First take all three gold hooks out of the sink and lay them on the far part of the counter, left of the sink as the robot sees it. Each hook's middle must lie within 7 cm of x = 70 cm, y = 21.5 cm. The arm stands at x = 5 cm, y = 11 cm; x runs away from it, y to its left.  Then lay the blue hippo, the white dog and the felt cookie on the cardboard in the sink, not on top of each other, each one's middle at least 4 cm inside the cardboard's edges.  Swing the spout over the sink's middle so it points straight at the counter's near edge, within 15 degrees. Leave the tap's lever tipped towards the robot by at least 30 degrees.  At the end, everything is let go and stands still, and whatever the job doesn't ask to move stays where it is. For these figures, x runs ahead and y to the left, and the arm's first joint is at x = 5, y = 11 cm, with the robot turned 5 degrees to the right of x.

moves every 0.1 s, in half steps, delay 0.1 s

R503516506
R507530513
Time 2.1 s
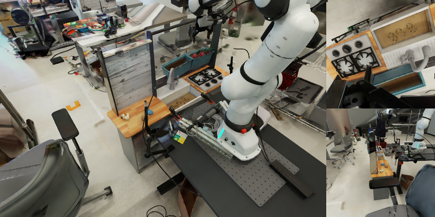C544 R550633522507599514404510473088e586537405

R512560523500500500492
R518582533499500502492
R528612545499500502486
R533634555499500502492
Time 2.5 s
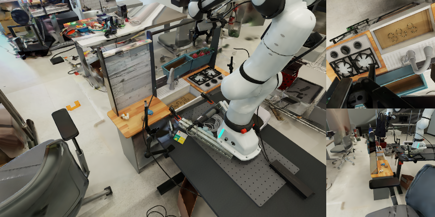C544 R552645526506599514404509474075e583537413

R538652563499500502484
R538662567499500502491
R535666570499498502483
R530668569499498502491
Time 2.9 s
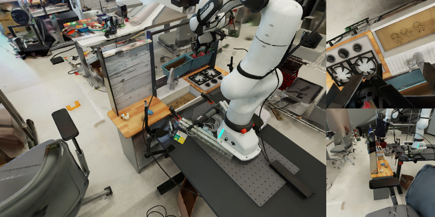C544 R557665533505599514404509474060e579540427

R520668571498498503484
R513668576498500503492
R505670578498500503483
R497672579499500502488
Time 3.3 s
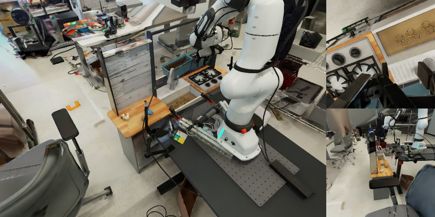C544 R559690540504599513404507475044e574549447

R487674577499500502482
R479676575500498504489
R472678571500498504486
R467680568500498504493
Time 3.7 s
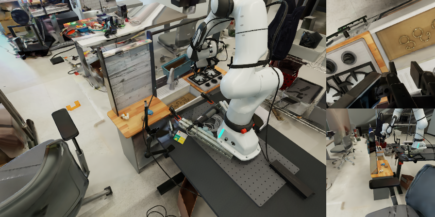C544 R558718548504599512404507474024e569568467

R463682562503498502495
R458682559
R455680553
R452676549506500501500
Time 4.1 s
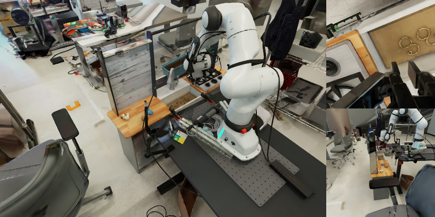C544 R554740553503599512404506472021e565585478

R456658546507502499500
R464644544507502499500
R475624541
R487610541
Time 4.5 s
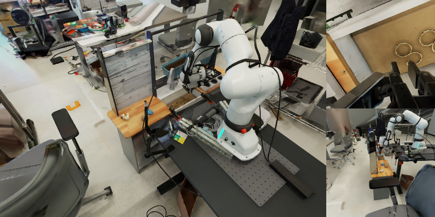C544 R548762555503599513404506472021e562605483

R495586538
R498570533
R500544530
R501524523
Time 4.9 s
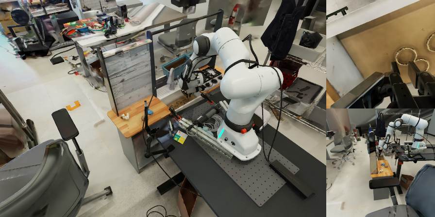C544 R548773558503599514404507472021e561617485

R501510519
R503504515
R503502511
R504502509
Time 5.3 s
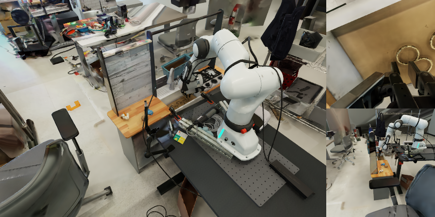C544 R547774560503599515404507472021e561620485

R503504506
R501504503
hold
hold
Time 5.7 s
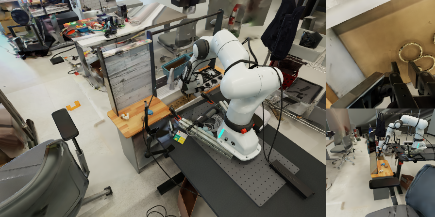C544 R548774561503599516404507473021e561621485

hold
hold
hold
R504498497
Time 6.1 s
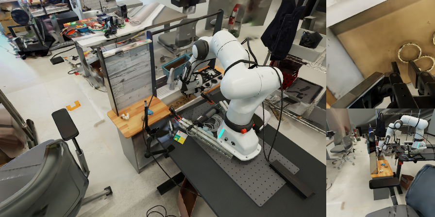C544 R547774560504599515404508473021e560621484

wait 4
R500504496
R501512494
R502520492
R502526492
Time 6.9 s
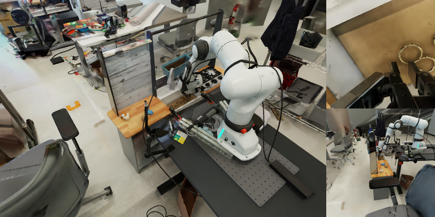C544 R548775560504599515404508473021e560621484

R502528497
R502528501
R500524504
R501522507
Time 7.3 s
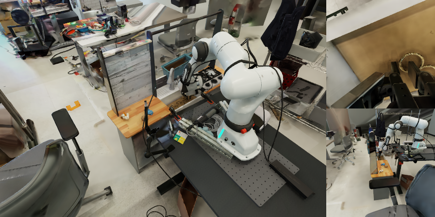C544 R548778558504599514404508473021e560623484

R500520509
R500518509
R502518505
R503520504
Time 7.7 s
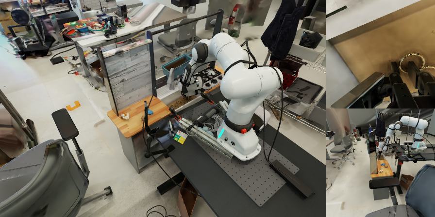C544 R548779559504599515404508473021e560625484

R503518502502500501478
R503518499502500501478
R504518497500500500481
R504518497499500502490
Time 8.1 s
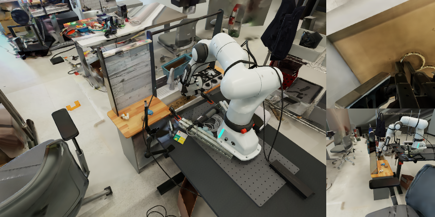C544 R548779560504599515404508473004e560625484

R503520495499500502495
R504520493
R504520493
R504520493
R504520493
R504520493
R504520493
R502500492
R503478490
R501450487
R500420484
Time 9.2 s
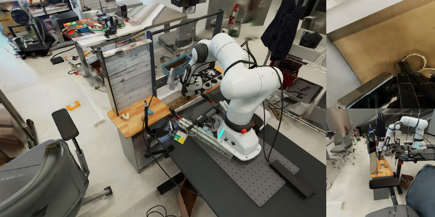C544 R548779560504599515404508473004e560623484

R500408484
R498408483
R497430480
R498452478
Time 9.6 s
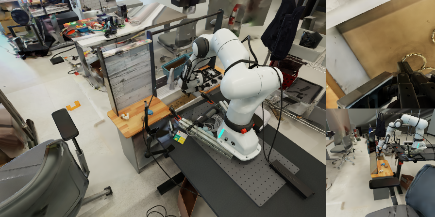C544 R548769560504599515404508474004e560616484

R497470477
R496478482
R494482485
R493480487
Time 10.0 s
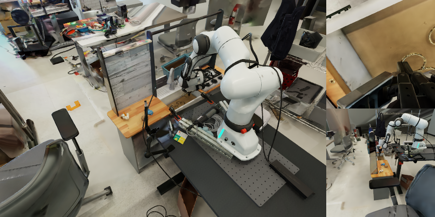C544 R549768559504599514404508474004e560613484

R493480492
R494484494
R497490498
hold
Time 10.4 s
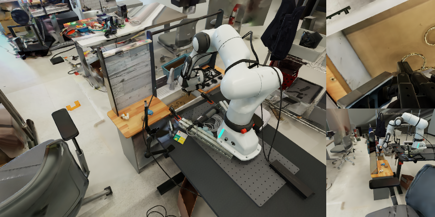C544 R548765558504599514404507474004e560611484

hold
R501506503
R501506503
R500504504
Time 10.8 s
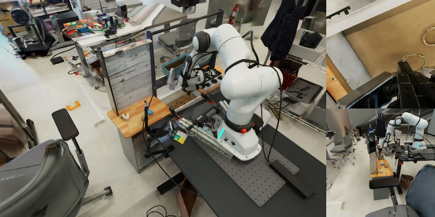C544 R548765557504599514404507473004e560610484

R500504504
R500504504
R500504504
R500504504
R500504504
R500504504
R500504504
R500504504
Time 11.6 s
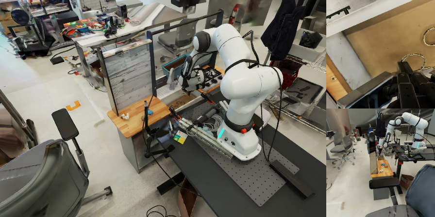C544 R548765557503599514404507473004e560610484

R498504503
R499504502
R499504502
hold
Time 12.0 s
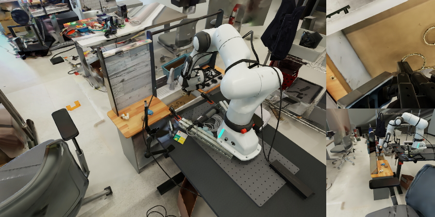C544 R548765558503599515404507473004e560611484

hold
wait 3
R505486487
R508472473
R513446448498502503496
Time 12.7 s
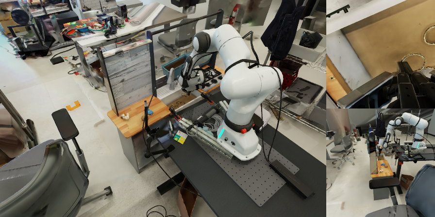C544 R548765558503599515404507473004e561609484

R518420423495504504496
R497394395494506506496
R471376374494506506496
R422388369497508505496
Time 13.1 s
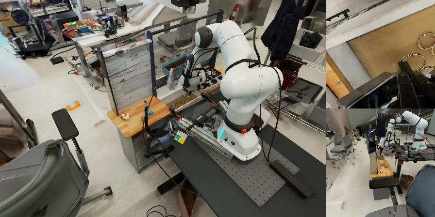C544 R546756548500599515404504474004e559599481

R384408371500510504496
R355434383503512504496
R343454395505514503496
R347464408507516499496
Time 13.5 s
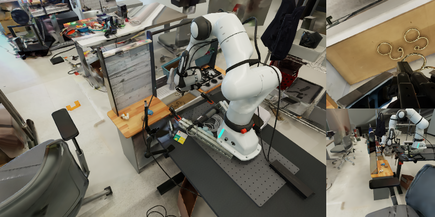C544 R525748535496599516403500475004e549590474

R356470422510516499496
R358470439510518499496
R355472452512518500496
R367480492511516501496
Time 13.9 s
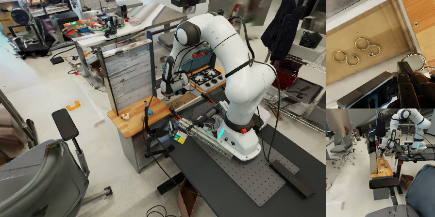C544 R496745522495598521402499480004e531590462

R379492524509516500496
R414520548505514498496
R442542559504514497496
R471554548502512497496
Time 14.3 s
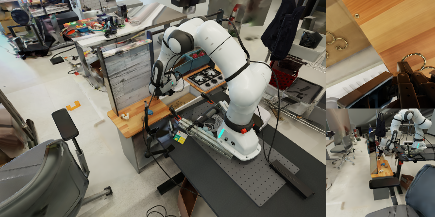C544 R482745526494597524402498482004e524594456

R488560534502510497496
R497550519500508496496
R499540511499508497496
R501526507499508497496
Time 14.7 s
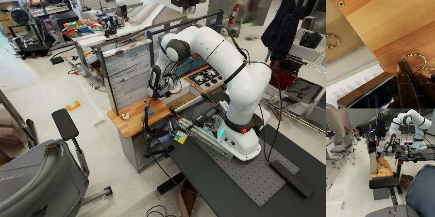C544 R480754529495597525401499483004e522603457

R501516507499508497496
R502508505499508497514
R504502505499508497509
R505500503499508497509
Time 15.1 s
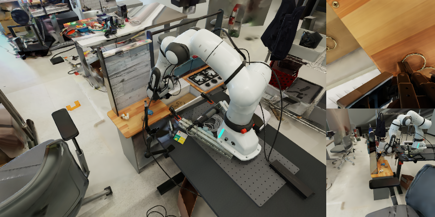C544 R480755530494597525401499483013e521605457

R506500501499508497500
R506498501499508497500
R506498501499508497500
R504498500499506497500
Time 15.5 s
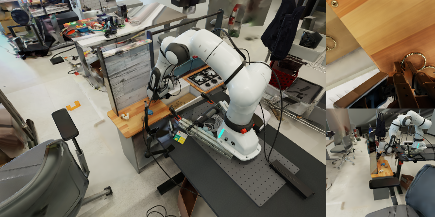C544 R480756530495597525401499485013e521605457

hold
hold
hold
hold
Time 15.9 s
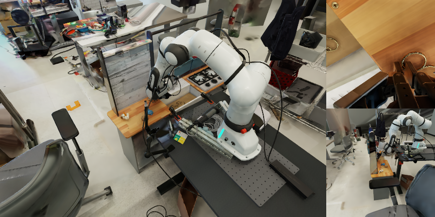C544 R480755530496597525401500487013e520605456

hold
hold
hold
hold
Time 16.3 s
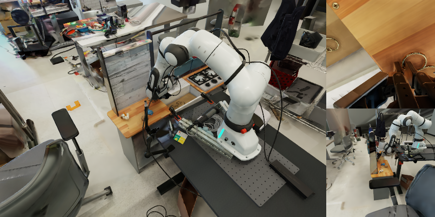C544 R481755530497597525401500487013e520605456

hold
R501480498
R500460496
R519436486497492498500
R541412475495484497500
R591412452488466493500
R632418436483450490500
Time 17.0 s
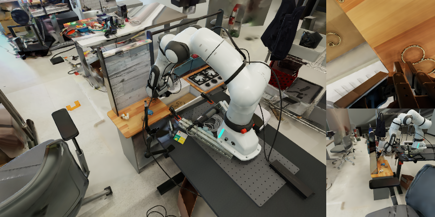C544 R486748529497597524402502479013e525597458

R658434442478440490509
R668444454476434494509
R662458485477430496527
R655470509479428497520
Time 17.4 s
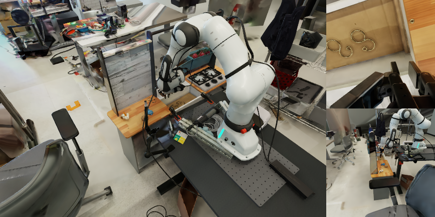C544 R508745526499599513411505455025e538588466

R636496535481436497529
R617518553483444497520
R581552572488460500510
R551584590495474504500
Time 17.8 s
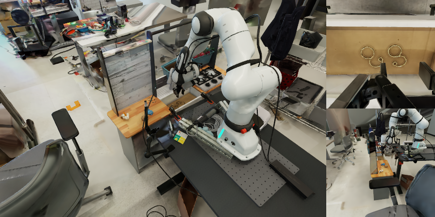C544 R532746533500600503425502434054e556588477

R522608588500484504500
R505622578500488504500
R490620559500490504500
R484612546502492505500
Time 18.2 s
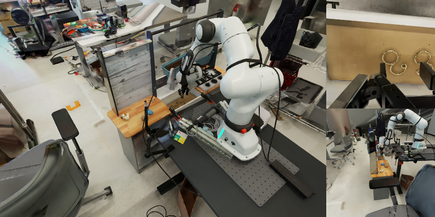C544 R538763543500600501428501431053e562604483

R482588533503494504500
R484570525503494504500
R484540521503494504500
R485518519503494504500
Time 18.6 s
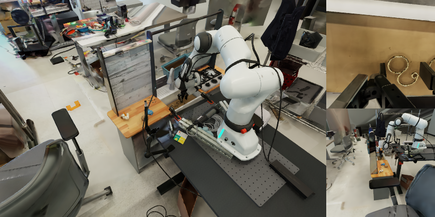C544 R537774545500600501428501431053e562614485

R484502516503494504500
R486496513503494504500
R488494509503494504500
R491496504500494504500
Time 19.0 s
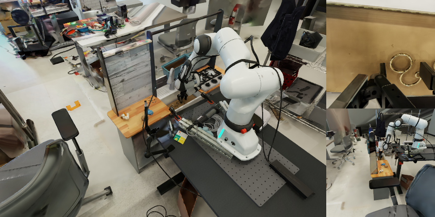C544 R536774547499600503429501429053e562617485

R496498503
hold
hold
hold
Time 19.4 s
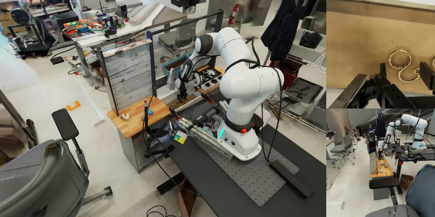C544 R536774548498600502430500428053e564617485

R497502496
R497502496
R498500499
hold
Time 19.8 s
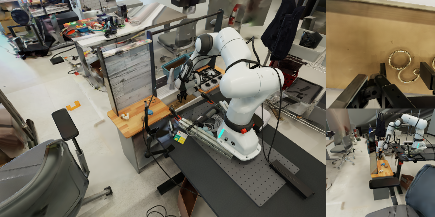C544 R536774547498600502430500428053e564617485

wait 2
R500510500
R501522498
R502530497
R503534499
R502532501
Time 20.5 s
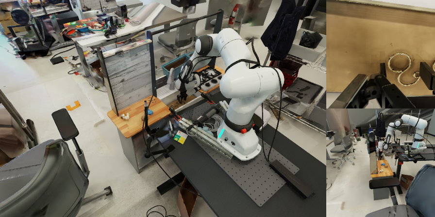C544 R536777546498600501430499428053e564619485

R503528504
R503522504
R502520505
R502516505
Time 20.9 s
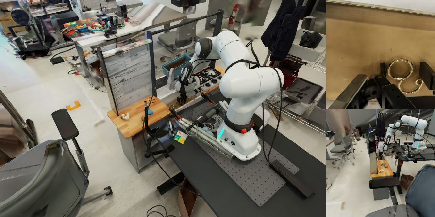C544 R536780546498600501430499429053e564622485

R503518502
R504520500
R504520497
R505518496501500498493
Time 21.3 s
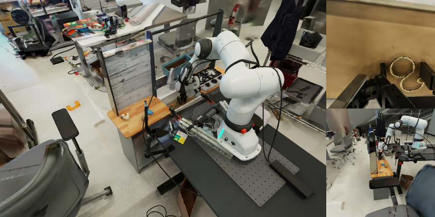C544 R536780547497600502430500429052e564623485

R505516496501500498493
R506516494501500498488
R506516490501500498493
R506516490501500498460
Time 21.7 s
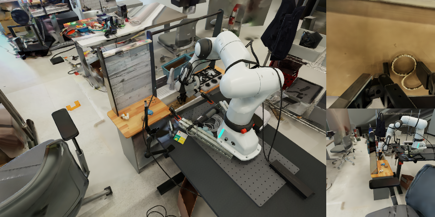C544 R536780548497600503430500429039e564623485

R505518487499500497460
R506518485499500497463
R506518485499500497464
R506518485499500497464
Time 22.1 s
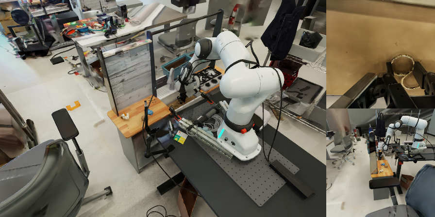C544 R536780548497600503430500429036e564622485

R506518485499500497464
R506518485
R506518485
R506518485
R506518485
R506498485
R506478485
R504450484
R504422484
R505410487
R506408490
R507428488
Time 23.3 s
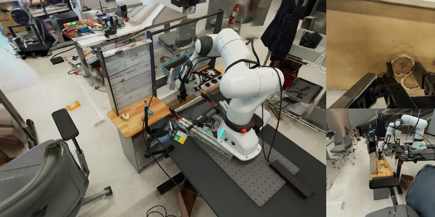C544 R535772548498600503431500428036e564616485

R509448484
R510466483
R509474484
R509476489
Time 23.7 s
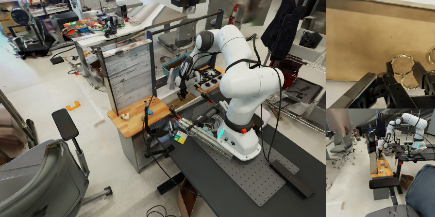C544 R536770547498600502431500428036e564612485

R507476492
R506476497
R505482498
R505490498
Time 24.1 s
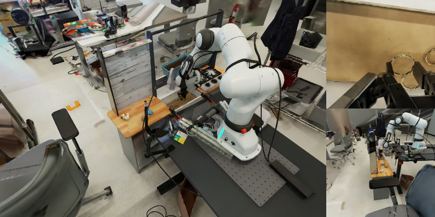C544 R536767546498600502430500428036e564610485

hold
hold
R497506501
R495506504
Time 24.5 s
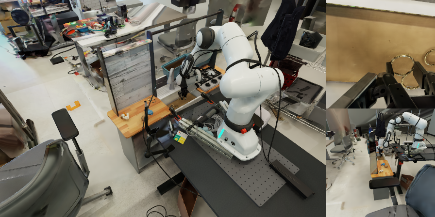C544 R537766546499600502430500429036e564608485

R495504504
R497504505
R499504506
R499504506
R499504506
R498504503
R498506503
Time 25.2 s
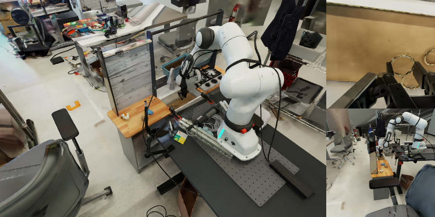C544 R537766546499600502430501429036e564608485

R498506503
R498506503
R498504503
R499504502
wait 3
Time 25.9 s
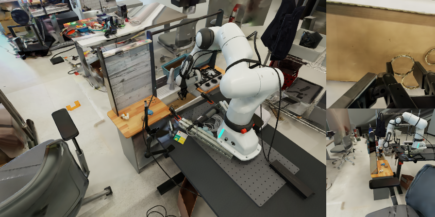C544 R536767546499600503430501429036e564609485

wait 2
R500482491
R503466481501502503490
R506436464
R512408445499504502490
R508372420500508500490
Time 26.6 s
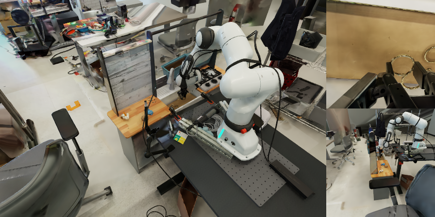C544 R536764545497600504430501429036e563604484

R503346401500508500490
R465348387502512501490
R431360377502514501490
R392394381502518501490
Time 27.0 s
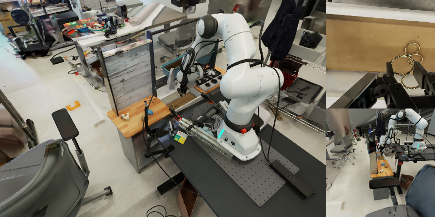C544 R528745534495600507426501433036e558588477

R369426390502518501490
R357450402503520502490
R354464417503520502490
R356472425503520502490
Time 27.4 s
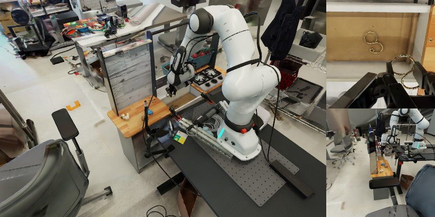C544 R506739522494599509422501438036e547581468

R358474435503520502490
R353480452505520503490
R348490464505522503490
R357512489503520502490
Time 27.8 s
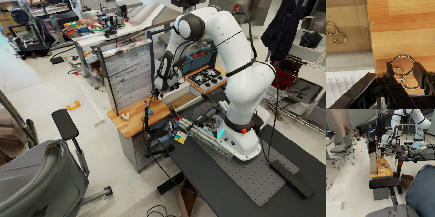C544 R482735512491599513417500445036e533582459

R366536510500520500490
R396556527500516500490
R421570536499514497490
R453582531499510497490
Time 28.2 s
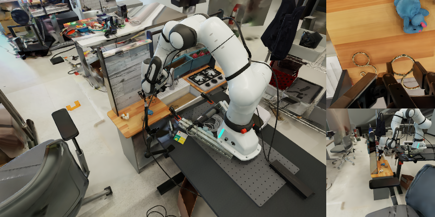C544 R463739513490598516413499450036e524590454

R474586522497508496490
R488578514497506496490
R496566507497506496490
R497550505497504498490
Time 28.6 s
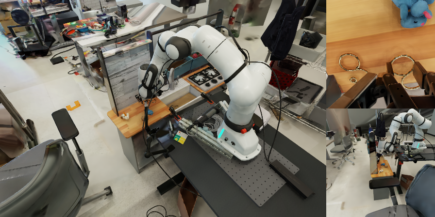C544 R460751515491598516412500452036e521601455

R498536503497504498490
R499526502497504498490
R499520502497504498490
R502512501497504498514
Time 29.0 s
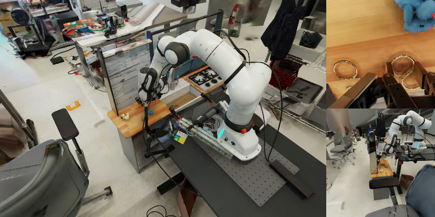C544 R459755516491598516413500452036e520606456

R503508499497506498513
R504504497497506498513
R505504498497504498508
R506502497497504498500
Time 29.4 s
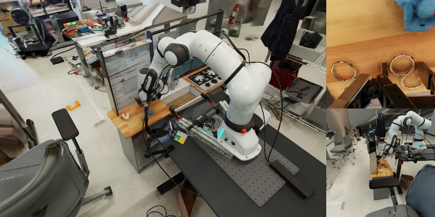C544 R459756516491598517412500452049e520607456

R506504497497504498500
R506502497
R505502496
R504500497
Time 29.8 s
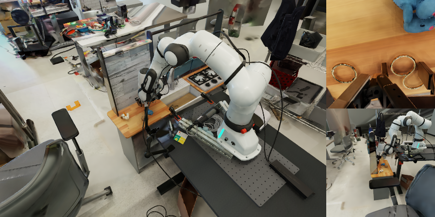C544 R459756516491598516411499454049e520607456

hold
hold
hold
hold
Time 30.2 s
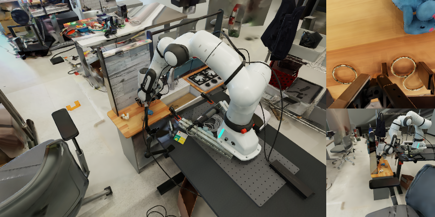C544 R459756516492598515411500454049e520607455

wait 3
R501480498
R501462498
R506428494
R513398489
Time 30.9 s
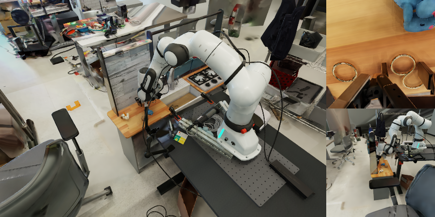C544 R458754517491598516412499453049e520604455

R558392473497498496500
R603396459496494495500
R653422455495492493500
R682444457494490494500
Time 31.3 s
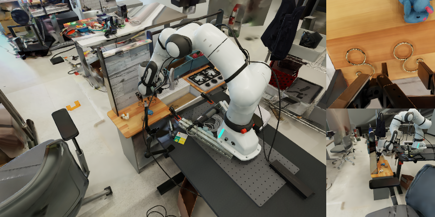C544 R469741515494599515412502452049e525592456

R694476475496488495500
R694500489497486498500
R681520500496484500500
R668532506496484503500
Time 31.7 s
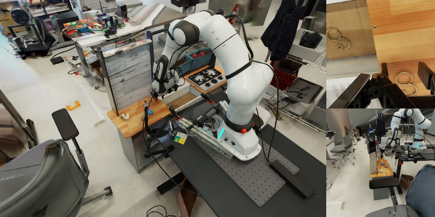C544 R496743516498599512415505448049e533585460

R654540515496484503500
R643546522498484503505
R601564549498488503505
R565578573497492505500
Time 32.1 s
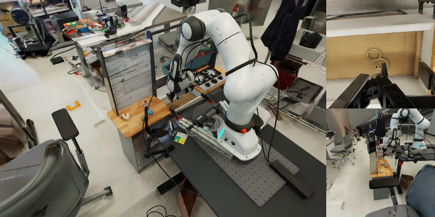C544 R523750521501600509418506443054e544588471

R509588583498494508500
R474596584498496508500
R458602564499498506500
R456604546501498507500
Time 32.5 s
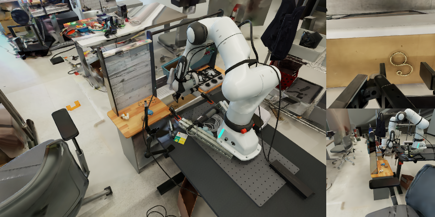C544 R526763533500600508418505442054e550601478

R464592528501498507500
R474576518501498507500
R482550513
R483526511
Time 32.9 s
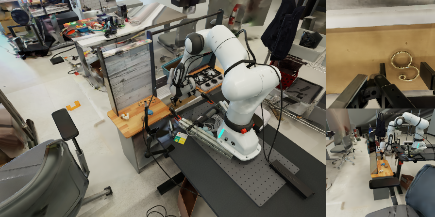C544 R524773535500600508419505442054e549611480

R483510509
R484502505
R486500501
R491500500
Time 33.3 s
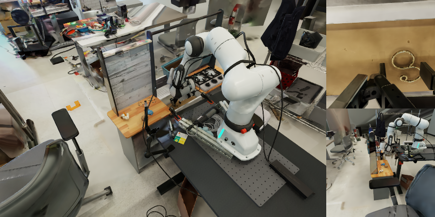C544 R523774536499600509419504442054e550614480

R496502500
hold
hold
hold
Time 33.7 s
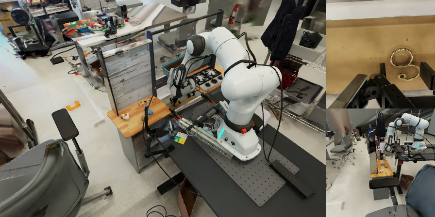C544 R523774536497600508419502441054e552614481

hold
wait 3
R500512500
R498524499
R501532498
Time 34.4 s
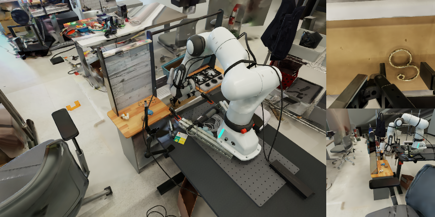C544 R522775535497600508419502441054e552615481

R501534498
R500532500
R499526502
R500522504
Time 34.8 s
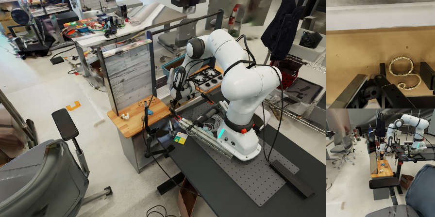C544 R523780534497600507419502441054e551618481

R499518506
R501518503
R503520499
R504520497
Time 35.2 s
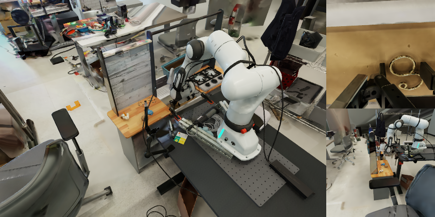C544 R522780536497600508419502441054e551620481

R505520496
R506520494501502498493
R504518493501502498493
R507516492499502497487
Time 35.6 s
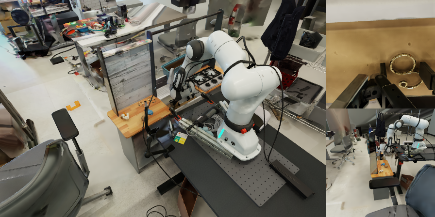C544 R521780536496600508419502441046e551620481

R509516491499500497493
R510516490499500497460
R513518489499500497460
R513518489499500497463
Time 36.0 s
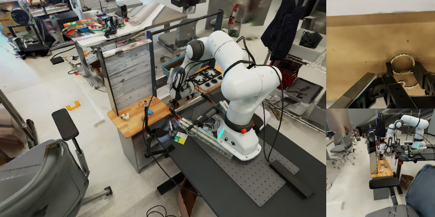C544 R521780537496600509419502441036e551620481

R514518487499500497464
R514518487499500497464
R514518487499500497464
R514518487
R514518487
R514518487
R514518487
R514498487
R512478486
R513450484
R514422483
R513412484
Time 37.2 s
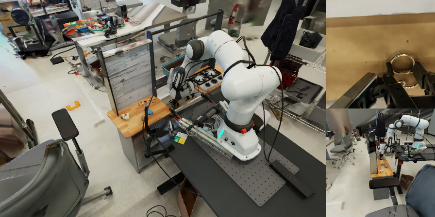C544 R521778536496600509419502441036e551618481

R513412484
R514432483
R516454479
R516472479
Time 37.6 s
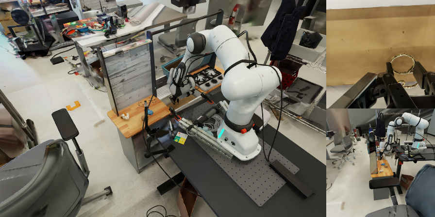C544 R521770537496600509419502441036e552611481

R515480481
R513482484
R511482488
R509482491
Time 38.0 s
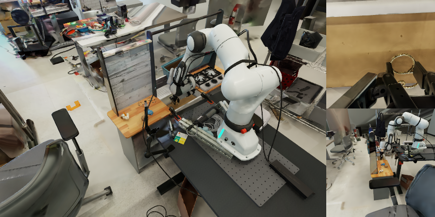C544 R522769535497600508419502441036e552608481

R506484497
R505490498
hold
hold
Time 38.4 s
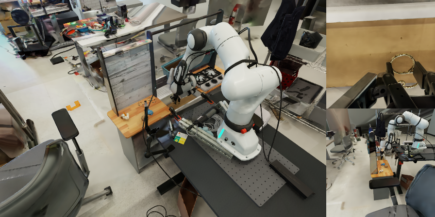C544 R523766534497600508419502441036e552606480

R497504501
R496506503
R498506503
R498506503
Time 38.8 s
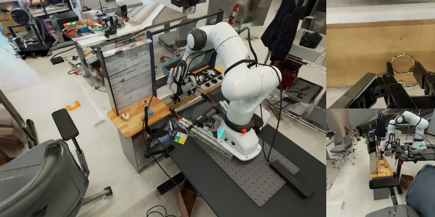C544 R523766534498600508419503441036e551606480

R498506503
R498506503
R498506503
R498506503
R498506503
R498506503
R498504503
R498504503
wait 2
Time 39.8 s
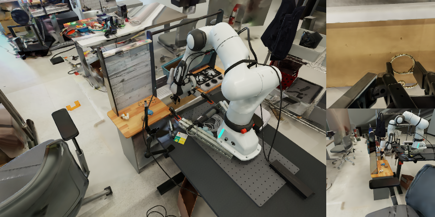C544 R523767534497600508419503441036e551606480

hold
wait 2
R504482489500502500490
R508466477
R509436455502506501490
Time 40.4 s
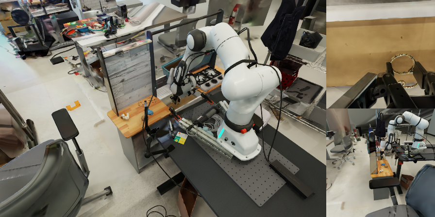C544 R522767534497599509419503442036e551604479

R511406431502508501490
R476378411503498502490
R444362398503486504490
R400370401503470506490
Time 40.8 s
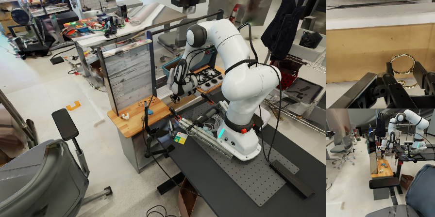C544 R516755526493599512420502440036e547595475

R371386410503462506490
R354412426502454508490
R349434439504450509490
R372472463502454508490
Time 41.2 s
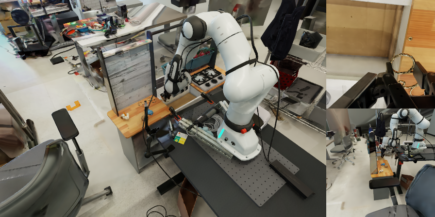C544 R495744517486598513432500426036e542587469

R392504488502460505490
R429536504501472503490
R457564511498482499490
R479572509499490497490
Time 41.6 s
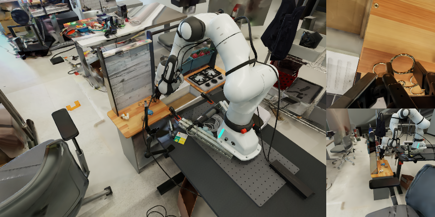C544 R482745515481597513444500417036e539590468

R488570505497492496490
R491554504499494497490
R493540505499494497490
R494526503501494498490
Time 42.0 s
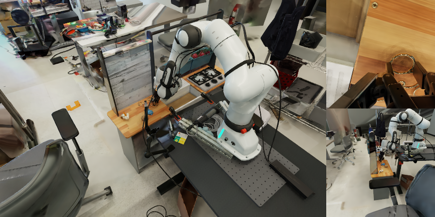C544 R481754515481597512444499417036e538598470

R495518504501494498490
R496510503501494498514
R498504503501494498513
R499502502501494498513
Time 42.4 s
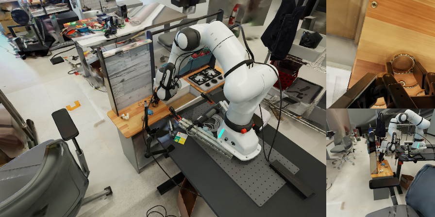C544 R480756516481597512445499417041e537601471

R500502500501494498508
hold
hold
hold
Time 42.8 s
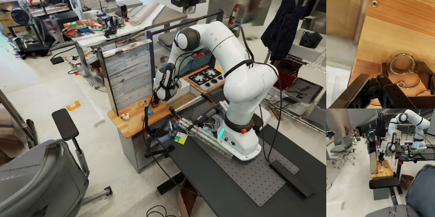C544 R480756516481597512446499416049e537601471

hold
hold
hold
hold
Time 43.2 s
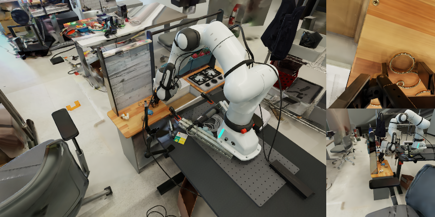C544 R480756516481597512447500415049e537601471

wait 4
R503480499
R503460499
R502424492
R500392484
R478372449496492495506
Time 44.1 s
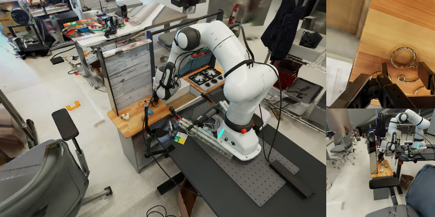C544 R479751517480597513447501415049e537597469

R455364416494486494506
R419390386492480493510
R395420368493476492505
R380462367493476492509
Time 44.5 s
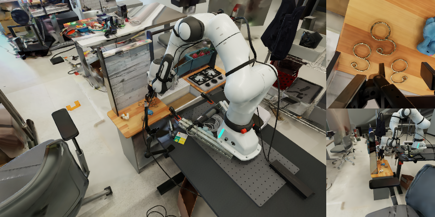C544 R467736507482598510456501410060e534586463

R371494374495476493505
R373514395496480495509
R375524412496482495505
R392530435497486498506
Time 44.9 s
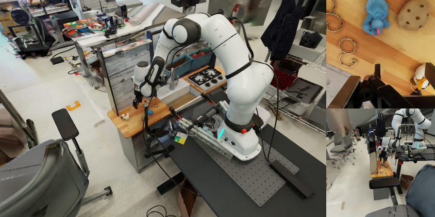C544 R446735486485599506471501404070e525587453

R405530449497490498500
R430524466497494498500
R448518478
R467512489
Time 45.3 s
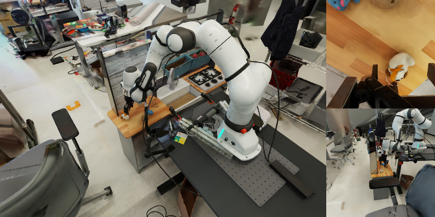C544 R437738481486599504476501403073e521592450

R480506496
R490504497
R493502496
R494500494
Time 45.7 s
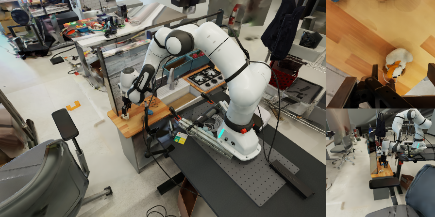C544 R435739481486599504476501403073e519594450

R496500495
R496498495
R497500496
hold
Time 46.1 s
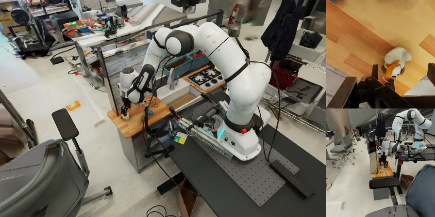C544 R434739480486599504475500403073e519594450

hold
hold
hold
hold
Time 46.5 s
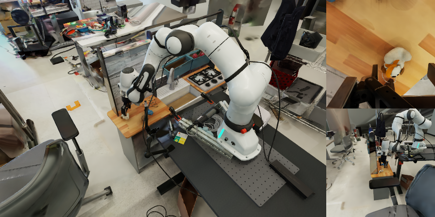C544 R434739480486599503474499403073e520594451

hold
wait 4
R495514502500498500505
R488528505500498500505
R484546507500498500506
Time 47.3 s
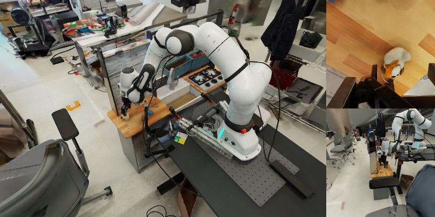C544 R434741480486599503474499403078e519597451

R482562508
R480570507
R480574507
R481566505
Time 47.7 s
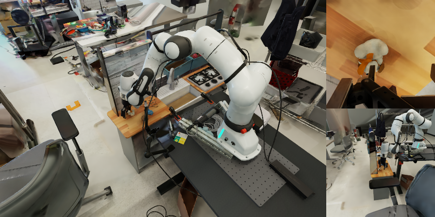C544 R433750481486599502473498404080e518603452

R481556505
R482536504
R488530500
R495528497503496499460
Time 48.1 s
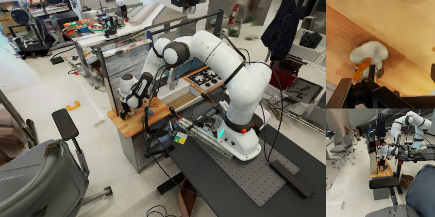C544 R430752482485599503473499404079e517608452

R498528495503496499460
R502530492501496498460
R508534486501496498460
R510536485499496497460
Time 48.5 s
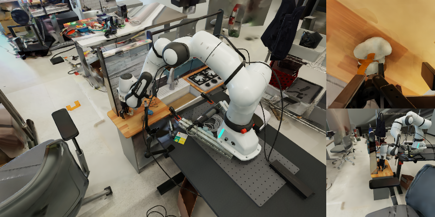C544 R430754482485599503474499403044e517609452

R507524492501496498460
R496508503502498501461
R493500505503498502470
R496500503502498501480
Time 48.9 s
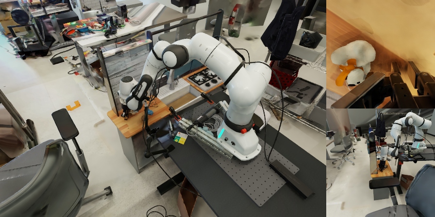C544 R431756481486599503475499403011e516611452

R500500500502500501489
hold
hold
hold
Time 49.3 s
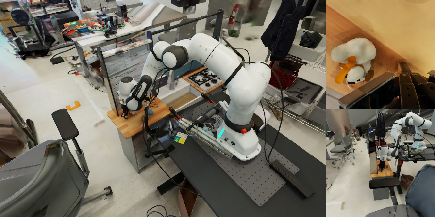C544 R430756481486599504476500403000e516611451

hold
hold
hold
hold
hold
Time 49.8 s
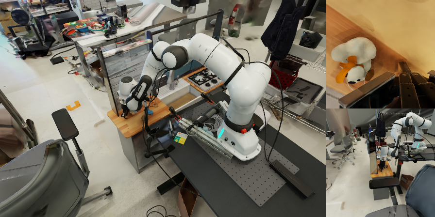C544 R430756482485599504475500403000e516611451

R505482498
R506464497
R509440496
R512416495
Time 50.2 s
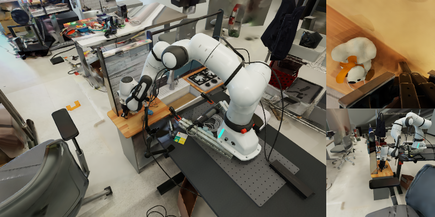C544 R430755482485599504475500403000e516609451

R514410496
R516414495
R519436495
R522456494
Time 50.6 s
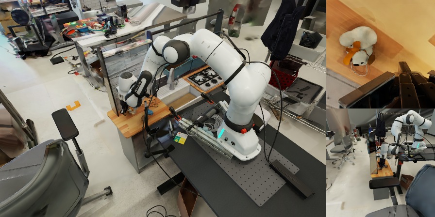C544 R429746482484599505476501403000e517604451

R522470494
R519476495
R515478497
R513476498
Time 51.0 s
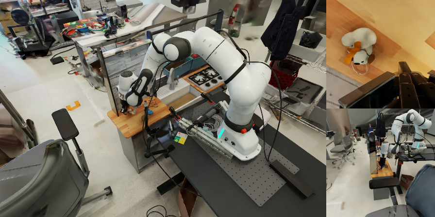C544 R431745482484599505476501403000e518600451

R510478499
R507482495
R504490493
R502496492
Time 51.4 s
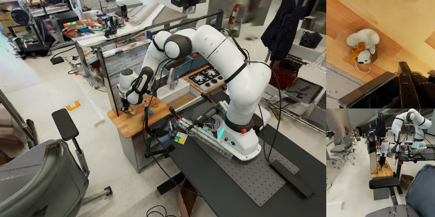C544 R432742482485599504475500403000e518598451

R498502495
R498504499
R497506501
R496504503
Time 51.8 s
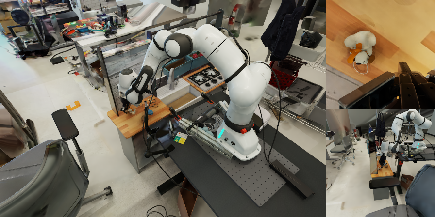C544 R432742481486599503475500403000e519598451

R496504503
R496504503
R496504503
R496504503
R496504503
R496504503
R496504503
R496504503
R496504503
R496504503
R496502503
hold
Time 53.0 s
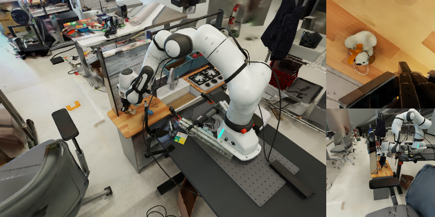C544 R432742481486599504475500403000e519598451

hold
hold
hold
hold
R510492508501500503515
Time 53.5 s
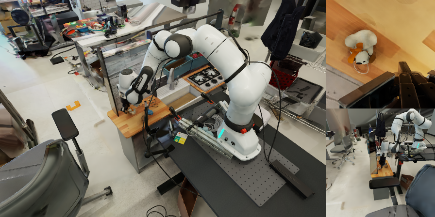C544 R432742481485599504475500403000e519598451

R518482517502500505515
R528478527502500508528
R539474533501498510519
R546474532503498511533
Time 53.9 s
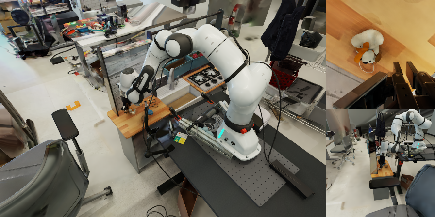C544 R433742485483598505474500404020e520598453

R548474529502496513528
R549478527502496513536
R551482524503494511527
R547484522503494511529
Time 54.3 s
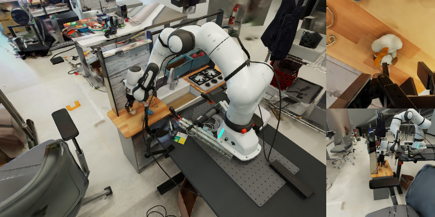C544 R439741492478597506473499404056e524597458

R545484518502494508520
R533482507502496505511
R523480499503496504500
R514480492503496504500
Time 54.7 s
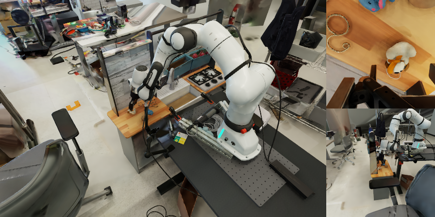C544 R443742495475597506473499404076e527596461

R510480490503494502500
R512480491502494501500
R513482493
R512484495
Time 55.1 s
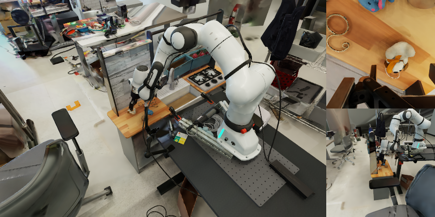C544 R443741494474596506475499403076e528595461

R511488497
R509494500
R505500503
R503502504
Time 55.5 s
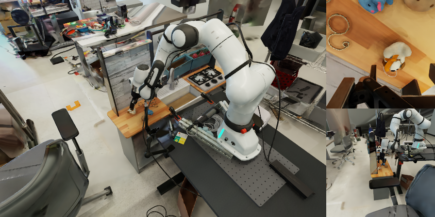C544 R444739494474596506476499403076e528593460

R498504503
R496504503
R496504503
R496504503
R496504503
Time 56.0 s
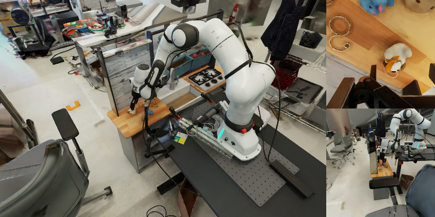C544 R445739494474596506476499403076e528593460

R496504503
R497504501
R497504501
R496504500
R497504501
R497504501
R496504500
R496504500
R495502502
R496502503
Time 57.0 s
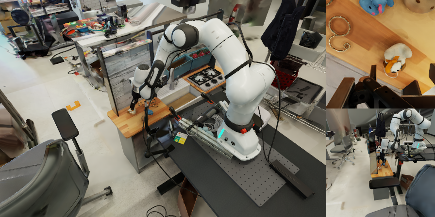C544 R444739494474596506476499403076e528593460

hold
hold
hold
hold
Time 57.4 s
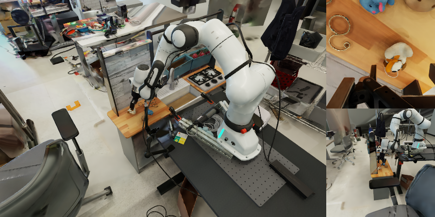C544 R444740494474596506475499403076e528595460

hold
R497514501
R493528501
R487546502
R484560505
R481566505
R478568506
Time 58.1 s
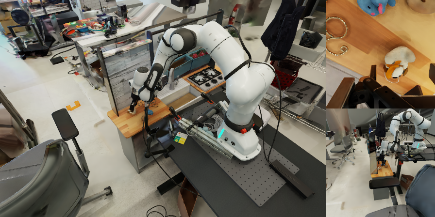C544 R443748494474597506476499403076e526601461

R479560509
R479552509
R483534509
R489518508
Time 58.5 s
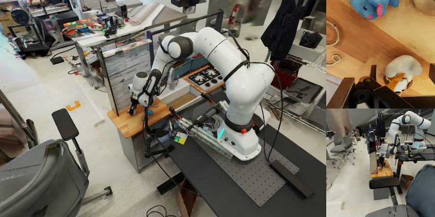C544 R441755494474596506476499403076e524607461

R492506507502500501460
R494500506502500501460
R498498503500502500460
R499500502500502500460
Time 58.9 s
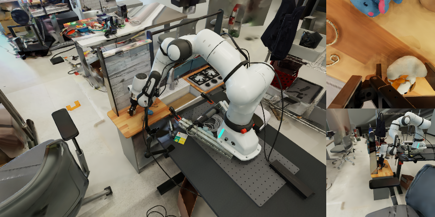C544 R440755495474596506476500403054e524609461

R500500500500502500460
R500502500500500500460
R500502500500500500460
R500500500500500500460
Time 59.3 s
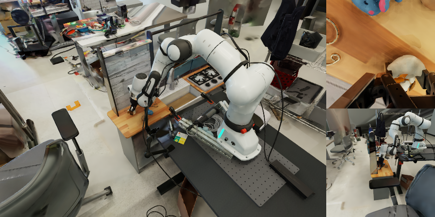C544 R440755495474596506476500403039e523609461

R500500500500500500460
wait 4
R503482499
R505466498
R511442497
R517420494
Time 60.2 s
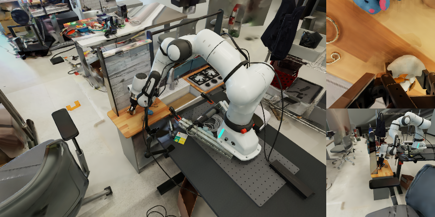C544 R439753496473596507476500403039e524607460

R524416490
R527422488
R531444485
R531464485495502497490
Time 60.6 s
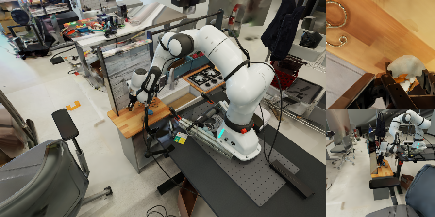C544 R439745496472596508476501403039e525602460

R529478484495502497490
R526482487495502497490
R521484487
R518482487
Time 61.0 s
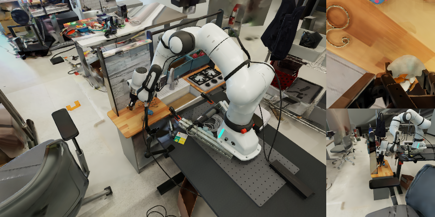C544 R440744496473596508476501403039e525599460

R516482488
R510484490
R506490494
R502498497
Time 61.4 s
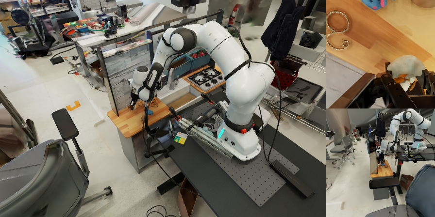C544 R442741495473596506475500403039e527597460

hold
R498506499
R497506501
R496506503
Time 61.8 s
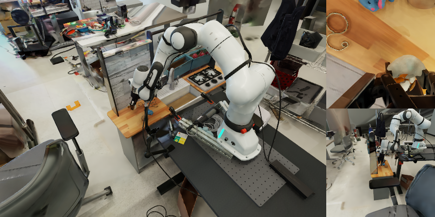C544 R443741494473596506475499403039e527596460

R498504503
R495504504
R495504504
R495502504
R495504504
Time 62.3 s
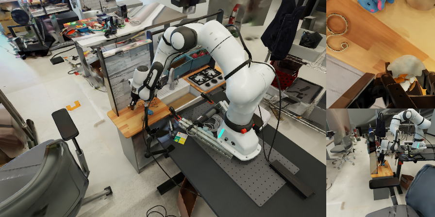C544 R443741494474596506475499403039e527596460

R495504504
R496504503
R497504501
R497506501
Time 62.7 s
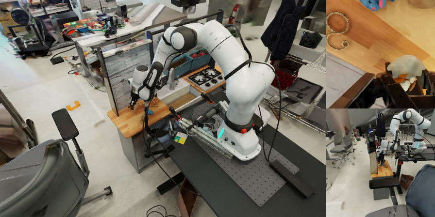C544 R442741495474596506475499403039e527596460

R500504500
hold
hold
hold
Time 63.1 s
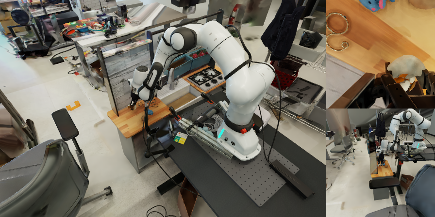C544 R442742495474596506475499403039e527596461

hold
R516492504500504500490
R532488509499508497490
R563476519499516497490
R591466525498520495490
R628450532499528493490
R652434536498532492490
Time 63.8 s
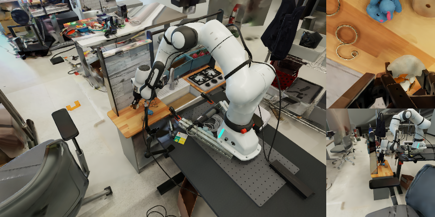C544 R453741500477597508465499406039e531592462

R670434540498538492490
R680440543496542491490
R683460549495544493490
R679480552495544493490
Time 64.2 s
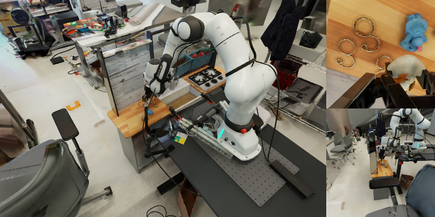C544 R473736508484598509450500413039e537584464

R675500556497544494490
R667514561497544494490
R659522563498542495490
R654526565498542495490
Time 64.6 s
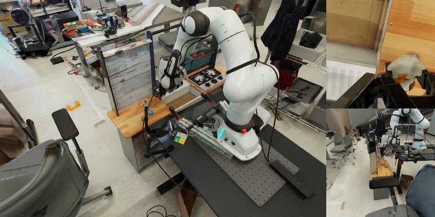C544 R502739520492599510431502427039e546582469

R652532568498542495490
R651538570497542494490
R649544574497544494490
R646546579497544494490
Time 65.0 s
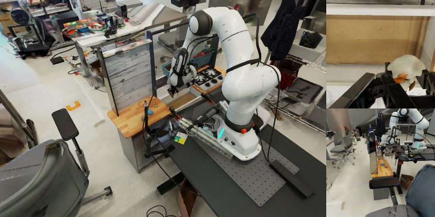C544 R522744529497599510420504441039e553585474

R638554586497542494490
R631560593495538493490
R600572597496528495490
R574584598495518497490
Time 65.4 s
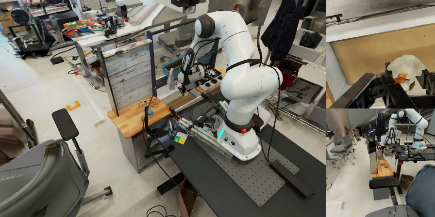C544 R545752544504600508410507458039e561594480

R543596579496510500490
R522604560
R503598536
R495590522
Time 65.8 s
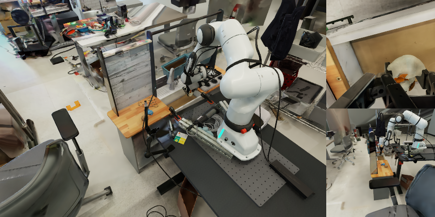C544 R550764551505600507408507461039e564605484

R492568514
R493550512
R496536511
R497528510
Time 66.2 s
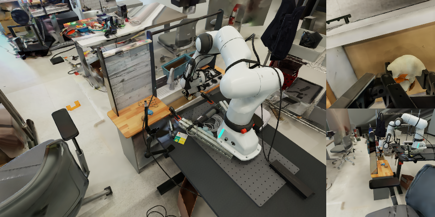C544 R550773553505600507408507461039e564615485

R497520505498500503523
R498512503498500503523
R499506502498500503523
R500504500498500503517
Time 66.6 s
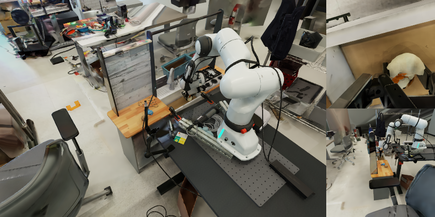C544 R549775554505600507408507461058e564618486

R498502499498500503508
hold
hold
hold
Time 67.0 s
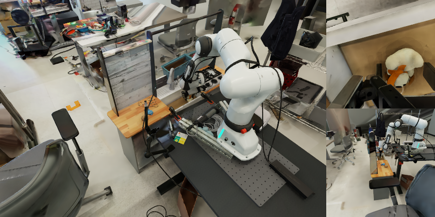C544 R549775553504600506408506461062e564618486

hold
hold
hold
hold
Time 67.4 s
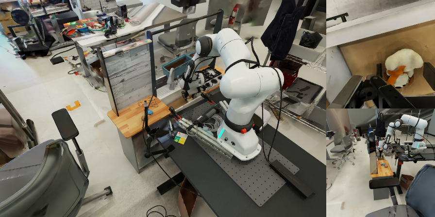C544 R549775553503600506408506460062e565617486

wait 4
R500480500
R501460498
R500424496
R501390489
R501360462498500499516
R500340434497500498516
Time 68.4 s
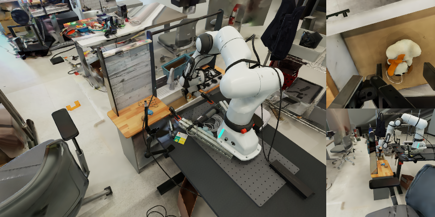C544 R548766556503600508408506461065e564610485

R466352396495504502519
R431370368494508503510
R393400351495514504500
R371424348497518505500
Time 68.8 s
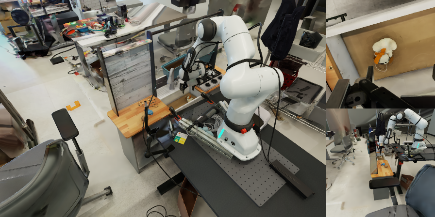C544 R540750544501600505408503462084e561593480

R363440355501518507500
R364448365501520507500
R370450375502520508500
R374448382502520508500
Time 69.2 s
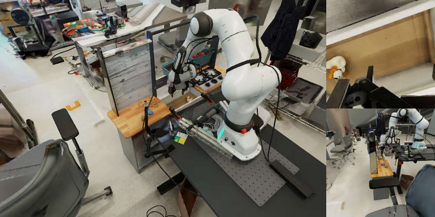C544 R513744522497600502405497469084e549584471

R373448386502520508500
R372448388501522510500
R372452388503522511500
R373456386503522511500
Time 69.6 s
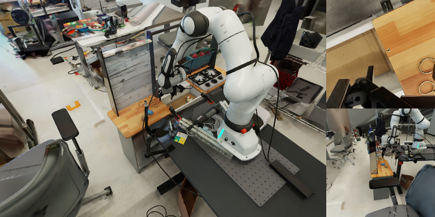C544 R494740508492600501403493476084e540581463

R384470388504520509500
R392482390502520508500
R412494403503518506500
R429502417503516506500
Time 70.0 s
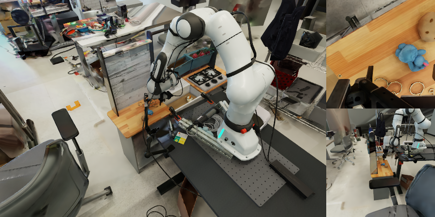C544 R474738490488599500402488483084e531580455

R452506442506514506500
R469510462506512506500
R486508483505510503500
R497504498505508503500
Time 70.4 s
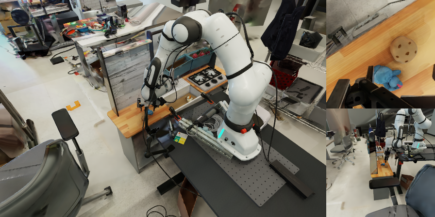C544 R467739481487599500402487487084e526580450

R501500507505508503500
R501498510505506503500
R501496510505506503500
R501498510505506503500
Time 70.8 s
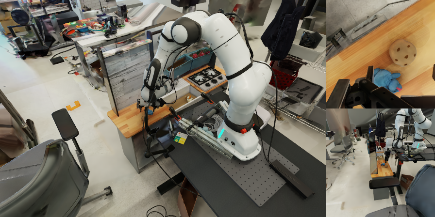C544 R467739481486599501402486488084e526581450

R503498506504504500500
R505500503
R506498501
R504498497
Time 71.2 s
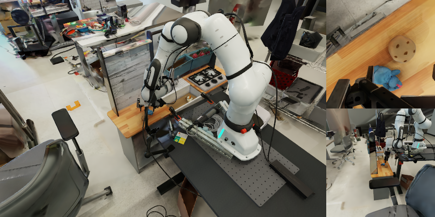C544 R467739482486599503402486490084e525581449

R502498497
R502498497
hold
R502496501
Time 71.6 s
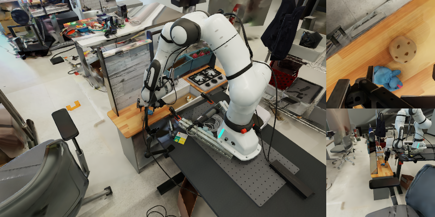C544 R467739482486599503401486489084e525581449

R502496501
R502496501
hold
hold
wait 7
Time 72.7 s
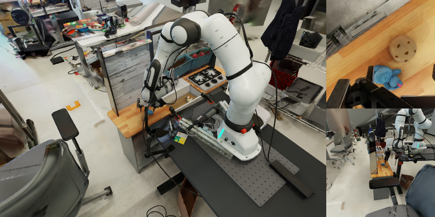C544 R468739482486599503401487489083e525581448

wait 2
R486510497491500488492
R472518493481500473492
R463536496479500472491
R456552501485500478500
R467578502492500486500
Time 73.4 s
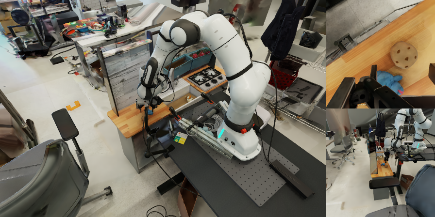C544 R465739480497600494401496490073e523583447

R481600501496502491500
R489602503498502495500
R489594503
R484568507
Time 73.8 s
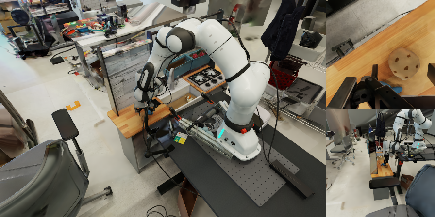C544 R465751479501600491401500490073e520590448

R482546508
R481530510503500499460
R483522509504500500460
R484520507503500499460
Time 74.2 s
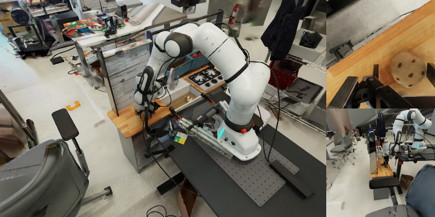C544 R464753479501600492401500490060e518594449

R488520505503502499460
R491520504502502501460
R495516502500500500460
R496510503500500500461
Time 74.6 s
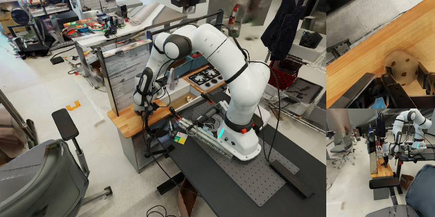C544 R463755480501600492400500490039e518595448

R499508502500500500461
R500508500500500500461
R503508499
R503508499
R503508499
R503508499
R503490499
R503472499
R502448501
R503424502
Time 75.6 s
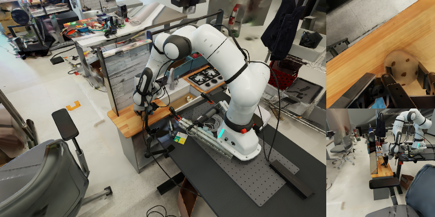C544 R462753481500600493400499490039e518594448

R505416498
R513416493
R521434487
R525452484
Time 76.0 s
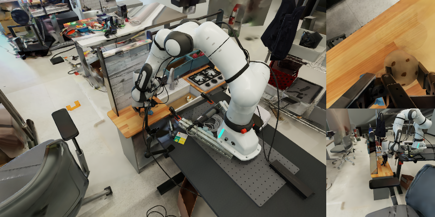C544 R460746483499600494400498490039e519591447

R527466485
R525474484
R524476486
R518476487
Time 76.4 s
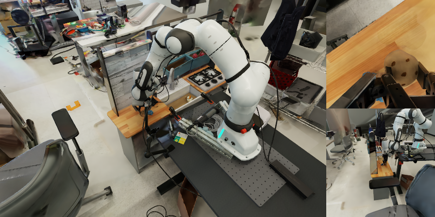C544 R461745482500600493400499490039e520588447

R511480492
R506486497
R503496499
hold
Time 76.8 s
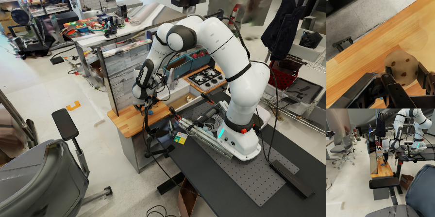C544 R463741481501600492400500490039e521585446

R497506501
R496506503
R495506502
R495506502
R495506502
R495506502
R495506502
R496506503
R495506502
R494506503
R494504503
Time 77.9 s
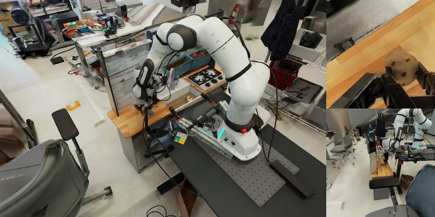C544 R463742480501600492400500490039e521585446

R496502503
hold
hold
hold
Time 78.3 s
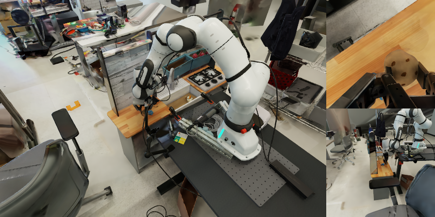C544 R463742481501600492401500490039e521585447

hold
R514490508500496500490
R531480515500494500490
R560462529500488500490
R586444539500482500490
R623432555498474499490
R647426565498468499490
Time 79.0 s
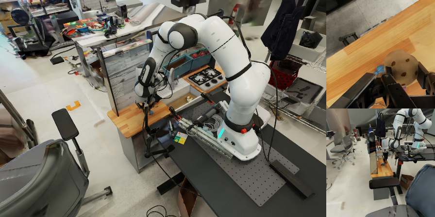C544 R470739487502600493401501484039e525582450

R664444575498466499490
R672466577498464499490
R671494579498462499490
R663514581497462501490
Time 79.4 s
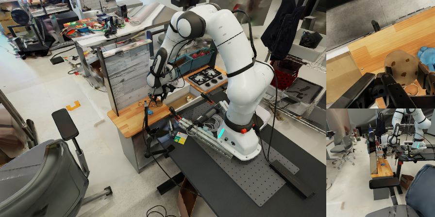C544 R494735501505600493405503468039e536577457

R656526582499462502490
R649534585499464502490
R645542590499462502490
R640548594499462502490
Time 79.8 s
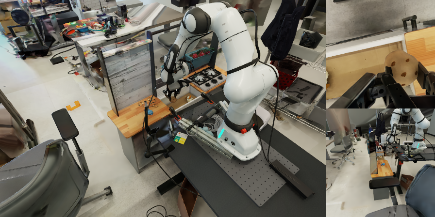C544 R521740516508599493413504451039e548579468

R618564609499466502490
R597580622499470502490
R548598623499480502490
R510612618497488501490
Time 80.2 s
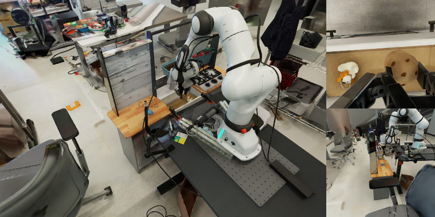C544 R536748530509599495419504441039e554588476

R484618590496494500490
R474620568495496502490
R478610540496496503490
R487598523496496503490
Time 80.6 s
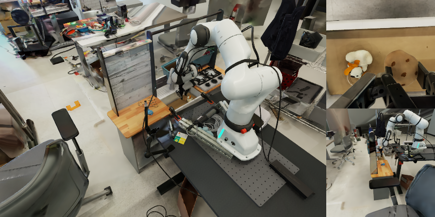C544 R535764541510599494420505440039e555605481

R493574512
R495554509
R495538509
R496528507
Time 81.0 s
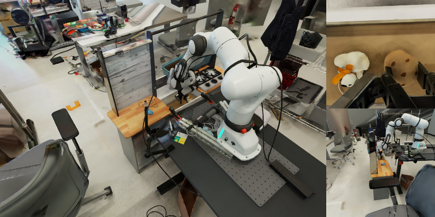C544 R535774542510599494420505440039e554615482

R497518505497498505521
R498510503495498504521
R499504502495498504521
R497500501495498504515
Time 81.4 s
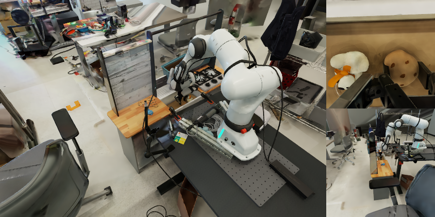C544 R535776542510599495420505440056e555618483

R498500499495498504506
hold
hold
hold
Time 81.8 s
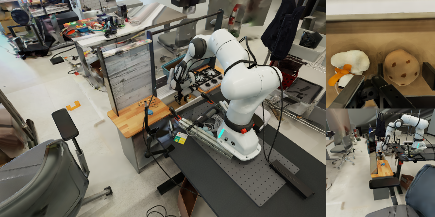C544 R535776542509599493421503439060e555618483

hold
R497500498
R497500498
R497500498
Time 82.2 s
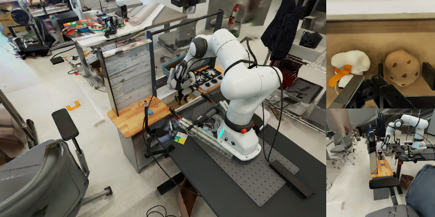C544 R535776542508599493421502439060e556619483

hold
hold
hold
hold
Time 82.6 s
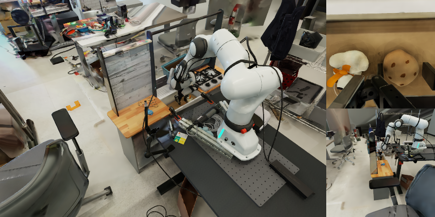C544 R535776542508599492421502439060e556618483

R500480500
R500460500
R499426497
R499392493
R507364463501502498504
R515346433501504498500
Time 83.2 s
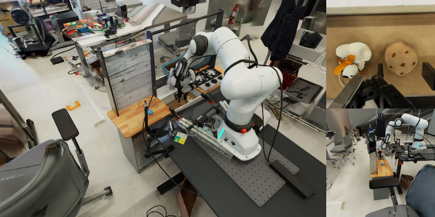C544 R534768545507600494421502439060e556610482

R510336396501508498510
R503332371504512500507
R460348366509506505505
R423366366511500509500
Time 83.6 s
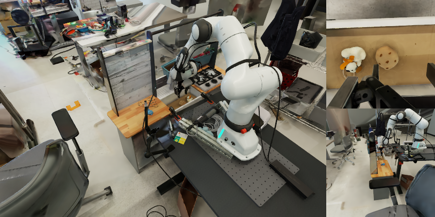C544 R532748534507600494420502441070e555591477

R386396375512494511500
R364420386514492512500
R354448396514492512500
R352466404516492513500
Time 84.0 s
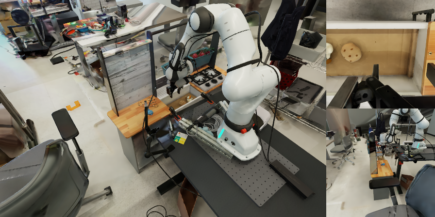C544 R508737516501600500424500435070e547578467

R355486408516492513500
R355498410516492513500
R367506419514492512500
R375514428514494512500
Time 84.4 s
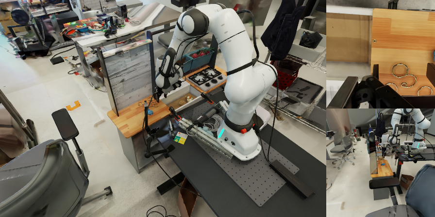C544 R487736503495600504428499431070e537578460

R397516450512496511500
R412518465513498510500
R438514484511500509500
R456510494510500506500
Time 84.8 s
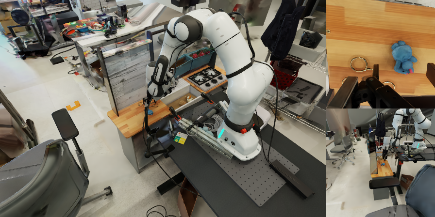C544 R472738494491599507431499428070e529581454

R476504503509502505500
R488500509507502504500
R494498510505504503500
R497498510505504503500
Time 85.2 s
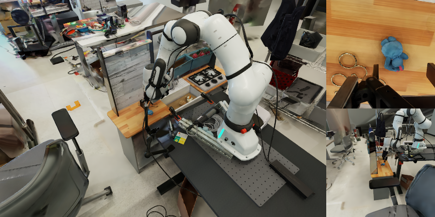C544 R469739493490599508431499427070e527583452

R498498508505504503500
R499498506505504503500
R500498504
hold
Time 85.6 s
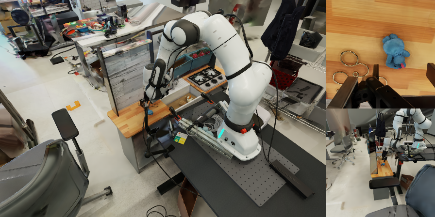C544 R469739495490599510430500428070e526583452

hold
R504498497
R504498497
R504498497
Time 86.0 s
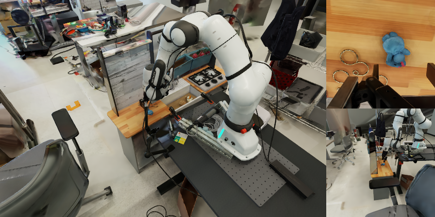C544 R469739495489599511430500429070e526583451

R504498497
R504498497
R503496499
hold
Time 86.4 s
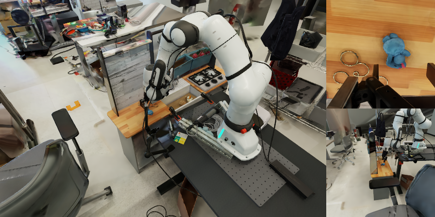C544 R469740494489599511430500429070e526583451

R500496500
R500496500
R500496500
R500496500
R500496500
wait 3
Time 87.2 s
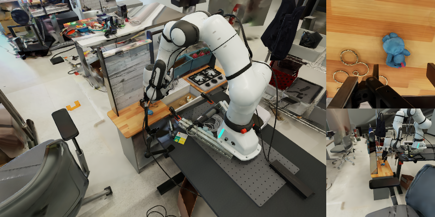C544 R469739495489599511430500428070e526583452

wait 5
R499510502500480500500
R496520503500462500500
R494538506497464501500
R491556509496474503500
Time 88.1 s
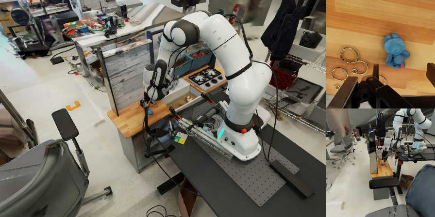C544 R470739494489599510439501421070e526584453

R483576509496486503500
R475590509498492503500
R468590508500494504500
R467584509500494504500
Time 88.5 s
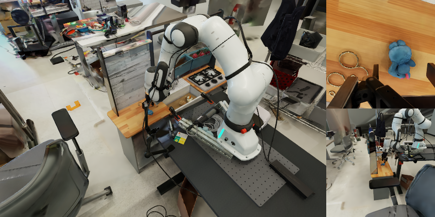C544 R471749495490599508442501419070e526590456

R470564509500494504500
R472544510500496504500
R473528508502496505460
R476520505502496505460
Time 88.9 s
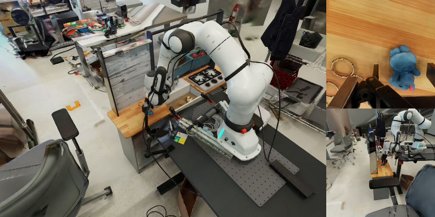C544 R470753496490599508442501418068e525595458

R477518503500496504460
R480518503500496504460
R483518502500496504460
R490516501501498503460
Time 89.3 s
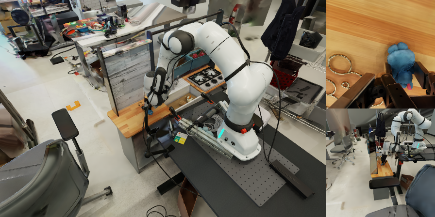C544 R467754496488599509444500417033e524596458

R496512500499500502466
R498506499499500502466
R501506498497502501466
R501506498
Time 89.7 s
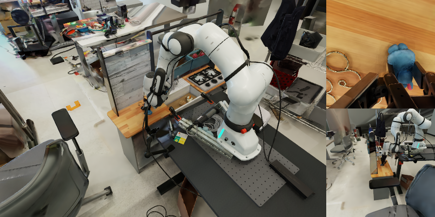C544 R467755496487599509444500417033e524597458

R503506499
R504506497
R504506497
R505488496
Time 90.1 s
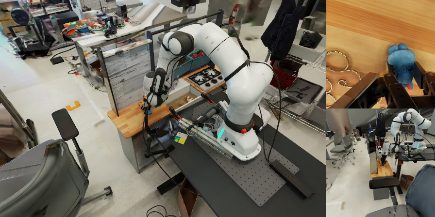C544 R466754496487599509444500417033e525597458

R507472495
R510446494
R512422491
R517416489
R524416486
R528436483
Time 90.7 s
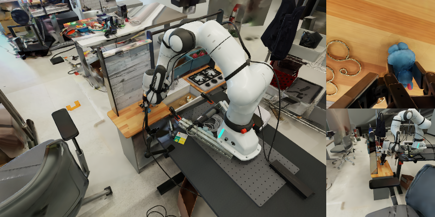C544 R464748498485598510444499417033e526593458

R530454483497500494490
R530468483497500494490
R528476483497500494490
R527478485497500494490
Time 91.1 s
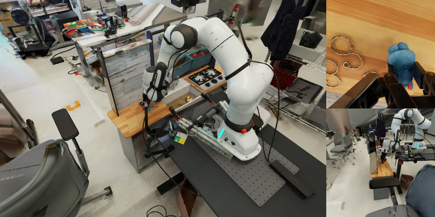C544 R465745497485598510444499417033e527589457

R524476486497502494490
R520476488497502494490
R515480494
R508488498
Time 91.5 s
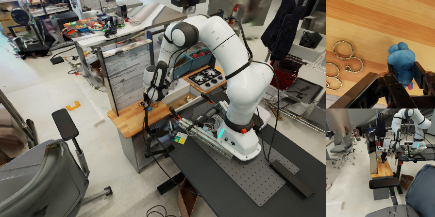C544 R468742495487599508444500417033e528587456

R503496499
hold
R497508501
R497508501
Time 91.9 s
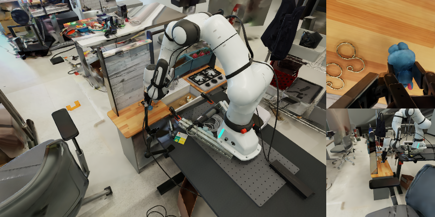C544 R469741495488599508444500417033e528585456

R496506503
R495506502
R495506502
R495506502
R495506502
R495506502
R495506502
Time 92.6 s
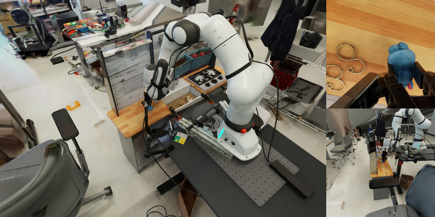C544 R469741495488599508443500418033e528585456

R494504503
R494502503
R495500502
hold
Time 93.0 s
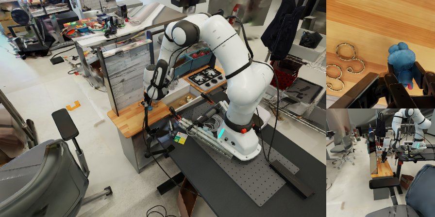C544 R468742495488599508443500418032e528586456

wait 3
R517498511502502501490
R534494521503506502490
R565492543505512503490
R593490559505518503490
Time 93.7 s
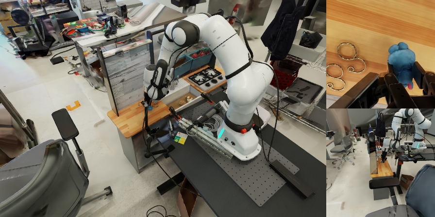C544 R470742497488599509442500419032e529586457

R625490576507524504490
R644490587509528505490
R657496592510530506490
R662502592510532506490
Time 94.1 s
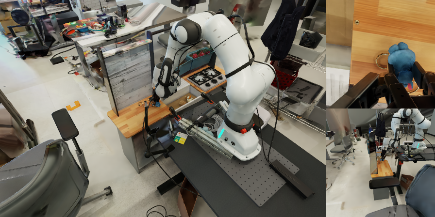C544 R491744513488598516430502429032e536587464

R653526587507528504490
R642550586504522505490
R616580576503514504490
R592602569501506503490
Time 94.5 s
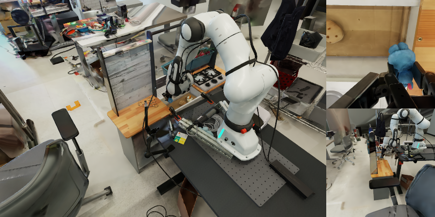C544 R511748524490598519421503439032e543591471

R554612555
R523612545502496505490
R499602534502494505490
R487590527503492504490
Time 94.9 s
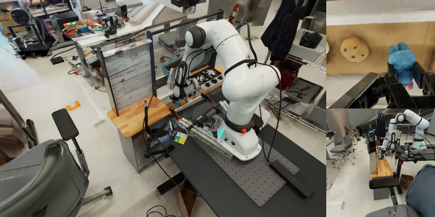C544 R520765531491598518419503441032e548605478

R483568523504492505490
R485550519503492504490
R489538517503494504490
R492530514503494502490
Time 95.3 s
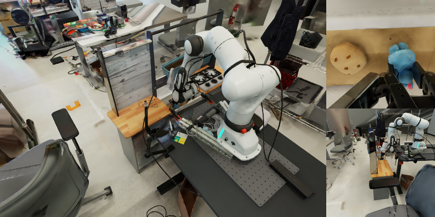C544 R518773532490598518419502441032e548613480

R496520511503494502525
R498512508502494501525
R499506506502494501525
R500502504502494501519
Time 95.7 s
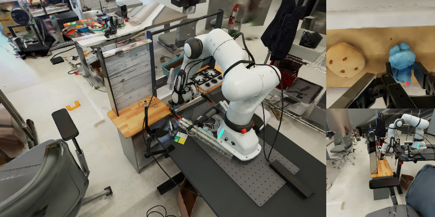C544 R517775533489598519420503441052e548616480

R501500503502494501510
R502500501502494501500
hold
hold
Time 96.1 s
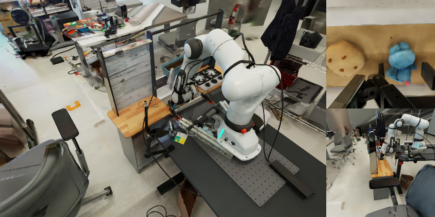C544 R517775533489598519420503439057e548617480

R503500502
hold
hold
hold
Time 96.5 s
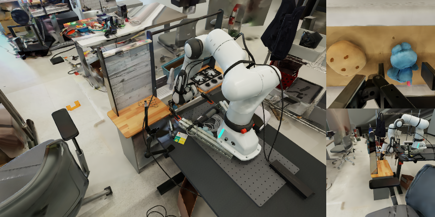C544 R518775534489597519421503439057e549617480

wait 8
R501480498
R502460497
R506424497
R511392492
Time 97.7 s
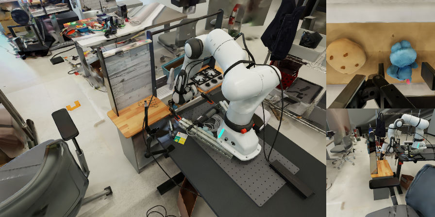C544 R517774534488597520421503439057e549614480

R533362498
R554346502496498495500
R571350508494496494500
R578362509492494493500
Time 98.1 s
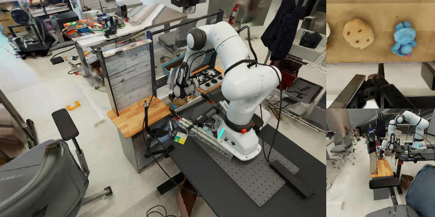C544 R520756539487597522422504438057e553601480

R569390504491498495500
R556414499491500495500
R540438495488520505500
R528454490487538511500
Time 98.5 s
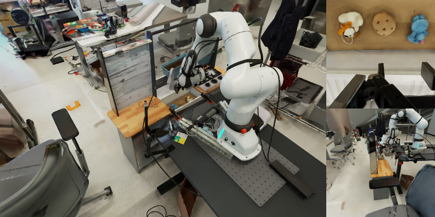C544 R528743543487597522421503439057e563589479

R523464492486554517500
R522468494484562521500
R519468499483566523500
R518466501485568524500
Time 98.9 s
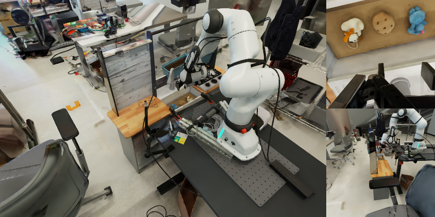C544 R530740545482596521408491461057e570586480

R519466503485570524500
R519466503486570524500
R516466504486570524500
R517466507486568524500
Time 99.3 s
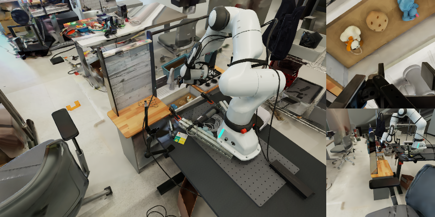C544 R532736548477595522403478494057e576586481

R517468507486568524500
R516468509488568525500
R514470508488570525500
R512474507488570525500
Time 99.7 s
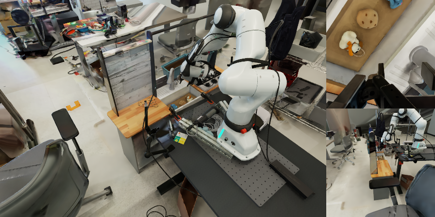C544 R535732552473592527411465530057e582585481

R510478506485570526500
R508480507485570526500
R508482507487570527500
R505486507488570525500
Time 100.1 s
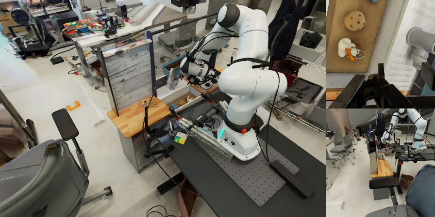C544 R536729556471590532431457558057e586585481

R503490506487568527500
R501494507487568527500
R496492516489550519500
R492490527491532511500
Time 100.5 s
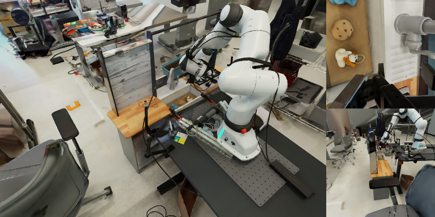C544 R536727558470588537455453576057e586586481

R468490549494518506500
R445494566495512504500
R434514566494508503500
R433532563495506502500
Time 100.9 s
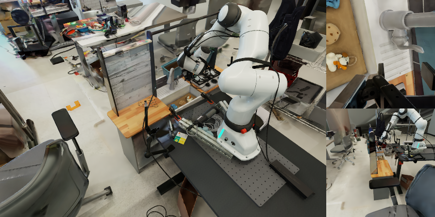C544 R531724566470587539459452577057e583587482

R448558549493506501500
R465578538493506501500
R479580530493506501500
R486574524493506501500
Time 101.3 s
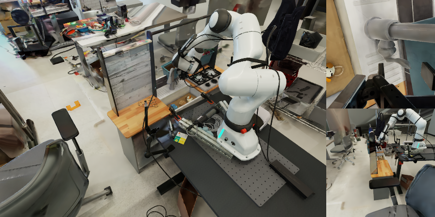C544 R525732572470587538459452578057e575595484

R490552517496504500500
R491530511496504500500
R492516507
R494508503
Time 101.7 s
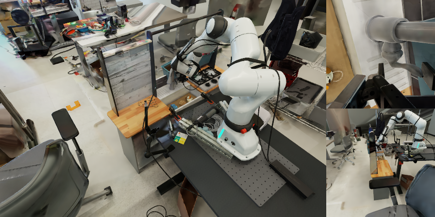C544 R524737574470587539460452578057e574600485

R495508502
R497508498494502499500
R495508497494502499500
R497506498
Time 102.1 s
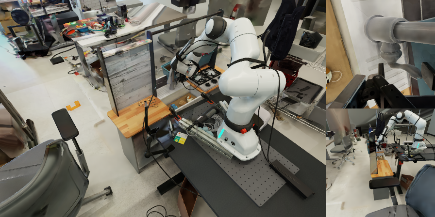C544 R524737574471588537460453579057e573600485

hold
hold
hold
hold
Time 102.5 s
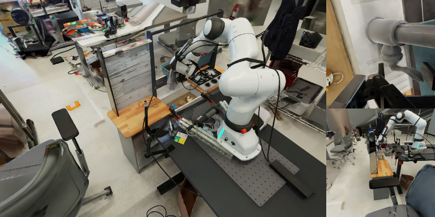C544 R523738574471588537461454580057e571600485

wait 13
R508500486
R515502476
R523502467
R526500462
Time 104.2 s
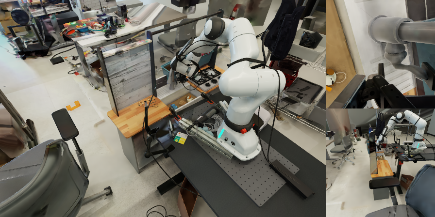C544 R526739572471589535462455581057e574600485

R530500459
R529500456
R524502461505496498500
R521502466505496498500
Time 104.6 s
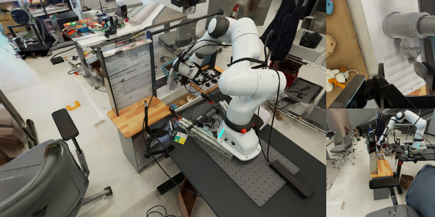C544 R530741566471589535463456582057e578600486

R513496477505496498500
R505494487507496499500
R498490495507494499500
R497490498507494499500
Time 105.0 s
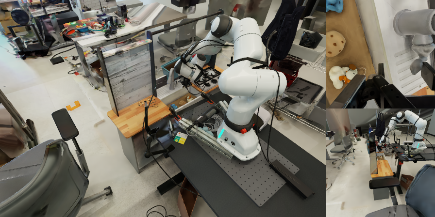C544 R531742564471589535463456582057e580600486

R496490500507496499500
R497490501507496499500
R497492501505496498500
R500496500
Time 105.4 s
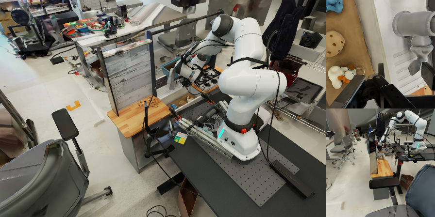C544 R531741564471588536461454580057e581600486

hold
hold
hold
hold
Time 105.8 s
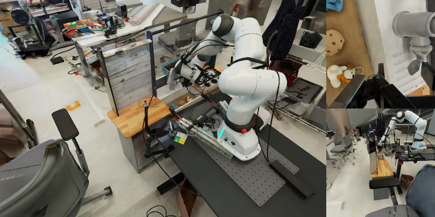C544 R531741564471588537460454579057e582598485

R506482494
R512464486
R516432472498498499500
R517406457497494498500
R503384442493478492500
R485370428490464485500
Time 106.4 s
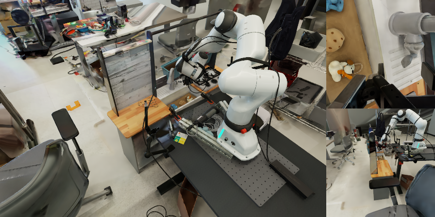C544 R532731562470588537458453578057e583590482

R470366419486454481500
R463362415483448477500
R462364417483446472500
R461366419484444471500
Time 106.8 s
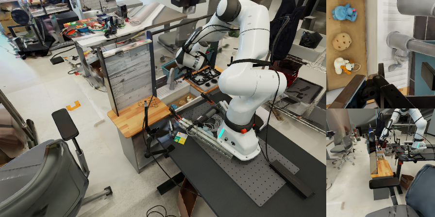C544 R526713552470592524436461566057e578571472

R456384430486446472500
R453400440485446473500
R435446464487448474500
R419486489487450474500
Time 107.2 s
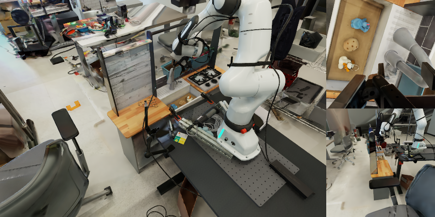C544 R517698542477597511415474546057e570560461

R422530516488460480500
R430562535491470483500
R456586546494482490500
R478600552495492493500
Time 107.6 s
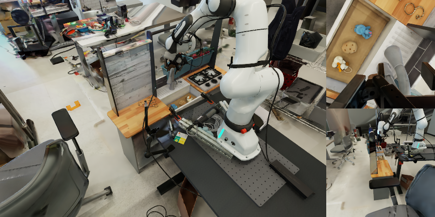C544 R508702541483599503406483530057e565563462

R489590549496496495500
R493572546
R489544537
R485522531
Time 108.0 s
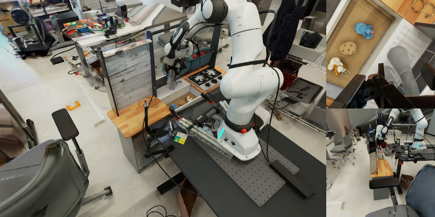C544 R508713544484599501406485529057e563570469

R485510526
R487504523
R488504518
R489504517
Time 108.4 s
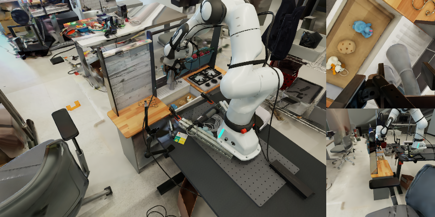C544 R508714546484599501406484529057e562572470

R490506513
R493506508
R498504503
hold
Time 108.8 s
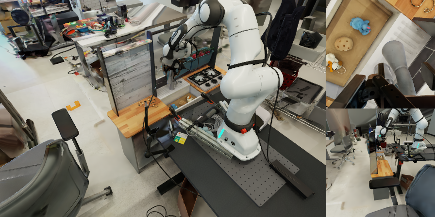C544 R506715548485599502405485528057e560574471

hold
R502498497
R502498497
R500498496
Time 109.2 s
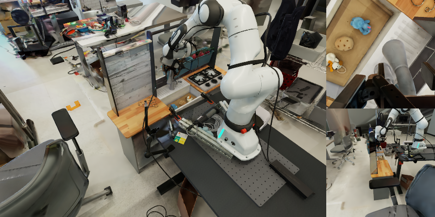C544 R507715548485599501405486528057e560574471

R500498496
R500498496
R500498496
R500498496
R500498496
R500498496
R500498496
R500498496
R499498497
R499496497
R501496498
R501496498
R514496496504482500500
R525496496506462501500
R540496497509446500500
R550496500512438500500
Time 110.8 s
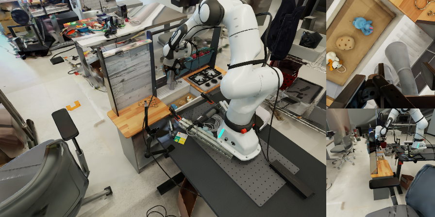C544 R509715546486599500402486517057e562573471

R556496506512432500500
R553496507513430501500
R551496512513428501500
R550496517515426502500
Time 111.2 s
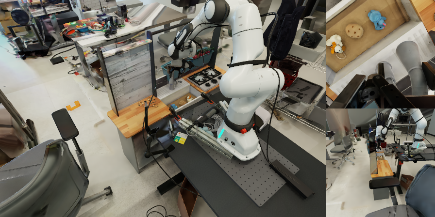C544 R517715546486599499402486484057e568572472

R547498522515426502500
R545498525515426502500
R543498531513428501500
R538500535512430502500
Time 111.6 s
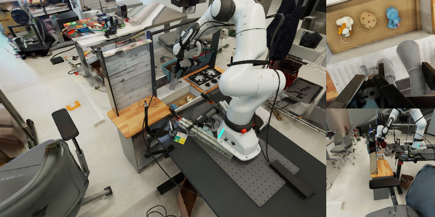C544 R524714549486599500414488451057e575572473

R532502536511434501500
R530506537511436501500
R517508532508454502500
R505510528505470503500
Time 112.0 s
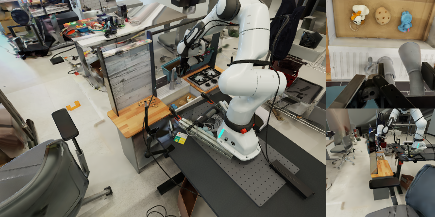C544 R530713551486599501432491428057e579572473

R498510524503484502500
R495510522502490501500
R495510522502492501500
R495510522502492501500
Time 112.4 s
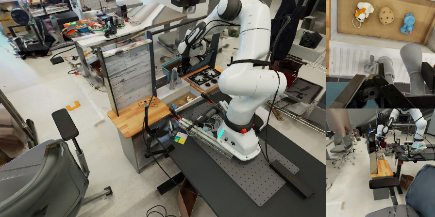C544 R530714552487599500436492424057e581573474

R496510520
R496508520
R495506518
R493506517
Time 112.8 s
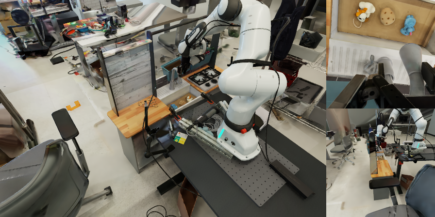C544 R531714552487599500438491422057e581574474

R493506517
R493506517
R493486517
R494466515
R494430510
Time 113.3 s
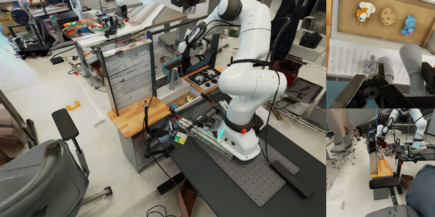C544 R530713553486599500438491422057e582573474

R497398501
R493386450502512497511
R487382404500522491511
R478392358500530488519
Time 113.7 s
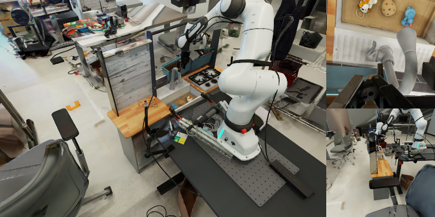C544 R527701554485599503436493424068e582567469

R477402332500534484511
R484414340500532484517
R492424358502530488508
R503442392503526490509
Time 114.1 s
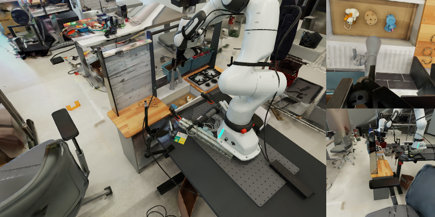C544 R520689533493600504426497433086e577553455

R512456417502522492500
R515470444502516497500
R514480462501512498500
R513486473500510500500
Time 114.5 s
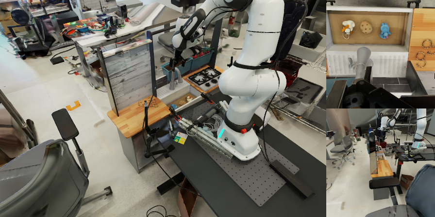C544 R521685527496600505423500436088e575549448

R510488478500510500500
R509490480500508500500
R509490480500508500500
R509490484501506498500
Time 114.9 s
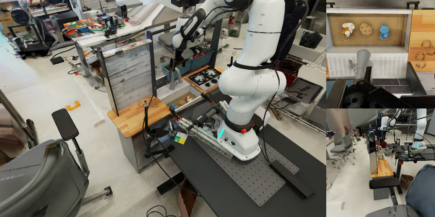C544 R521685526495600504422499437088e575548446

R507490488
R503494495
R501498498
hold
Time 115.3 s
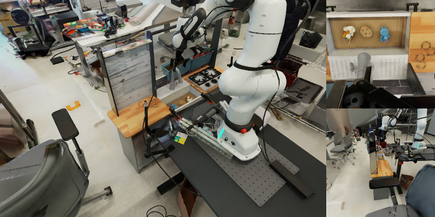C544 R522684524496600505421500439088e575547444

R500504504
R500504504
R498504503
R496504503
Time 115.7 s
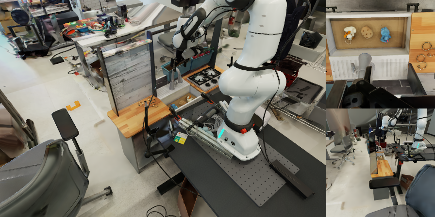C544 R522684524497600505421500439088e574546443

R496504503
R496504503
R496504503
R496504503
R496504503
R496504503
R495502504
R497500505
R497500505
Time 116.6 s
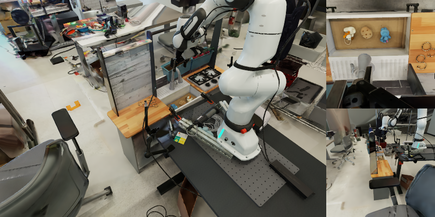C544 R522684524496600505421500439088e574547444

R498498503
hold
hold
hold
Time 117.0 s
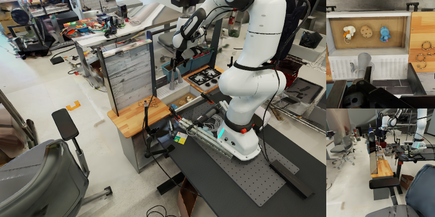C544 R522684524496600505421500439088e574547444

hold
hold
hold
hold
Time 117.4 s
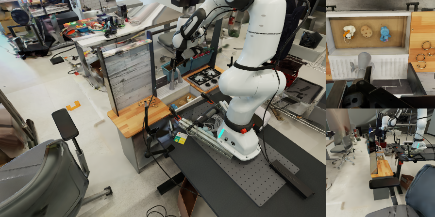C544 R522684524496600505421500439088e574547444

hold
hold
hold
hold
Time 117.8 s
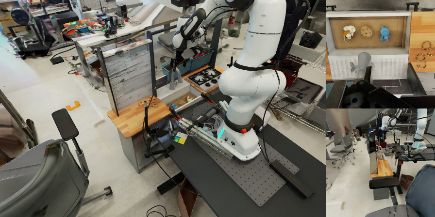C544 R522684524496600505421500439088e574547444

hold
hold
hold
hold
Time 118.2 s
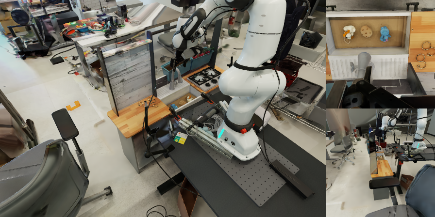C544 R522684524496600505421500439088e574547444

done
